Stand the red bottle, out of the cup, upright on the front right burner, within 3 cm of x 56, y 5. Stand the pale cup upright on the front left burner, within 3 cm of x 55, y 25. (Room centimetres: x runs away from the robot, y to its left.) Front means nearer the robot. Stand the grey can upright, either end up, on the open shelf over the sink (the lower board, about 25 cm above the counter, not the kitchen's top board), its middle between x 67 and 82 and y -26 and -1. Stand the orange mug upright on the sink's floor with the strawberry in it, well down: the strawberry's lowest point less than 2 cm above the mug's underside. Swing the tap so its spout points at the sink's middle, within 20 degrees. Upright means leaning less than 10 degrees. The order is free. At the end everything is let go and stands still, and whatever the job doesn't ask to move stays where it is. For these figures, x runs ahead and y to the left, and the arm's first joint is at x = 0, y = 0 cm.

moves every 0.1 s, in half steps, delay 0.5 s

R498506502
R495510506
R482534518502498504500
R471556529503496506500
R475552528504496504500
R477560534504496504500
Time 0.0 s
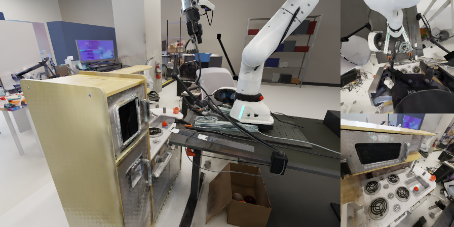C522 R538500501524596484451498413088e631433463

R472564539503496506500
R467572545503494508500
R467578549503494508500
R467582551503494506500
R465582551505494507500
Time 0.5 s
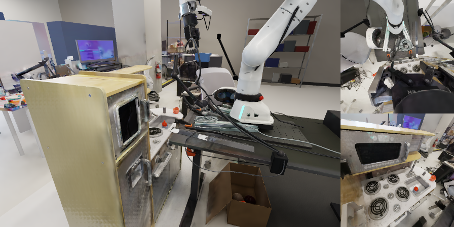C522 R534508503522596486451498413088e629432464

R474562542504496504500
R474562542503496506500
R471564545505494507500
R469574551505494509500
R478560542504494504500
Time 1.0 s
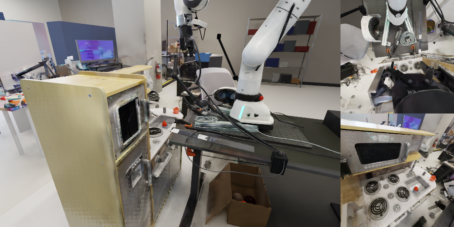C522 R528520510517598488453497412088e623430467

R478564544504496504500
R473566546505494507500
R467574551505494507500
R476560542504494504500
R476564544504496504500
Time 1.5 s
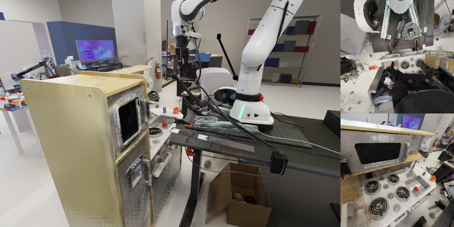C522 R521533516513599490456497410088e615429471

R471566547505494507500
R467574551505494507500
R478558542504496504500
R478560542504496504500
R471562545503494506500
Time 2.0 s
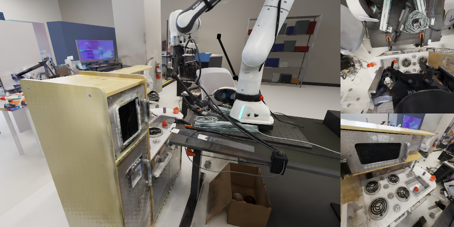C522 R516545521510599493458497409088e606428476

R463570551505494507500
R470558543504496504500
R465564545502496504500
R461566548501494506500
R457574552503494508500
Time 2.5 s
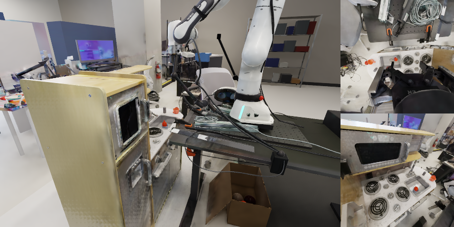C522 R510557527506600495460498409088e595429481

R463562545501496506500
R464566543501496506500
R461570544501496508500
R457578546503496508500
R466564539501496506500
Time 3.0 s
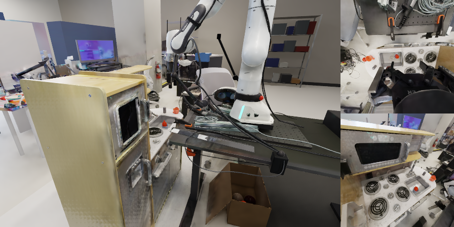C522 R504571534501600498463499407088e583432488

R467570533501496506500
R465576531501496508500
R463586529503496510500
R470570523501496508500
R472576521501496508500
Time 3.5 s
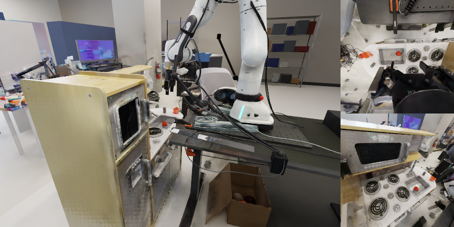C522 R500582540498600500465499406088e572437494

R472576521501496508500
R472574521501496508500
R476566520501496506500
R478558518501498506500
R478548516501498506500
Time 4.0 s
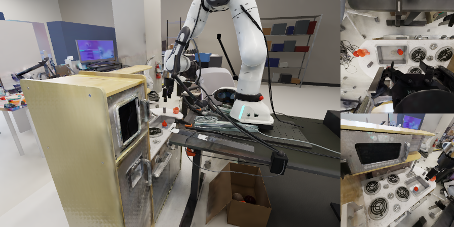C522 R496596543494600502467500406088e562445500

R481540514499498506500
R481534512499498506500
R483528512499498506500
R485524511
R487520511
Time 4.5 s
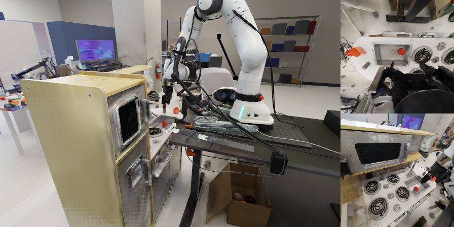C522 R493609545491599504469501405088e554454506

R487520511
R487518511500498504500
R487514509
R489510509
R491504507
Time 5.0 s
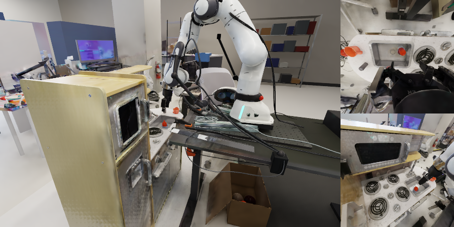C522 R492614546489599504469501405088e551458509

R491502507
R493500507
R493500507
R495500506
R496502504
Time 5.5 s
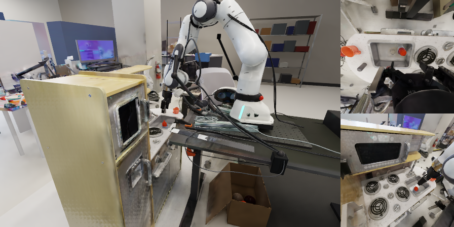C522 R491616546489599504470501405088e550460510

hold
hold
hold
hold
hold
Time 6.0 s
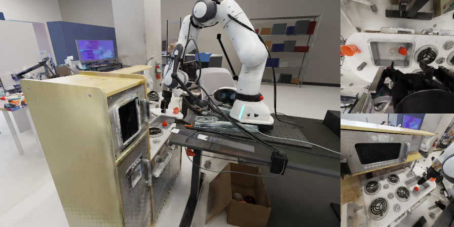C522 R490616547487599504470500405088e550461511

hold
R502500500500498500484
R502502500500494500484
R502508500500480500487
R502514500500466498500
R502520502500456498500
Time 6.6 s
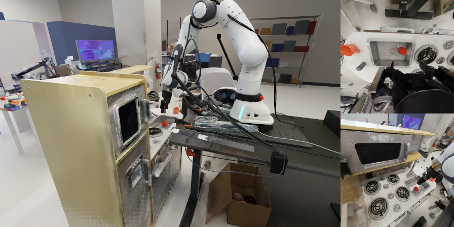C522 R490617547487599504470500405088e550461512

R502524504500450498500
R502528502500448496500
R502528502500446496500
R500528500501446494500
R500528498499446494500
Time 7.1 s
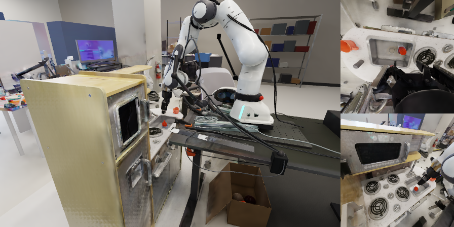C522 R490618547487599503480500402072e551462513

R502528498499444494500
R502528500499444494500
R504528500501444494500
R504528500501444492500
R504528498501444492500
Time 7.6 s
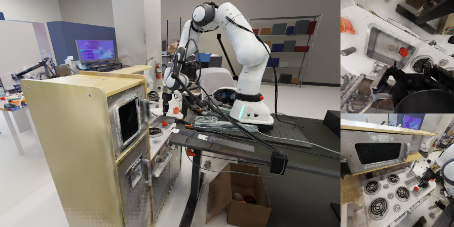C522 R490622547487599500513502401072e552466519

R504528498501444492500
R504528500499444494500
R504528502499442494500
R506528503501444494500
R506528503501444492500
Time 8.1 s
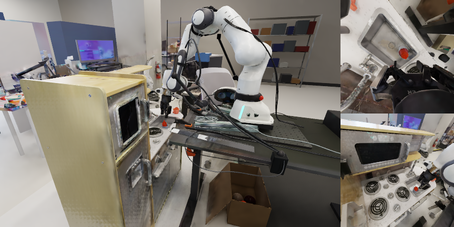C522 R490627547490599496546502411072e554470525

R506532501501448492500
R504536500501452492500
R504546502501466494500
R506556503501478494500
R506554503500486496500
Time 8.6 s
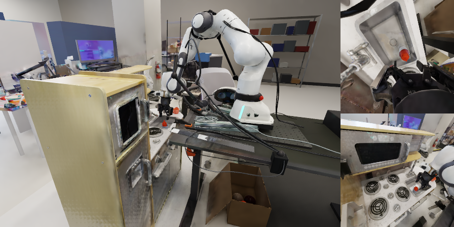C522 R489631547493600494574501433072e555475529

R508550503500492496500
R507536507502494496500
R507524509502496496500
R507514509504496496500
R507508509504496496500
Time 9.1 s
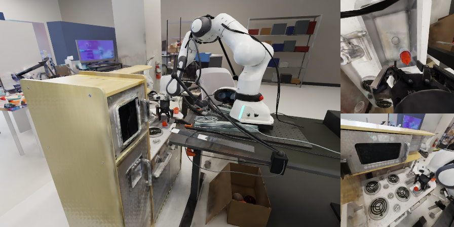C522 R489637547496600493587500451072e554480532

R509506507504496496460
R509506507504496496460
R511508507504496496460
R510506505502498496460
R506506503502500496460
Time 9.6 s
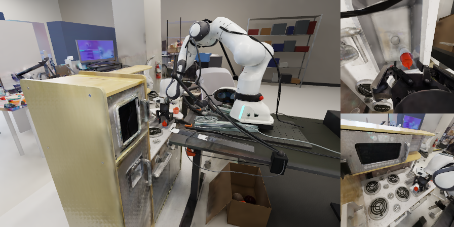C522 R489643546496600491588499452072e553485533

R502504500502500498460
R500502498502502498467
R500502498500502498468
R502500498500502498468
R506496497
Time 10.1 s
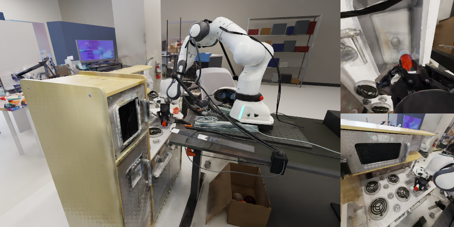C522 R490643547497600492589499454037e553485533

R513478493
R519460488
R521426486
R523394486
R521370486
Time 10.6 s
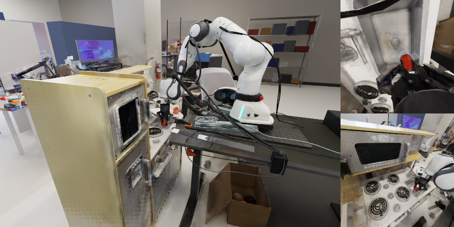C522 R490643547497600493589499454033e553485533

R524360484
R526384484
R528414483
R528446481
R524468478494502499490
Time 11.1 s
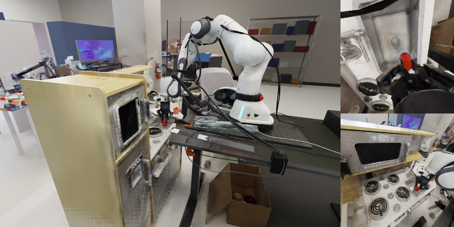C522 R490636547497600494589500454033e554479531

R520478480494502499490
R516480483494502499490
R514480485
R511480487
R511480489
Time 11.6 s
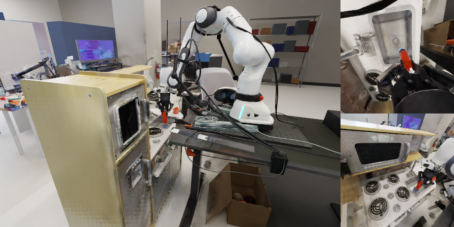C522 R491623548498600496589500455033e559469529

R511484493
R506490497
R502496498
hold
R498504500
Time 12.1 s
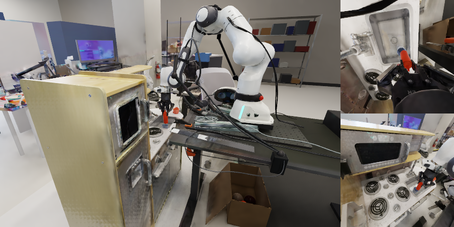C522 R492622546498600494588499453033e560467529

R498504502
R498504502
R498504502
R498504502
R498504502
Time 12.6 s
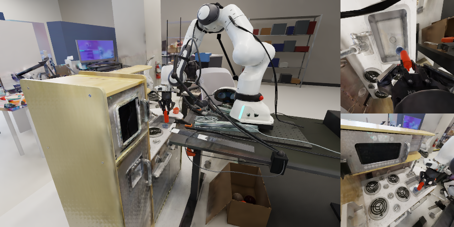C522 R493620545498600493589498454033e562465528

R498504502
R498504502
R496502500500504500490
R494502497500506500490
R489496491500520500490
R482492482500530500490
R474486473502544500490
R469480467504552502490
R467474465504556502490
R473470467506558501490
R477468470506558501490
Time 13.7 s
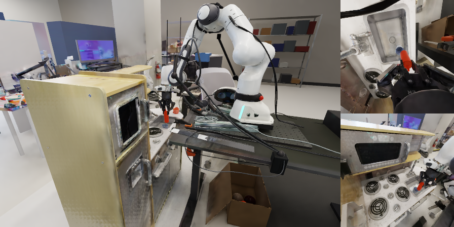C522 R493620544498600492586497449033e561465527

R479468472506558501490
R479468470506558503490
R479470470506560503490
R479476470506560503490
R479482468504560500490
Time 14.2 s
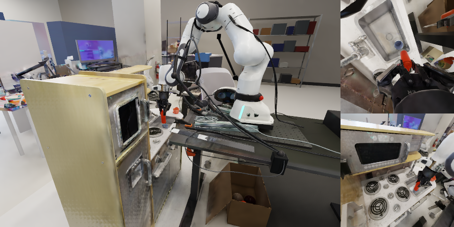C522 R487618538496600492567497426033e557464523

R477486468504560500490
R473490467504560502490
R473490469506558503490
R473492471506558503490
R473492471506558503490
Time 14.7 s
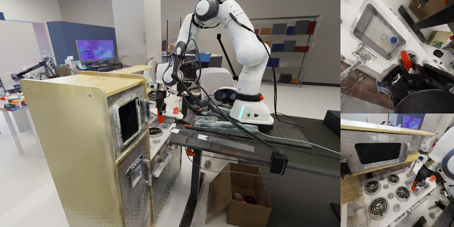C522 R482614531493600494534497406033e552461514

R471490471504560502490
R469494473504558502490
R468496475504554502490
R472510481506542503490
R477522488506530503490
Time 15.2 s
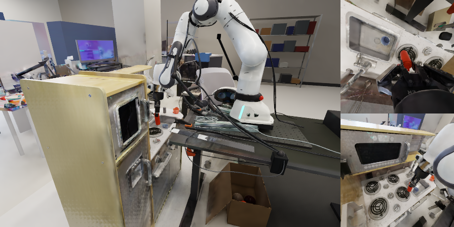C522 R477614524492600497502497400033e547460505

R482524498506520503490
R485532505504512504490
R485532511504508504490
R485530511504506502490
R485528511504506502490
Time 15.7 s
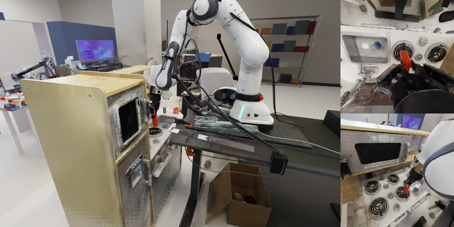C522 R473614518492600500472497404033e543460496

R485528509504506502490
R485522509504506504490
R485520509504504504490
R487520507504504504490
R487516507504504502490
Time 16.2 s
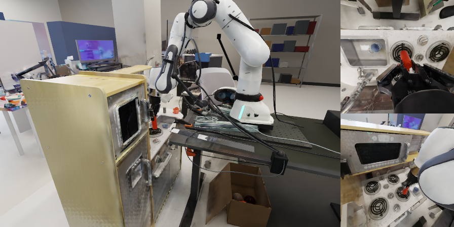C522 R473618516492600500467498406033e541463495

R487514507
R485512507504504502490
R485510507504504502490
R487508507504504502490
R487508507504504502490
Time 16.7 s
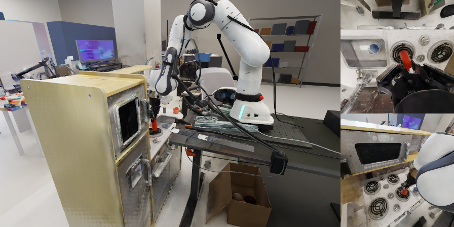C522 R473621517492600501467498406033e539465495

R489506505
R494506503
R496504502
hold
hold
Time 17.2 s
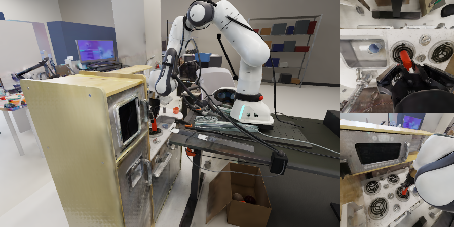C522 R472622517492600501466498406033e538466495

hold
hold
R502500502500500500540
R502500502500500500540
R502500500500500500540
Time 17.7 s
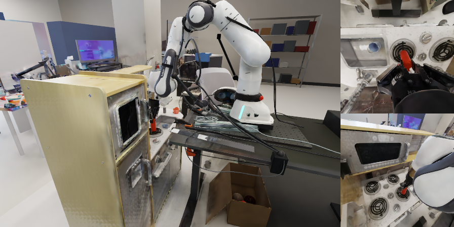C522 R471623517491600502465499406033e538467494

R502498500500500500533
R502494498500500500525
R502490498500500500516
R510476497500500500507
R517462496
R528438503
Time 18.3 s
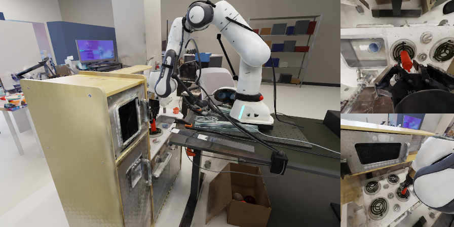C522 R471623518491600503465499406054e537468494

R539414510
R555412532
R567420551
R571438553497500494500
R574462562495498493500
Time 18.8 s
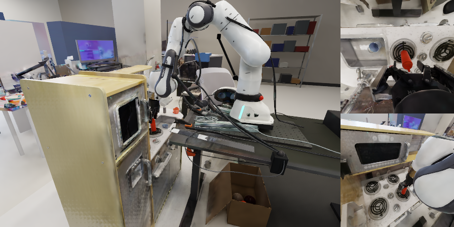C522 R471622518491600503465499406074e538467494

R572482563495498493500
R568494565495496493500
R562512560495496493491
R553528555494496495491
R547542551494496495493
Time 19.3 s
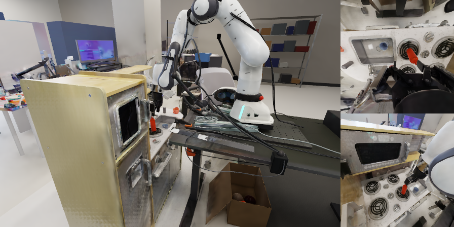C522 R476612527490599505462500407074e544459497

R534560540494496495500
R517568532494496497500
R504566524496496500500
R496558518
R493548509
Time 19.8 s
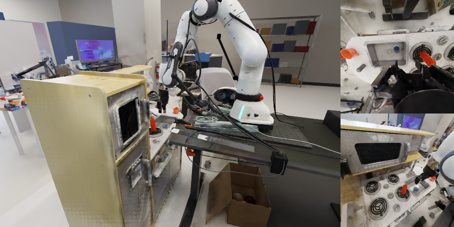C522 R487614542493600505461502408065e548459505

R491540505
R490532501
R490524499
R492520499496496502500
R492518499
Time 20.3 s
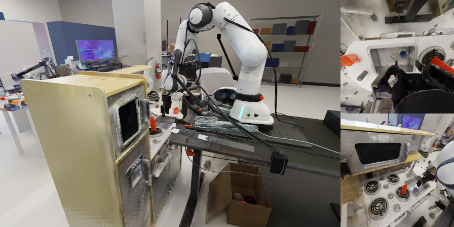C522 R492625548496600504461502408065e545467511

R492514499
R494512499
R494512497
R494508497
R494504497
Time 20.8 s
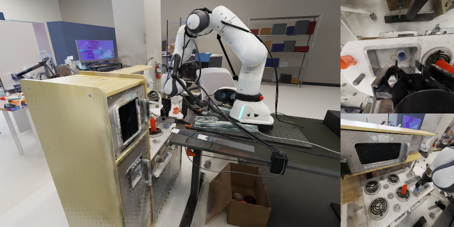C522 R492631549496600504461502408065e543472513

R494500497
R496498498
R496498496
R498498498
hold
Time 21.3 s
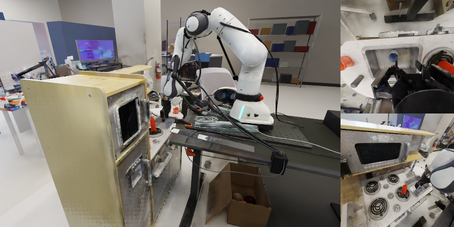C522 R492634549496600504461502408065e542475514

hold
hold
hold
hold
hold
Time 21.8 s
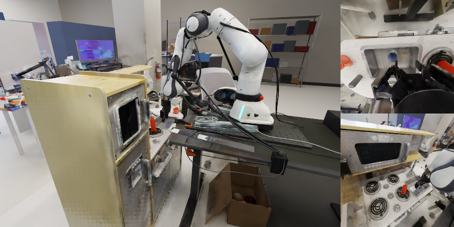C522 R491634549495600502462500407065e543475515

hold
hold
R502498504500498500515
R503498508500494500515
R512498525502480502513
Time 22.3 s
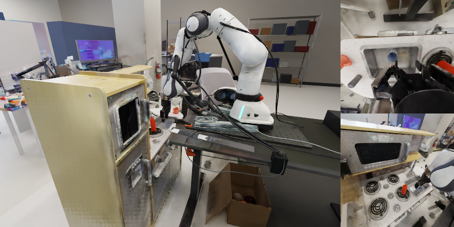C522 R491634549495600502463500407065e543475516

R518498542502468504500
R516498538502474504500
R518502538500472504500
R515504534500472504500
R509504529500470504500
R507506527500474504500
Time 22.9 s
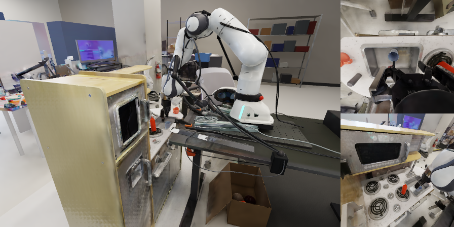C522 R491634550494600502468500405080e544475517

R504508519500482504500
R501514512500486504500
R499518508500488502500
R499522508500490502500
R499522508500490502500
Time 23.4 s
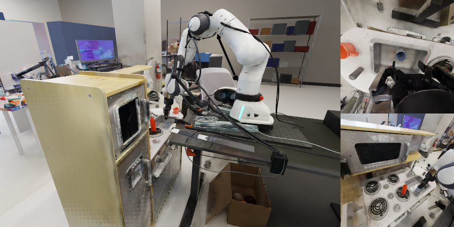C522 R495633557492600501485500401080e549475524

R499522506500492502500
R497522506
R498518504
R496514502
R496510502
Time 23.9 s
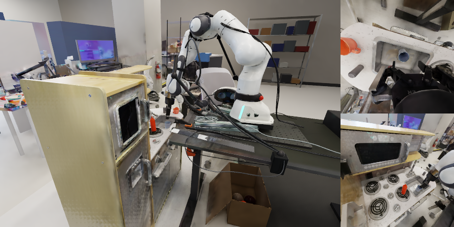C522 R496635560490600500493500400080e552476528

R496508502
R498506502
R498506500
R500506500
hold
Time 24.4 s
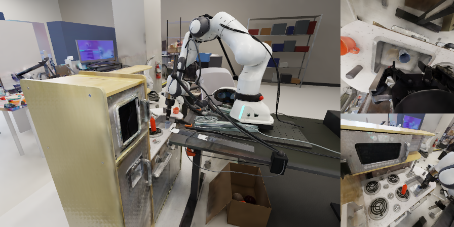C522 R496637560490599500495500400080e552478529

hold
hold
hold
hold
R500506500
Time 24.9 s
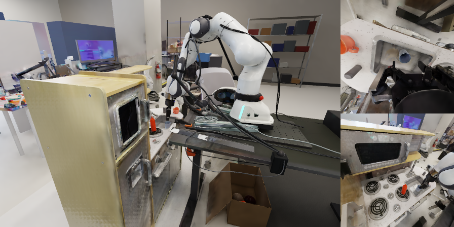C522 R496638561490599500496500400080e552479530

R500516500
R498540500
R498560500
R498566502
R498566504
R497548506
R497530508
R499516510
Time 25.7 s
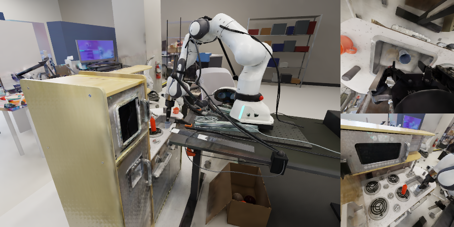C522 R496641560490599500496499400080e552482530

R499506508
R501502508
R503502506
R504504504502500498460
R504504504502500498460
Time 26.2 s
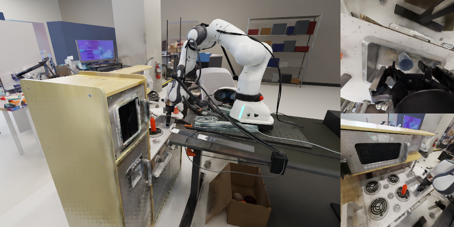C522 R496650560489599499496498400080e550490532

R504504502502500498460
R502502502502500498460
R498502500502500498460
R498500500502500498460
R498502498500500500460
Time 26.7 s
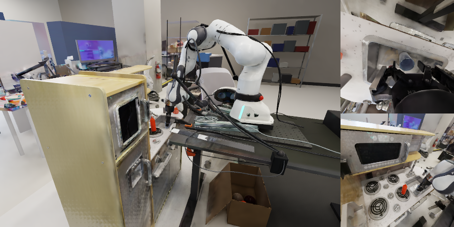C522 R495650560489599499496499400073e550490532

R500502498500500500460
R504498498500502500460
R506496497
R513478491
R519460486
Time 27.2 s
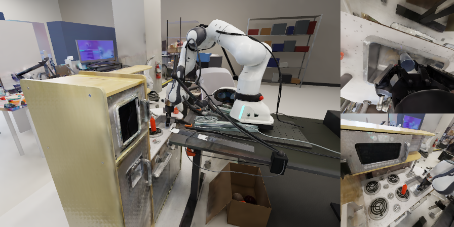C522 R496650561490599500496500400048e549491531

R522424484
R522388484
R521356486
R521338486
R528330481496498496490
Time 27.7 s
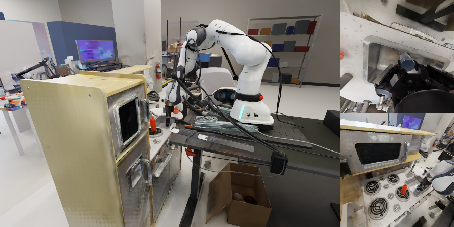C522 R496650561489599501495500400048e549490531

R530326479494498495490
R534336477492498495490
R536346477492500495490
R536382479494500495490
R534416477494498497490
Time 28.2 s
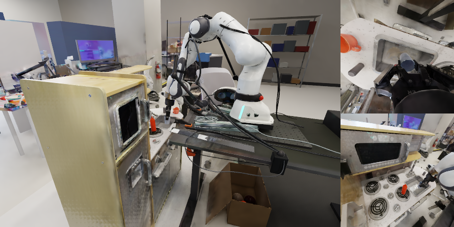C522 R495634562488599503495503400048e552477528

R530450477494498497490
R526472476494498497490
R524482480494498497490
R520484482494498497490
R518484484494498497490
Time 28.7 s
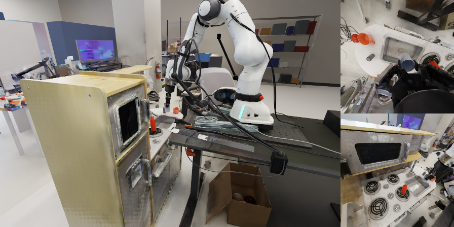C522 R496608562489599503495503400048e562458521

R517482486
R515482487
R511486493
R507492495
R502498496
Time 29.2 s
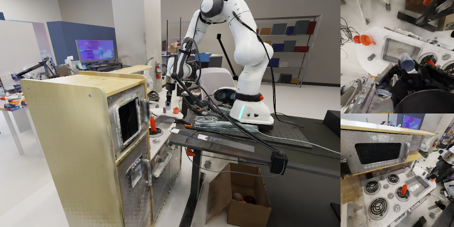C522 R497606561489599503495502400048e564455520

hold
R498504500
R498504504
R498502504
R498502504
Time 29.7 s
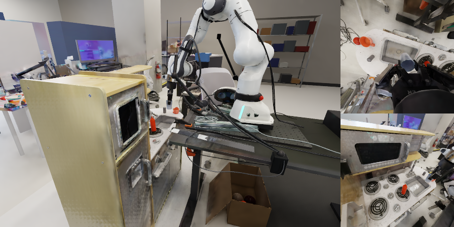C522 R499604559490599500496500400048e567452519

R498502504
R498502504
R498502504
R498502504
R494502497
R493500491500496500490
R485496464500488500490
R478490440500478500490
R474486417500472500490
R475480405502468500490
R478474401504466498490
R487476426504474498490
R489476429504474498490
R489478427504472498490
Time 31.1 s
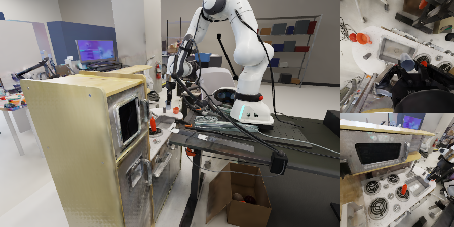C522 R497604554489599499502499400048e566452518

R486478416504468498490
R491482431504474498490
R487484426504474498490
R485486424504472498490
R480488414504468498490
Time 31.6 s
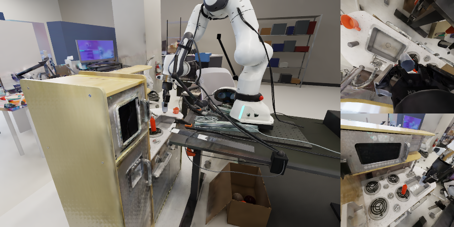C522 R491601539489599496519499402048e565450513

R487490432504474498490
R483494430504474498490
R481496428504472498490
R476498419504468498490
R482500438502476498490
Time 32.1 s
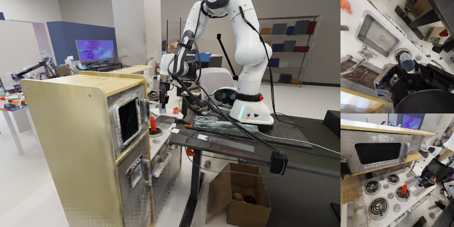C522 R486599525489599495536499407048e563448509

R476508439502474498490
R468514439502472498490
R457522427504468500490
R462522440502474500490
R456532437502474500490
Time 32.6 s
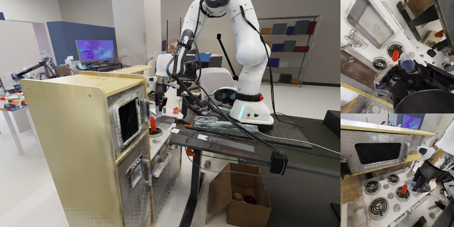C522 R482599511490599493551499414048e561448506

R452540439502472498490
R446548434502468498490
R453542447502474500490
R451546447502474500490
R449548445502472500490
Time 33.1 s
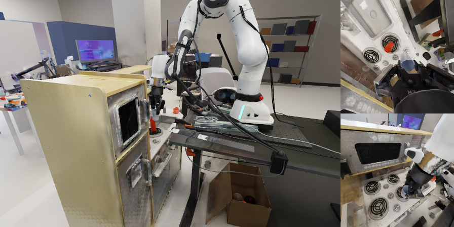C522 R477600498492599493564500423048e557450503

R444554438502468500490
R454544453502476500490
R452552453502478500490
R450558453504476498490
R450560453504476498490
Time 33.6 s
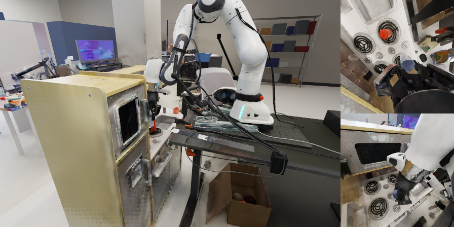C522 R470605487493599491576499435048e549456501

R452568459504482500490
R459570470504488500490
R466570483504490500490
R473556491504492500490
R476550496504494500490
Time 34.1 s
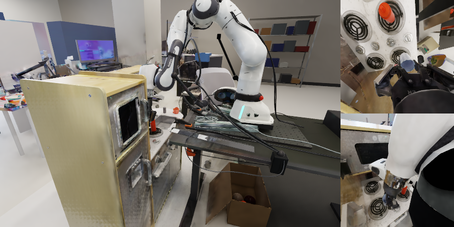C522 R463612477495599490585499447048e542463500

R480544498506496501490
R484542498506496501490
R488540499506496501490
R488534497506498501490
R490534499
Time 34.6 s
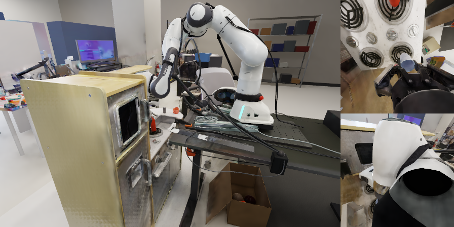C522 R457620472496599489588498452048e536472498

R492534499
R492532499
R494528499
R492524499
R494520499
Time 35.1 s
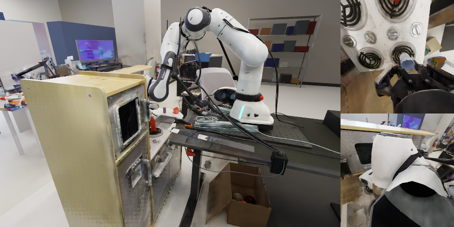C522 R456625472496599489588498453048e534476498

R494518497
R494516497
R494516497
R494514497
R494510497
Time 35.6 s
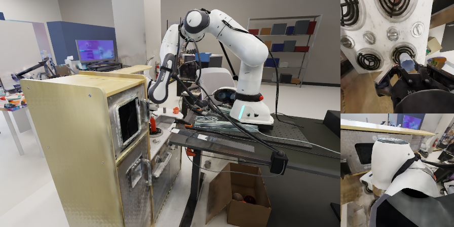C522 R456627472497599489588498453048e533478497

R496506498
hold
hold
hold
hold
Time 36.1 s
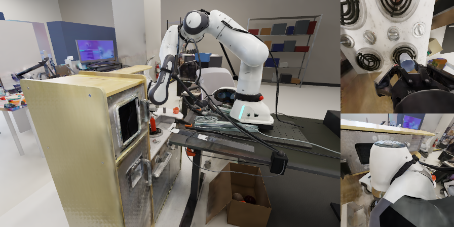C522 R455629472496600491589499454048e532479496

R502502500498500500530
R502502500498500500530
R502500500498500500530
R500498500498498500523
R500492502500498500515
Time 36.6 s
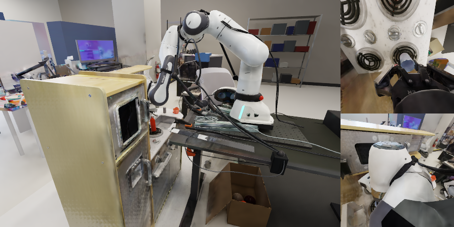C522 R455629471495600491589500454048e532480496

R500488502500498500506
R508478503
R516466502
R527438511
R540412518
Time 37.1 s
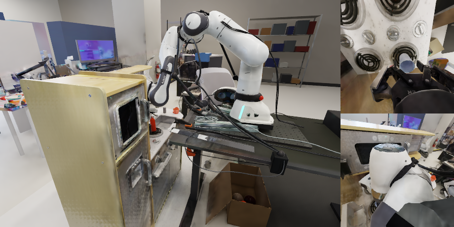C522 R455630471496599491588500453075e532480496

R558390540
R575378560500500498500
R590382581
R601388594503498494500
R599410594503498492500
R594430586503498492500
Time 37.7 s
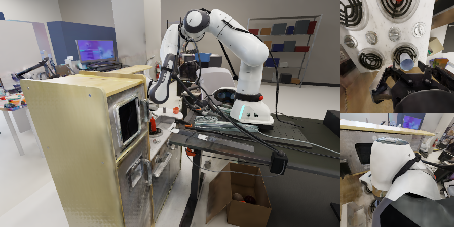C522 R455625473494599491588501453078e534476497

R585446575503498492500
R578460570501496492500
R571468571501496492500
R569472575501498492500
R555474550501498494500
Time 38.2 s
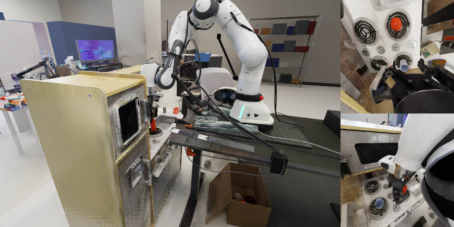C522 R464609490493599492587503451078e546462505

R553476551499498494500
R555476554499498494500
R558476568501498494500
R553476553501498494500
R553478557501498494500
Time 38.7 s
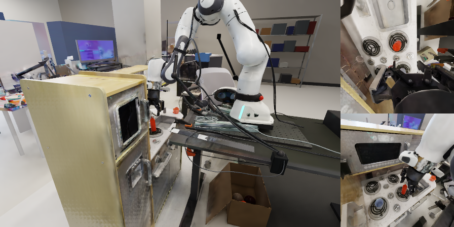C522 R474606506494600494587502450078e554456511

R552480561501496494500
R555480572501496494500
R547482553499498494500
R547484557499498494500
R546486561499498494500
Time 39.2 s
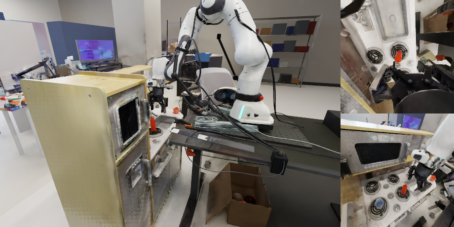C522 R479605519494600495586502449078e559455515

R545488571501498494500
R537488556501498494500
R536492560499498494500
R536494564499498494500
R537498576499498494500
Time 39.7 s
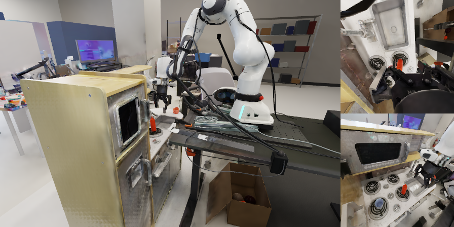C522 R485605532495600495586502449078e563455519

R529500557498498496500
R528504559496498496500
R530506561496498496500
R533506574496498496500
R525504555496498496500
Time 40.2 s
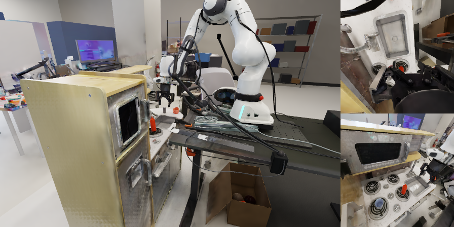C522 R491605545496600497586502448078e567455523

R526506559496498496500
R526506563496498496500
R529506573496498496500
R524506561496498496500
R526506563494498497500
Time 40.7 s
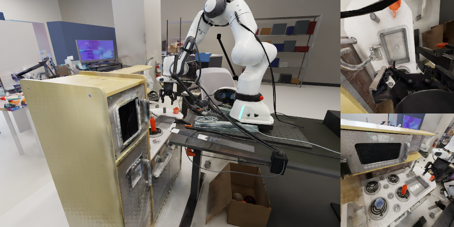C522 R496606559497600499585502448078e570457527

R526508567494498497500
R529508575
R523506556
R522506558496498498500
R522506560
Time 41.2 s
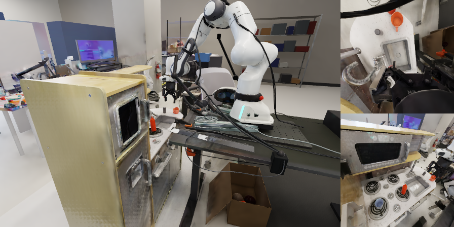C522 R501607573498600500585502447078e573460531

R525506573
R519504554494498497500
R520506558494498497500
R520508562
R523508573494500497500
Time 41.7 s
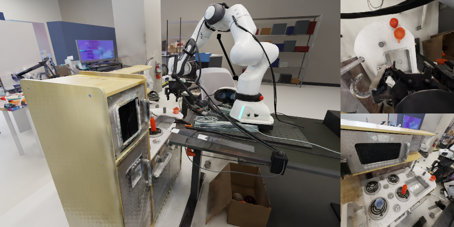C522 R506609586498600501585502447078e576464536

R517506554
R516512558
R514520560494498499500
R514522562
R510536561494498501500
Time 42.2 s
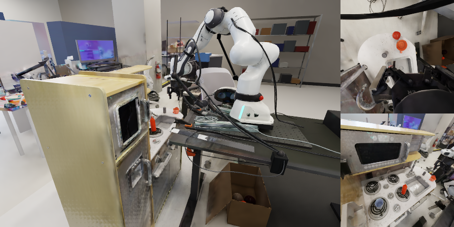C522 R511610601500600502584501446078e577469540

R507544553494498501500
R502546544494498501500
R499542534494498501500
R495534526494498501500
R494526520494498499500
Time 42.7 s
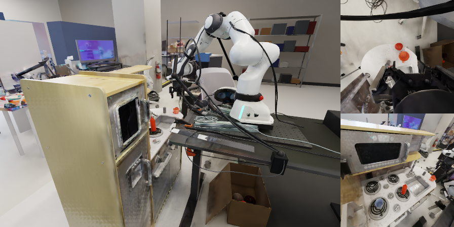C522 R515613613501600503584501446078e578476544

R495520514492498499500
R493516511494496499500
R493514507494496499500
R493514505494496499500
R494508501494498499500
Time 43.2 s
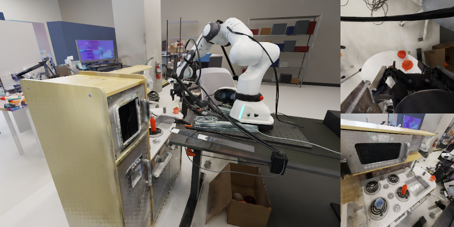C522 R517621621500600503584501445078e578485548

R494506501494498499500
R494506501494498499500
R494502499494496499500
R494500495494496499500
R495496493494496499500
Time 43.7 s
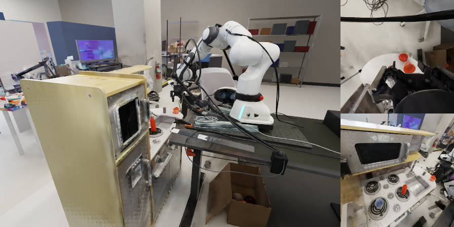C522 R517625624500600502584501445078e578490549

R495494493494498499500
R495494491494498499500
R495494491494498499500
R495496493
R494496495
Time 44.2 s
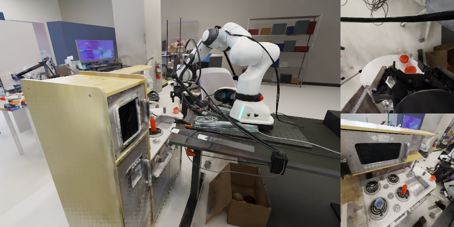C522 R517627625500600502584501445078e577493550

R498498498
hold
hold
hold
hold
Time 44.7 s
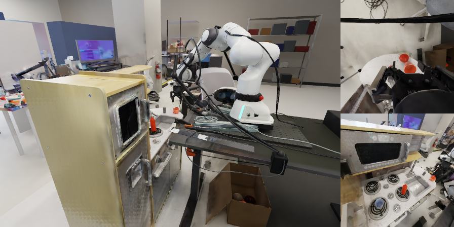C522 R516626624500600500584500446078e577493550

hold
hold
R498506498500496500500
R498510498500490500500
R496530496500478500500
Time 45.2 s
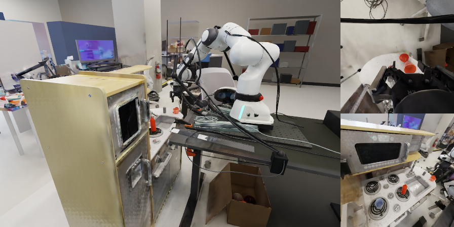C522 R516626624500600500584500446078e577493550

R496548496500470500500
R494566497500472500500
R494574501502478500500
R493568507504488500500
R493558511504492500500
R492538515506496503500
R494524518506498503500
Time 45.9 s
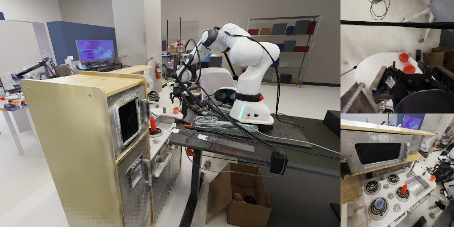C522 R516630623500600499589499455078e576495550

R494512518506498501500
R494506516506498501500
R495506512506498501460
R497506510506498501460
R499506510506498501460
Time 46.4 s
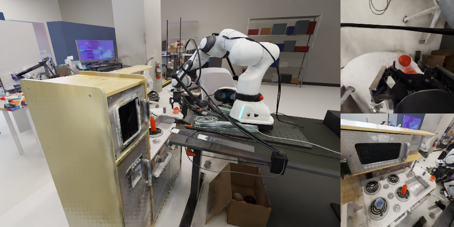C522 R516640621501600497592498461078e575503551

R499506508504500500460
R499504506504500500460
R500504504502502502460
R500504502502502502460
R500504500500502500460
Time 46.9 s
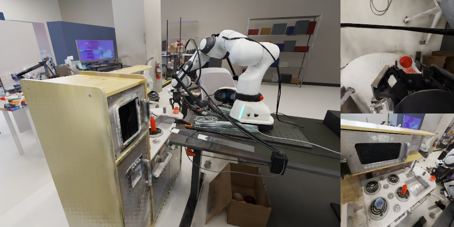C522 R516641623501600498593499462056e575505551

R502500496500502500460
R505496494
R509476491
R513454487
R515426485
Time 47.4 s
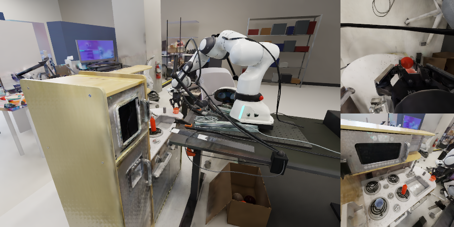C522 R515641624500600500593500463044e575505551

R518398482
R516402479
R515418473
R515444467494500499490
R513466465492500499490
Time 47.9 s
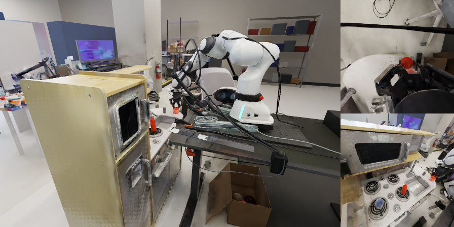C522 R515640624500600501593501462044e575504551

R513476467492500499490
R511480471492500499490
R509478475494500499490
R506476477494500499490
R506478478
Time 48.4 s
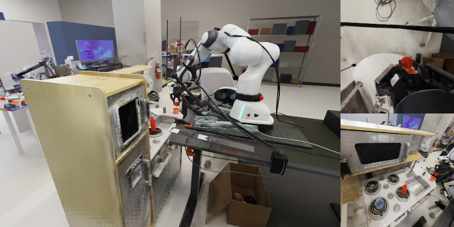C522 R516629626500600503593501462044e577495550

R508484483
R505492486
R503498492
R500504496
R498504500
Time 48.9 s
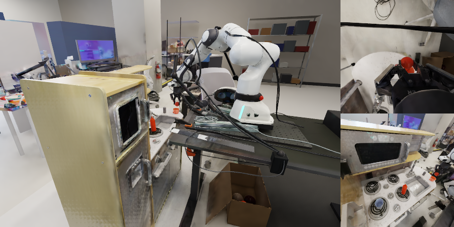C522 R517628624500600502593501462044e578493550

R498504504
R495502506
R497502506
R497502506
R497502506
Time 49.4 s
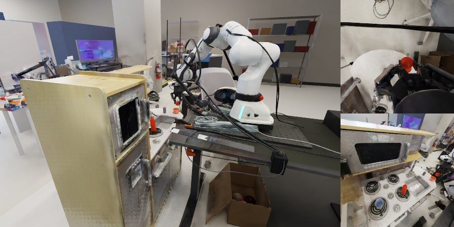C522 R518626621501600500593499462044e579490550

R497502506
R497502506
R496502500
R495504493
R491502471
R485502448
R482504434
R483502432
R489498445
R500504464
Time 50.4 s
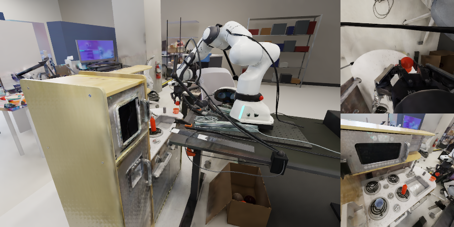C522 R518626621500600500592500462044e578490550

R506510478
R509512489
R509514495506500499490
R506518499506500499490
R504520500506500499490
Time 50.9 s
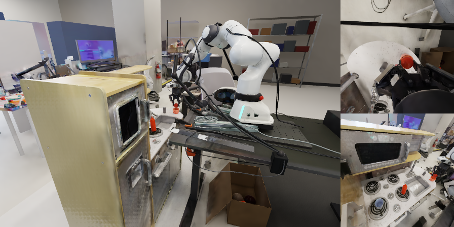C522 R514628612500600497592499462044e577488549

R502524500506498499490
R500528502508498499490
R500524504508498499490
R497522506508498499490
R497516506508498499490
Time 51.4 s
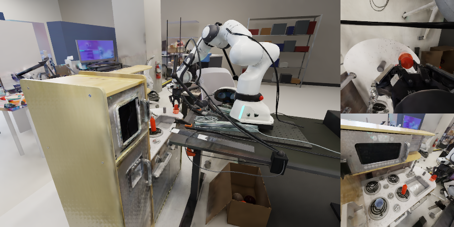C522 R515630609500600497592499461044e577488548

R497512508508498501490
R497510510508498501490
R499510508506498499490
R500510504
R498508502
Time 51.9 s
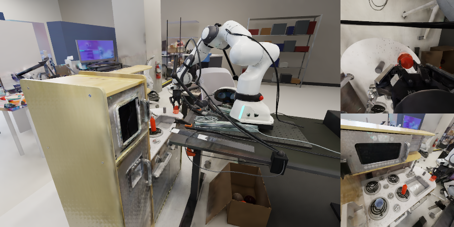C522 R515632609500600497592499461044e576489549

R498504504
hold
hold
hold
hold
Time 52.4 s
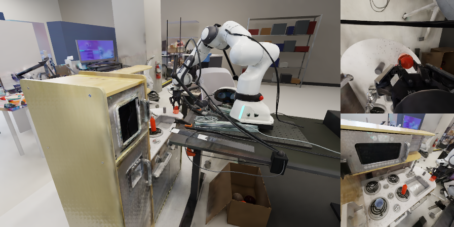C522 R515633609500600499593499462044e576490549

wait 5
R502502498500500500540
R502502498500500500540
R502502498500500500540
R500500498500500500533
R498496500500500502524
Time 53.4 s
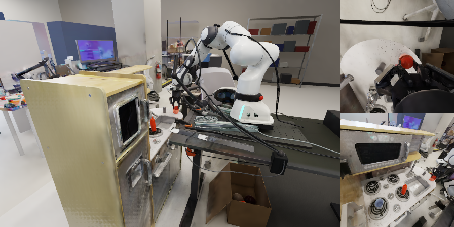C522 R514633610500600500593500462044e575490548

R496490502500500502516
R496490504502500502507
R498494504
R498506500
R500516500
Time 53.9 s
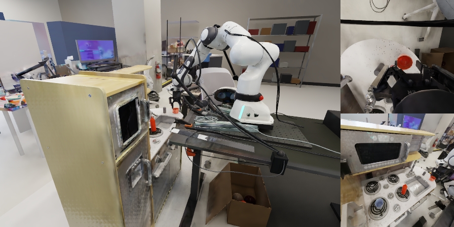C522 R515635609501600499593499462077e575491549

R500524500
R500528502
R500522502
R498516504
R498506504
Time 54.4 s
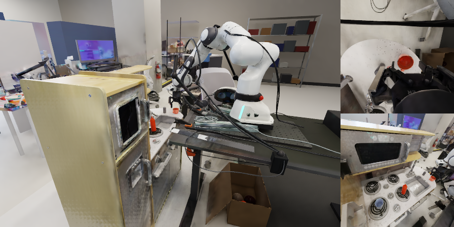C522 R515635610500600500592500462084e575492549

R498502504
R498498504500500498460
R498498504500500498460
R498498502500500498460
R500500500500500498460
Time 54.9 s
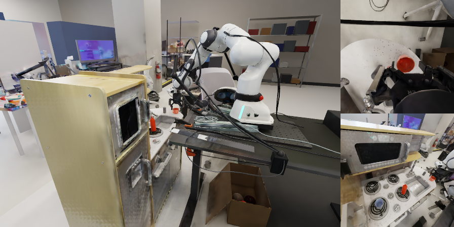C522 R515640609500600499592500462084e575495549

R500500500500500498460
R502500498500500498460
R502500498500500500460
R502502498498500500460
R505496494
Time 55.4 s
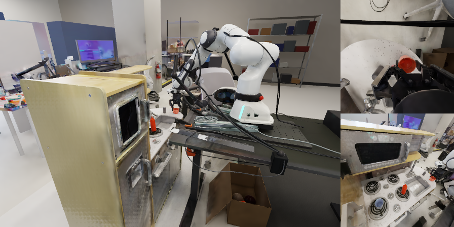C522 R515640610500600500592500462060e575495549

R507492491
R512466483
R516442477
R518432476
R518426478
R518442478
R516458477
R514472477
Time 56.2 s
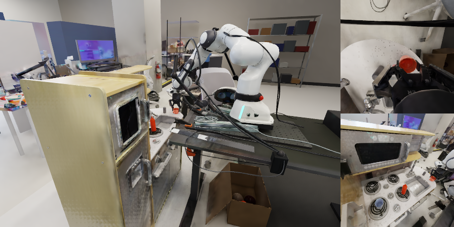C522 R515639610500600500593500462058e575494549

R512480477
R510482479
R508480483
R505480486
R503484490
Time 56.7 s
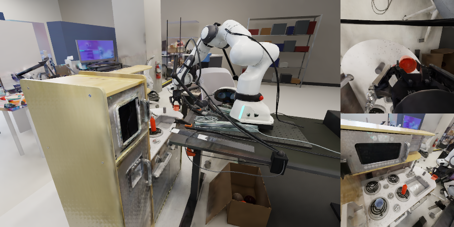C522 R516632610501600502593500462058e575488548

R501490492
R501498494
R498502498
R498504500
R498504504
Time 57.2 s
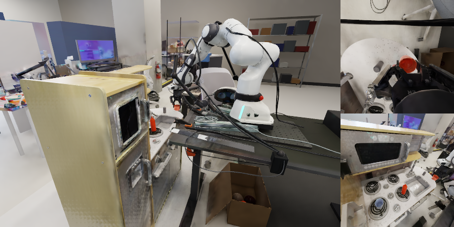C522 R517630608500600500592500462058e577486548

R498504504
R498504504
R498504504
R498504504
R498504504
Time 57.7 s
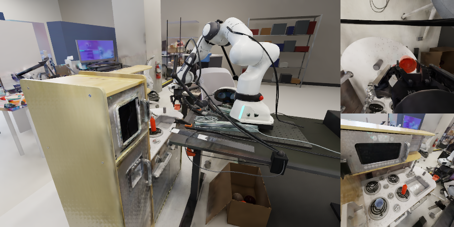C522 R517629606500600499592500462057e577484547

R498504504
R496502502502502500490
R494502499502504500490
R483502486502516500490
R474500473502528500490
R464498458502542498490
R461496448502550498490
R461492444504554498490
R465486444506556499490
R469482447506558497490
R471482447506558497490
R471486447506558497490
R469490447506560499490
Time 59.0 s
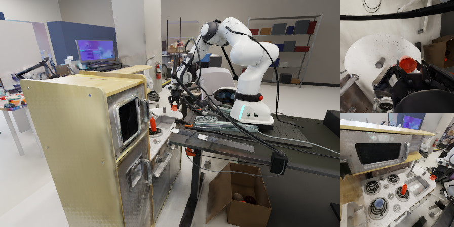C522 R511630600499600497583499444057e573484546

R469494449506560499490
R469498449506560499490
R467498451506560499490
R466500452508560499490
R468506457508556499490
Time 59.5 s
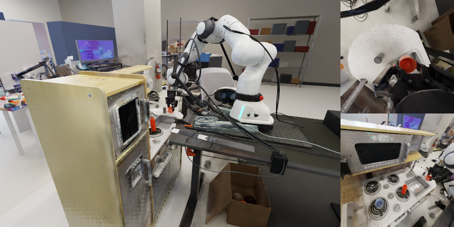C522 R501630588500600497556497417057e564481539

R472514461508552499490
R482536474506538499490
R491560487506528501490
R500584500506518501490
R503598510506512501490
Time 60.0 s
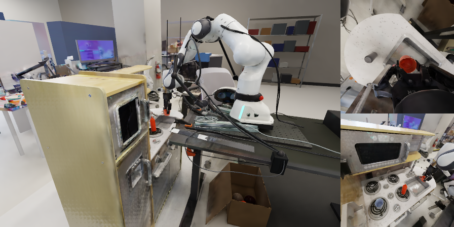C522 R493632577500600497523497403057e555481533

R503596514506508501490
R498588516508504503490
R494574516508504503490
R492562515508504503490
R492546517508502501490
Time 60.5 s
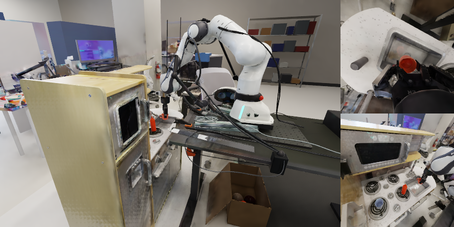C522 R492640571501600497507497400057e550486530

R490536517508502501490
R490524517508502501490
R492518515508502503490
R492514515508502501490
R495512514508502501490
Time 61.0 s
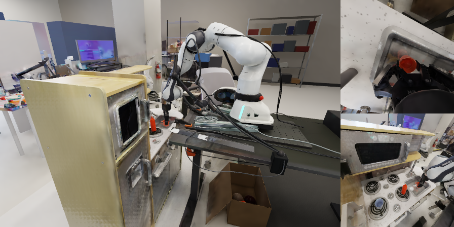C522 R493653571501600496505496400057e548496532

R495512514506502501490
R497512514506502501490
R497510512506502501523
R497508512506502501523
R497508512506502501523
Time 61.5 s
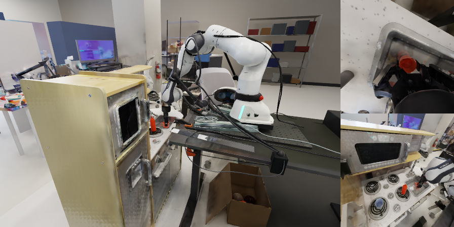C522 R493655571501600497506497400057e547499532

R497506512506502501517
R499504508506502501508
R502500502
R509482495
R515464489
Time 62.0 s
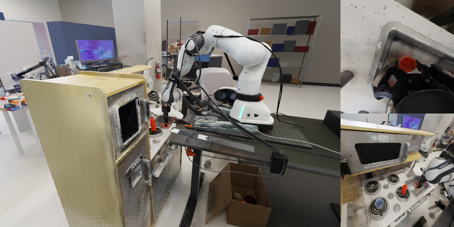C522 R492656572501600497506497400068e547500532

R519428488
R524394484
R529360491
R535340493
R547340495
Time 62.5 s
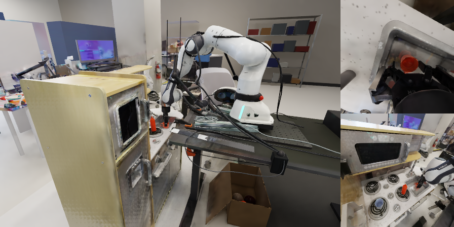C522 R492656573500600499505499400081e547499531

R557348496496500496500
R555384491494500495500
R550416485494498495500
R538450478494496495500
R529472475494496497500
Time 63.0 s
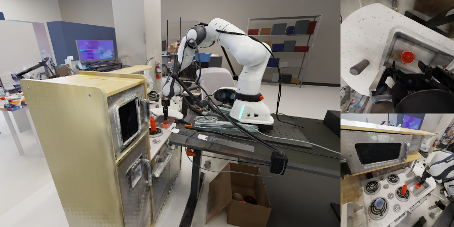C522 R491640575498600502505502400081e549487530

R522482476494494497500
R520484480494494497500
R518484482494494497500
R516482483494494497500
R515482487496496500500
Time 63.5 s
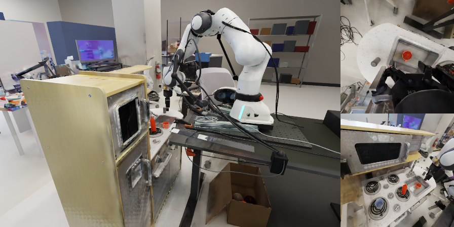C522 R496624577499600502502502400081e554472527

R511484491
R509490495
R504498496
hold
R496504500
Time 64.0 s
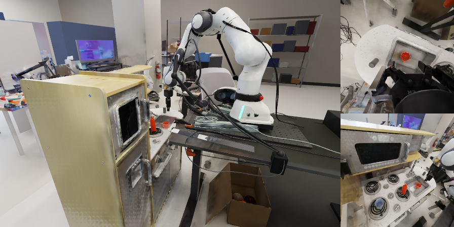C522 R497623575500600500504500400081e555471527

R496504502
R496504504
R496504504
R496504504
R496504504
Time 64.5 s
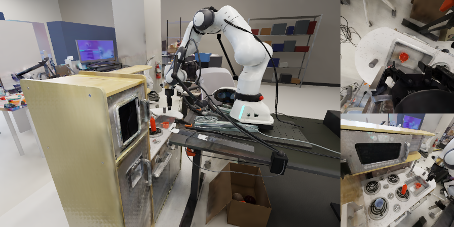C522 R499621574500600500505500400081e557469527

R496504504
R496504504
R497504506e496506502
R497506510498500500500e497510506
R496510518496498504500e501514512
R500514524491496505500e504520519
R501518532489496509500e511526527
R500520540485494513500e517532536
R496522544482494516500e522536542
R491522547482494522500e526542547
R487522549481492526500e529546549
R483520553481492530500e533548549
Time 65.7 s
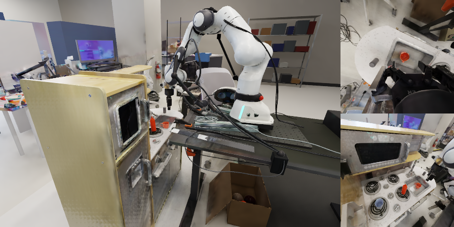C522 R499622576498600498506498400081e558471529

R481518554483492534500e535552550
R476514560486492541500e537552550
R474512562490492543500e539554548
R473508566494494546500e542554546
R473504568495494548500e542554544
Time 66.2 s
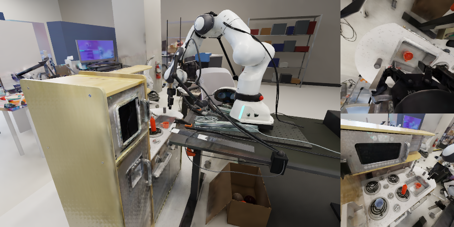C522 R499624584488599489511490401081e561475535

R475500570499496546500e542554540
R475496572503498547500e541550536
R477492568506500543500e537548532
R480492562508502539500e533542527
R483492555507502533500e528538521
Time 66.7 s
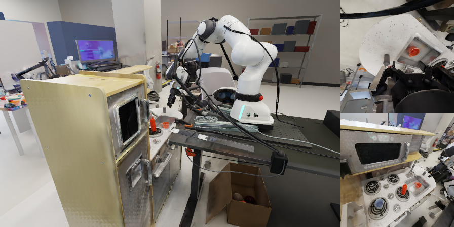C522 R497625595466592481519487403081e568482542

R486494543507502527500e523532516
R487498531504502520500e515526512
R488502517503502512500e509520509
R491504509501502508500
R492506503501502506500
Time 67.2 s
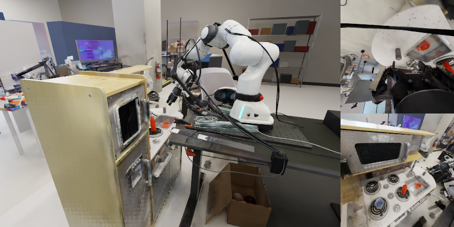C522 R495623608444581483522495403081e575489548

R494506503
R498506504
R498506504
R500506504
R500506504
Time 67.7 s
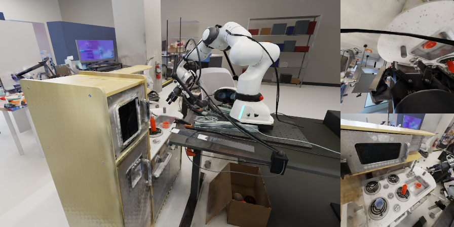C522 R494622612438577485522499403081e578491550

R500504502
hold
hold
hold
hold
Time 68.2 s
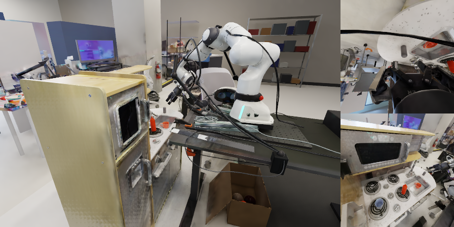C522 R493622612436576485522500402081e578492550

hold
hold
R500504498498500498495
R496508498498500500495
R490526497
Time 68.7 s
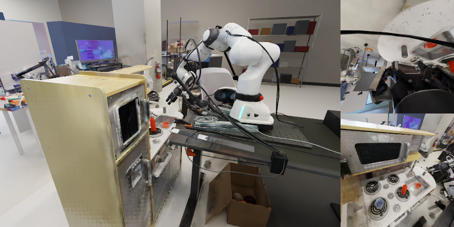C522 R493622612436575486521500402081e578493550

R482542496
R474558495
R468570495
R468568497
R468564501
R474550503
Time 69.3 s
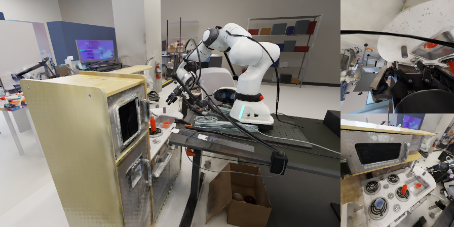C522 R493624612436575486521500402075e578494550

R477538506
R485526509
R489516507
R493510505
R494508503
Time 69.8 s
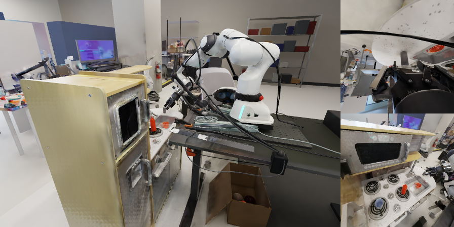C522 R488635610435575485521499402075e575504551

R496506502502496496460
R496506502502496496460
R496506500502496496460
R498508500502496496460
R500508498500498496460
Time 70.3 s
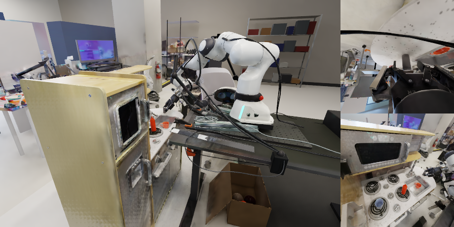C522 R487638611435574486520499402075e574508550

R502506500500498496460
R504506500500500496465
R504504500500500498472
R504504500498502498472
R504504500498502498472
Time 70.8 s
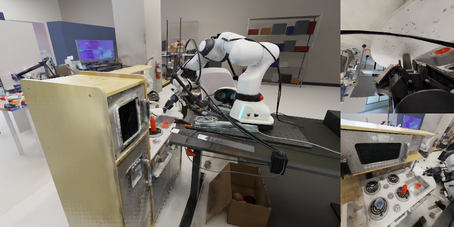C522 R486638611435575486521500402040e573509550

R504502498
R506500497
R511486491
R515472485
R518440476
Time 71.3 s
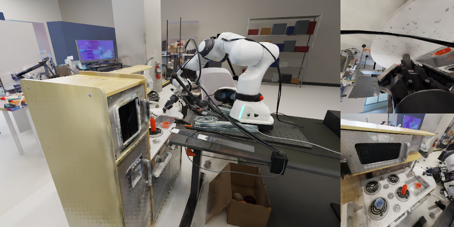C522 R486639611436575486522501402028e573509550

R519408466498502500490
R513370447498506502490
R507342432498512504490
R506370434498508504490
R510368417498508502490
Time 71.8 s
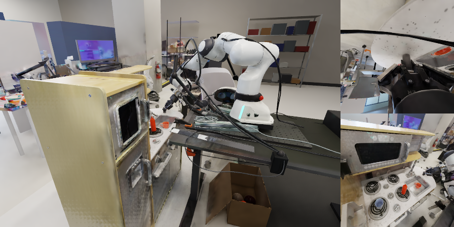C522 R486638611436576486521500402028e573507550

R511366405498510502490
R509358388498514502490
R513386407500508500490
R516386401500508500490
R515384393500510500490
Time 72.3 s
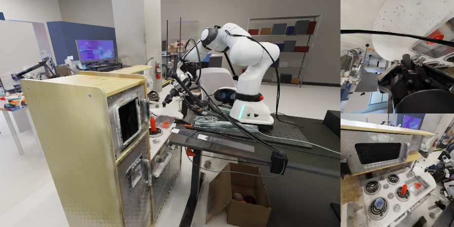C522 R485620606436576491515501401028e575489548

R510372378500512500490
R516398401502506500490
R518394397502506498490
R519392393502510498490
R517392393502510498490
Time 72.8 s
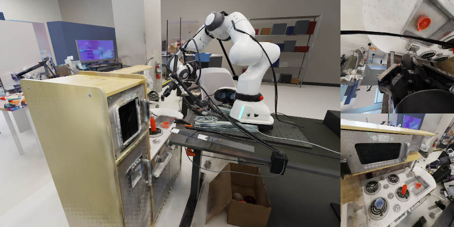C522 R482604595435576496505499400028e578473543

R516396397504508498490
R522420422504504496490
R526444444506500497490
R530466465
R528480477
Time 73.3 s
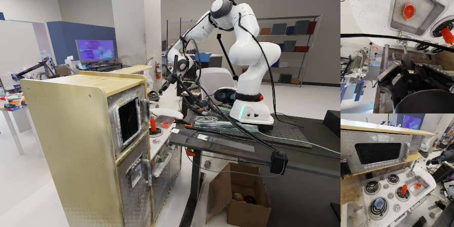C522 R479586579434575501495498400028e581459534

R526486482
R524488484
R520486484
R518486482
R515486485
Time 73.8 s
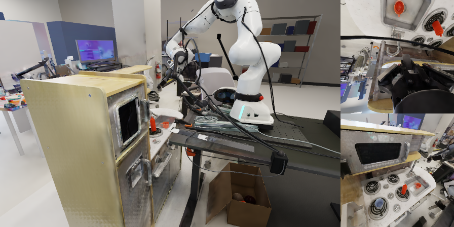C522 R478576569435576505491498400028e582450526

R511488489
R507490495
R502494496
hold
hold
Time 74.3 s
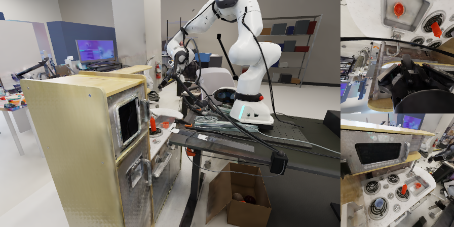C522 R480575568435576505492499400028e583449525

R496502502
R496502502
R496502502
R496502502
R496502502
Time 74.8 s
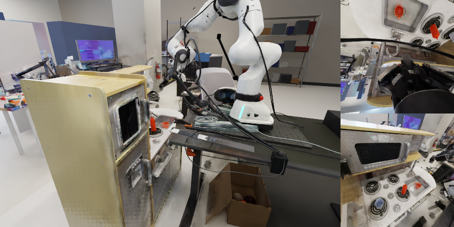C522 R482574567435576506493501400028e584447523

R496502502
R498502502
R490502501
R480502500498502502490
R452500497498506502490
R422498492498508500490
R424500493500506498490
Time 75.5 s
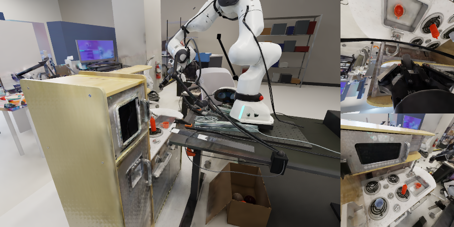C522 R482574567435576505493501400028e584447523

R414504492502506496490
R410506493500510496490
R424508501500510496490
R429514507500508496490
R435518512500508496490
R452518515500506496490
R454520516500506496490
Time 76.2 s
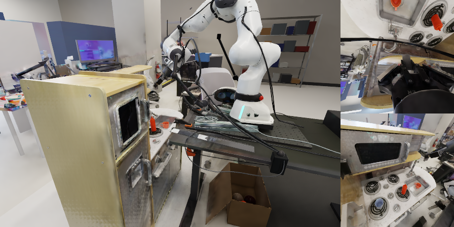C522 R471571565433574506491500400028e579450525

R456520516503504494490
R458518516503504494490
R461518512503504494490
R463516508502504496490
R467516509
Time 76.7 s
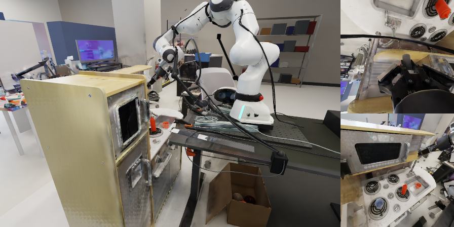C522 R459571564433574506489499401028e573455527

R473516511
R481522512
R485526511
R487526509
R489524509
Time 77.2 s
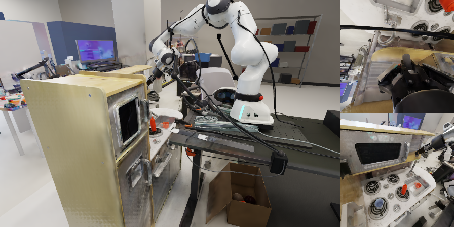C522 R453573565434575507488498401028e568457526

R489520507506500497490
R489516507506500497490
R491512505506500497490
R491510505504502496490
R491508505504502496490
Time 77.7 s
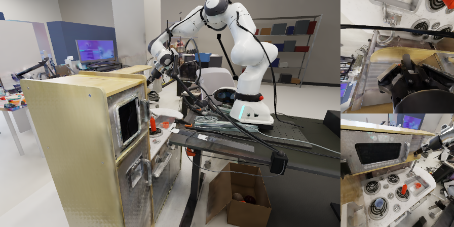C522 R451575565434575506487497401028e567459527

R491508505504502496490
R494508503
R496508504
R498506504
R500504504
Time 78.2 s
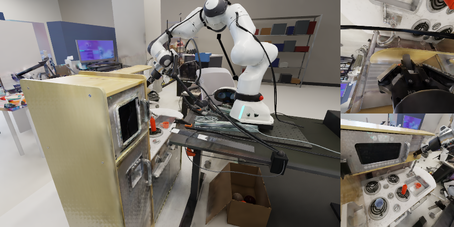C522 R451576566434575507487498401028e566461528

R502502504
hold
hold
hold
hold
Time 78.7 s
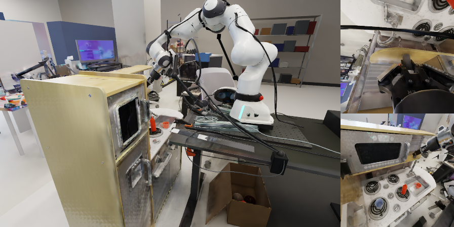C522 R450577566435576508487500401028e565462528

hold
hold
hold
hold
hold
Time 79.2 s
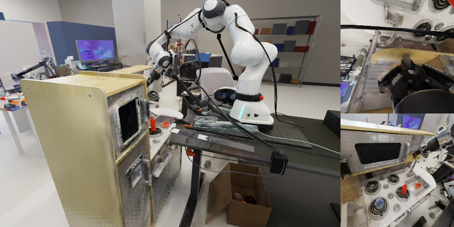C522 R450577567435576509487500401028e564462528

R500498498500498500528
R500498498500498500528
R500496498500498500528
R502496496500500500521
R506494497500500502512
R510494497
R527492495e528494517
R543492496e540492522
R568494501500494502500
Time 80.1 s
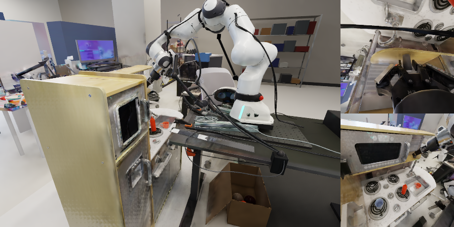C522 R450578567435576509487500401053e565462528

R586492502500490504500
R580490502500488504500
R582490508499484508500
R583494512501480508500
R575496511501478508500
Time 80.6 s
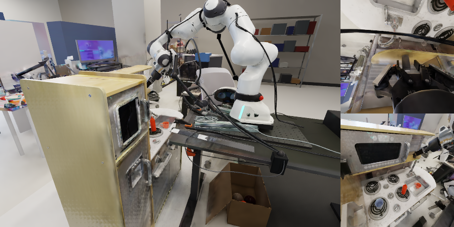C522 R453577566435576509486500401056e567462529

R564510524501476508500
R552524539501476508500
R542530544499478508500
R525538553497480510500
R508546557497480510500
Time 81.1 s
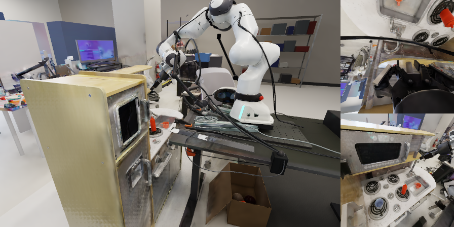C522 R466579571434575505492499400056e576459532

R494550564497480512500
R473554570497480512500
R455558570497480512500
R443558569497482512500
R430558557499484512500
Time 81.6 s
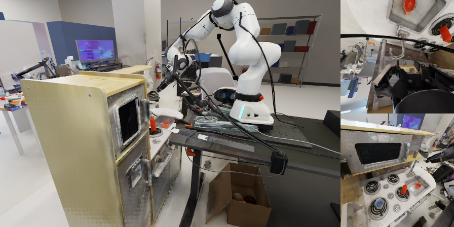C522 R476585579431572496506500400056e582460536

R429556549499488510500
R432550540499490510500
R440544534497492508500
R457528526497494508500
R464522521497496506500
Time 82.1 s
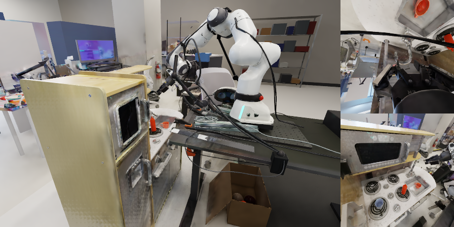C522 R474594591429569486518500402056e580471542

R468518515499498506500
R471518511
R473518507
R475518508
R477518508
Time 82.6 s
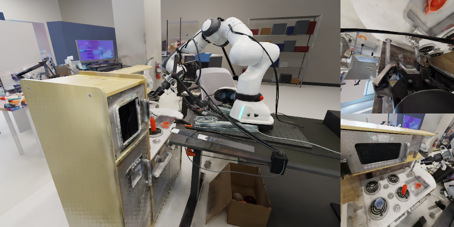C522 R465602595428568482524500403056e573483545

R483514508
R485512509
R485512509
R487510509
R489508507
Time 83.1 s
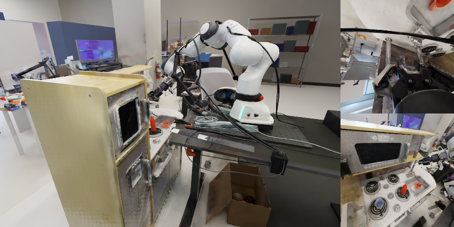C522 R461605596428567482525500403056e571488546

R493506507
R495504508
R495504508
R495504508
R495504508
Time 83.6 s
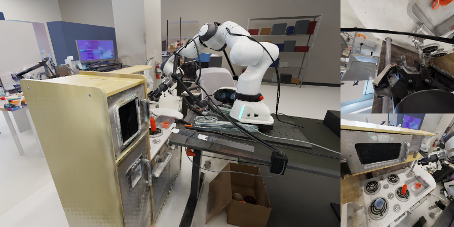C522 R459606596428567482525500403056e570489546

R496504504
hold
hold
hold
hold
hold
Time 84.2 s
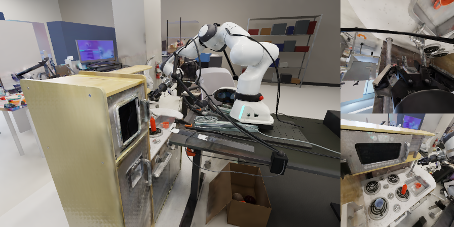C522 R459607597427566482524500403056e569491546

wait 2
R498502498
R494504497
R478518494
R465530491
R455540490
R452544493
R464538496500502500474
R474528497500502500474
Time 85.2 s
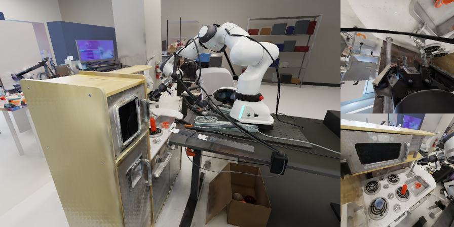C522 R457607596427566481525500403056e568493546

R492518497500502500477
R504510496502504500486
R523508488
R540508480
R558506478
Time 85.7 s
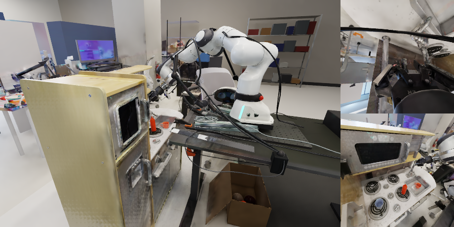C522 R450614592427565479527499404044e564498545

R571502473
R582496462
R587492452
R584490438
R580488423
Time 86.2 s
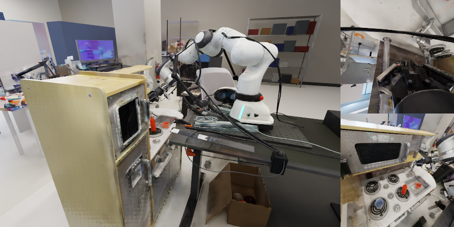C522 R451615594427566481525500403030e565499545

R569486408
R559484395
R546480396
R537478407
R531478427
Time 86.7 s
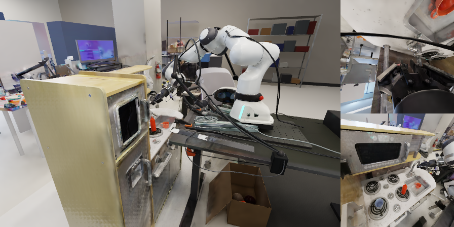C522 R464617593426565482523500403030e572495548

R526478440
R521478452
R518480458
R516480463
R515480467
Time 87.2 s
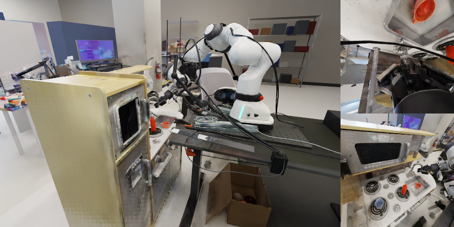C522 R470617578426564480525499403030e579490550

R515480469
R515482471
R515482471
R514482477
R514484483e524488504
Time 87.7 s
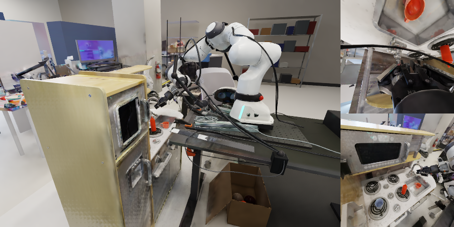C522 R471617571426565480525498403030e581489550

R515484487e524488504
R515484489
R515486489
R513488491
R511490491
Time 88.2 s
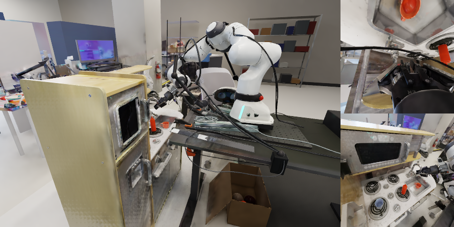C522 R471617568426565480525499403030e581489550

R509492493
R506494497
R504496498
hold
hold
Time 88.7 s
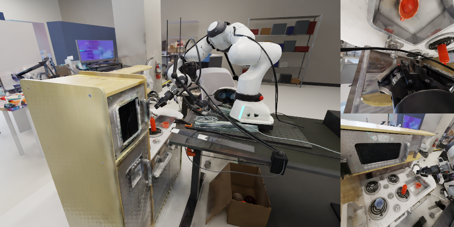C522 R472615567427565481525500403030e583488551

hold
hold
R498500502500500498532
R498500502500500498532
R500500502500500498530
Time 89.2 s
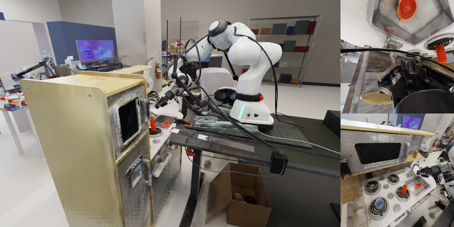C522 R473615566427565481525500403030e585488551

R500500502498500498521
R507494507498500498512
R515488512e512486499
R533470515e527468495
R551454517
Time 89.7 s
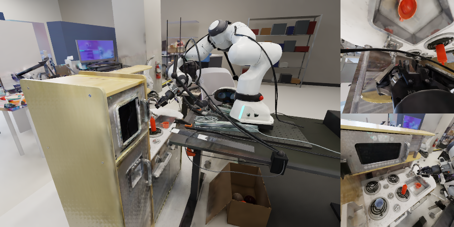C522 R473614567427565482525500403046e585487551

R567434517
R573414513
R573404509496496502500
R572402503496496502500
R555422495496496502500
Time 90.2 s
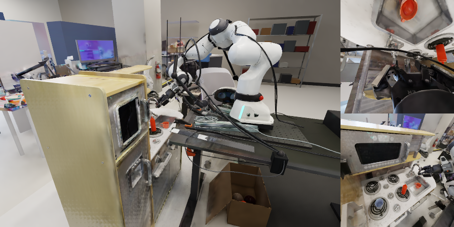C522 R475612569427566483524501403063e586484550

R539444490494496499500
R519468486494496499500
R508482485494496499500
R501490488494496501500
R497492492496496502500
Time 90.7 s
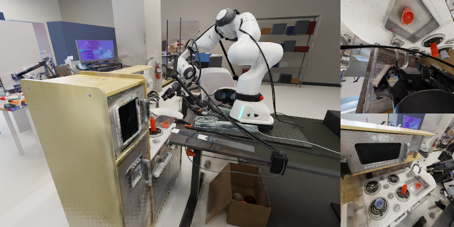C522 R487599574427566484523502403063e594471546

R496492496496496504500
R496492496
R498494498
R498494502
R498496502
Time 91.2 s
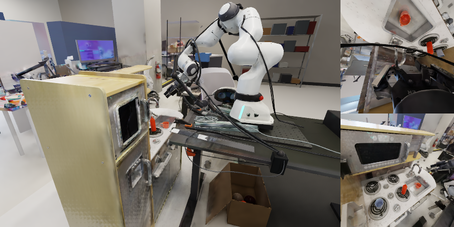C522 R491594573428567483524501403063e597465543

hold
hold
hold
hold
hold
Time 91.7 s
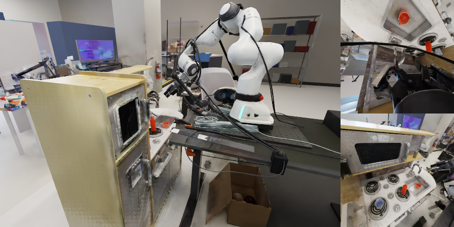C522 R491593573427566481525500403063e597465543

hold
hold
hold
hold
hold
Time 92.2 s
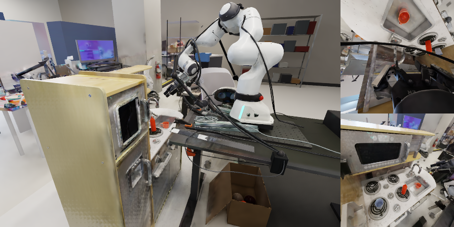C522 R490593573427565481526500403063e598465543

hold
hold
hold
hold
hold
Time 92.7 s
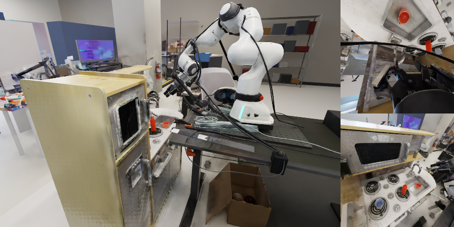C522 R490593573427565481526500403063e598465543

hold
hold
hold
hold
hold
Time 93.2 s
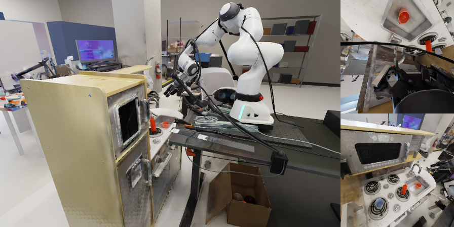C522 R490593573427565481526500403063e598465543

done
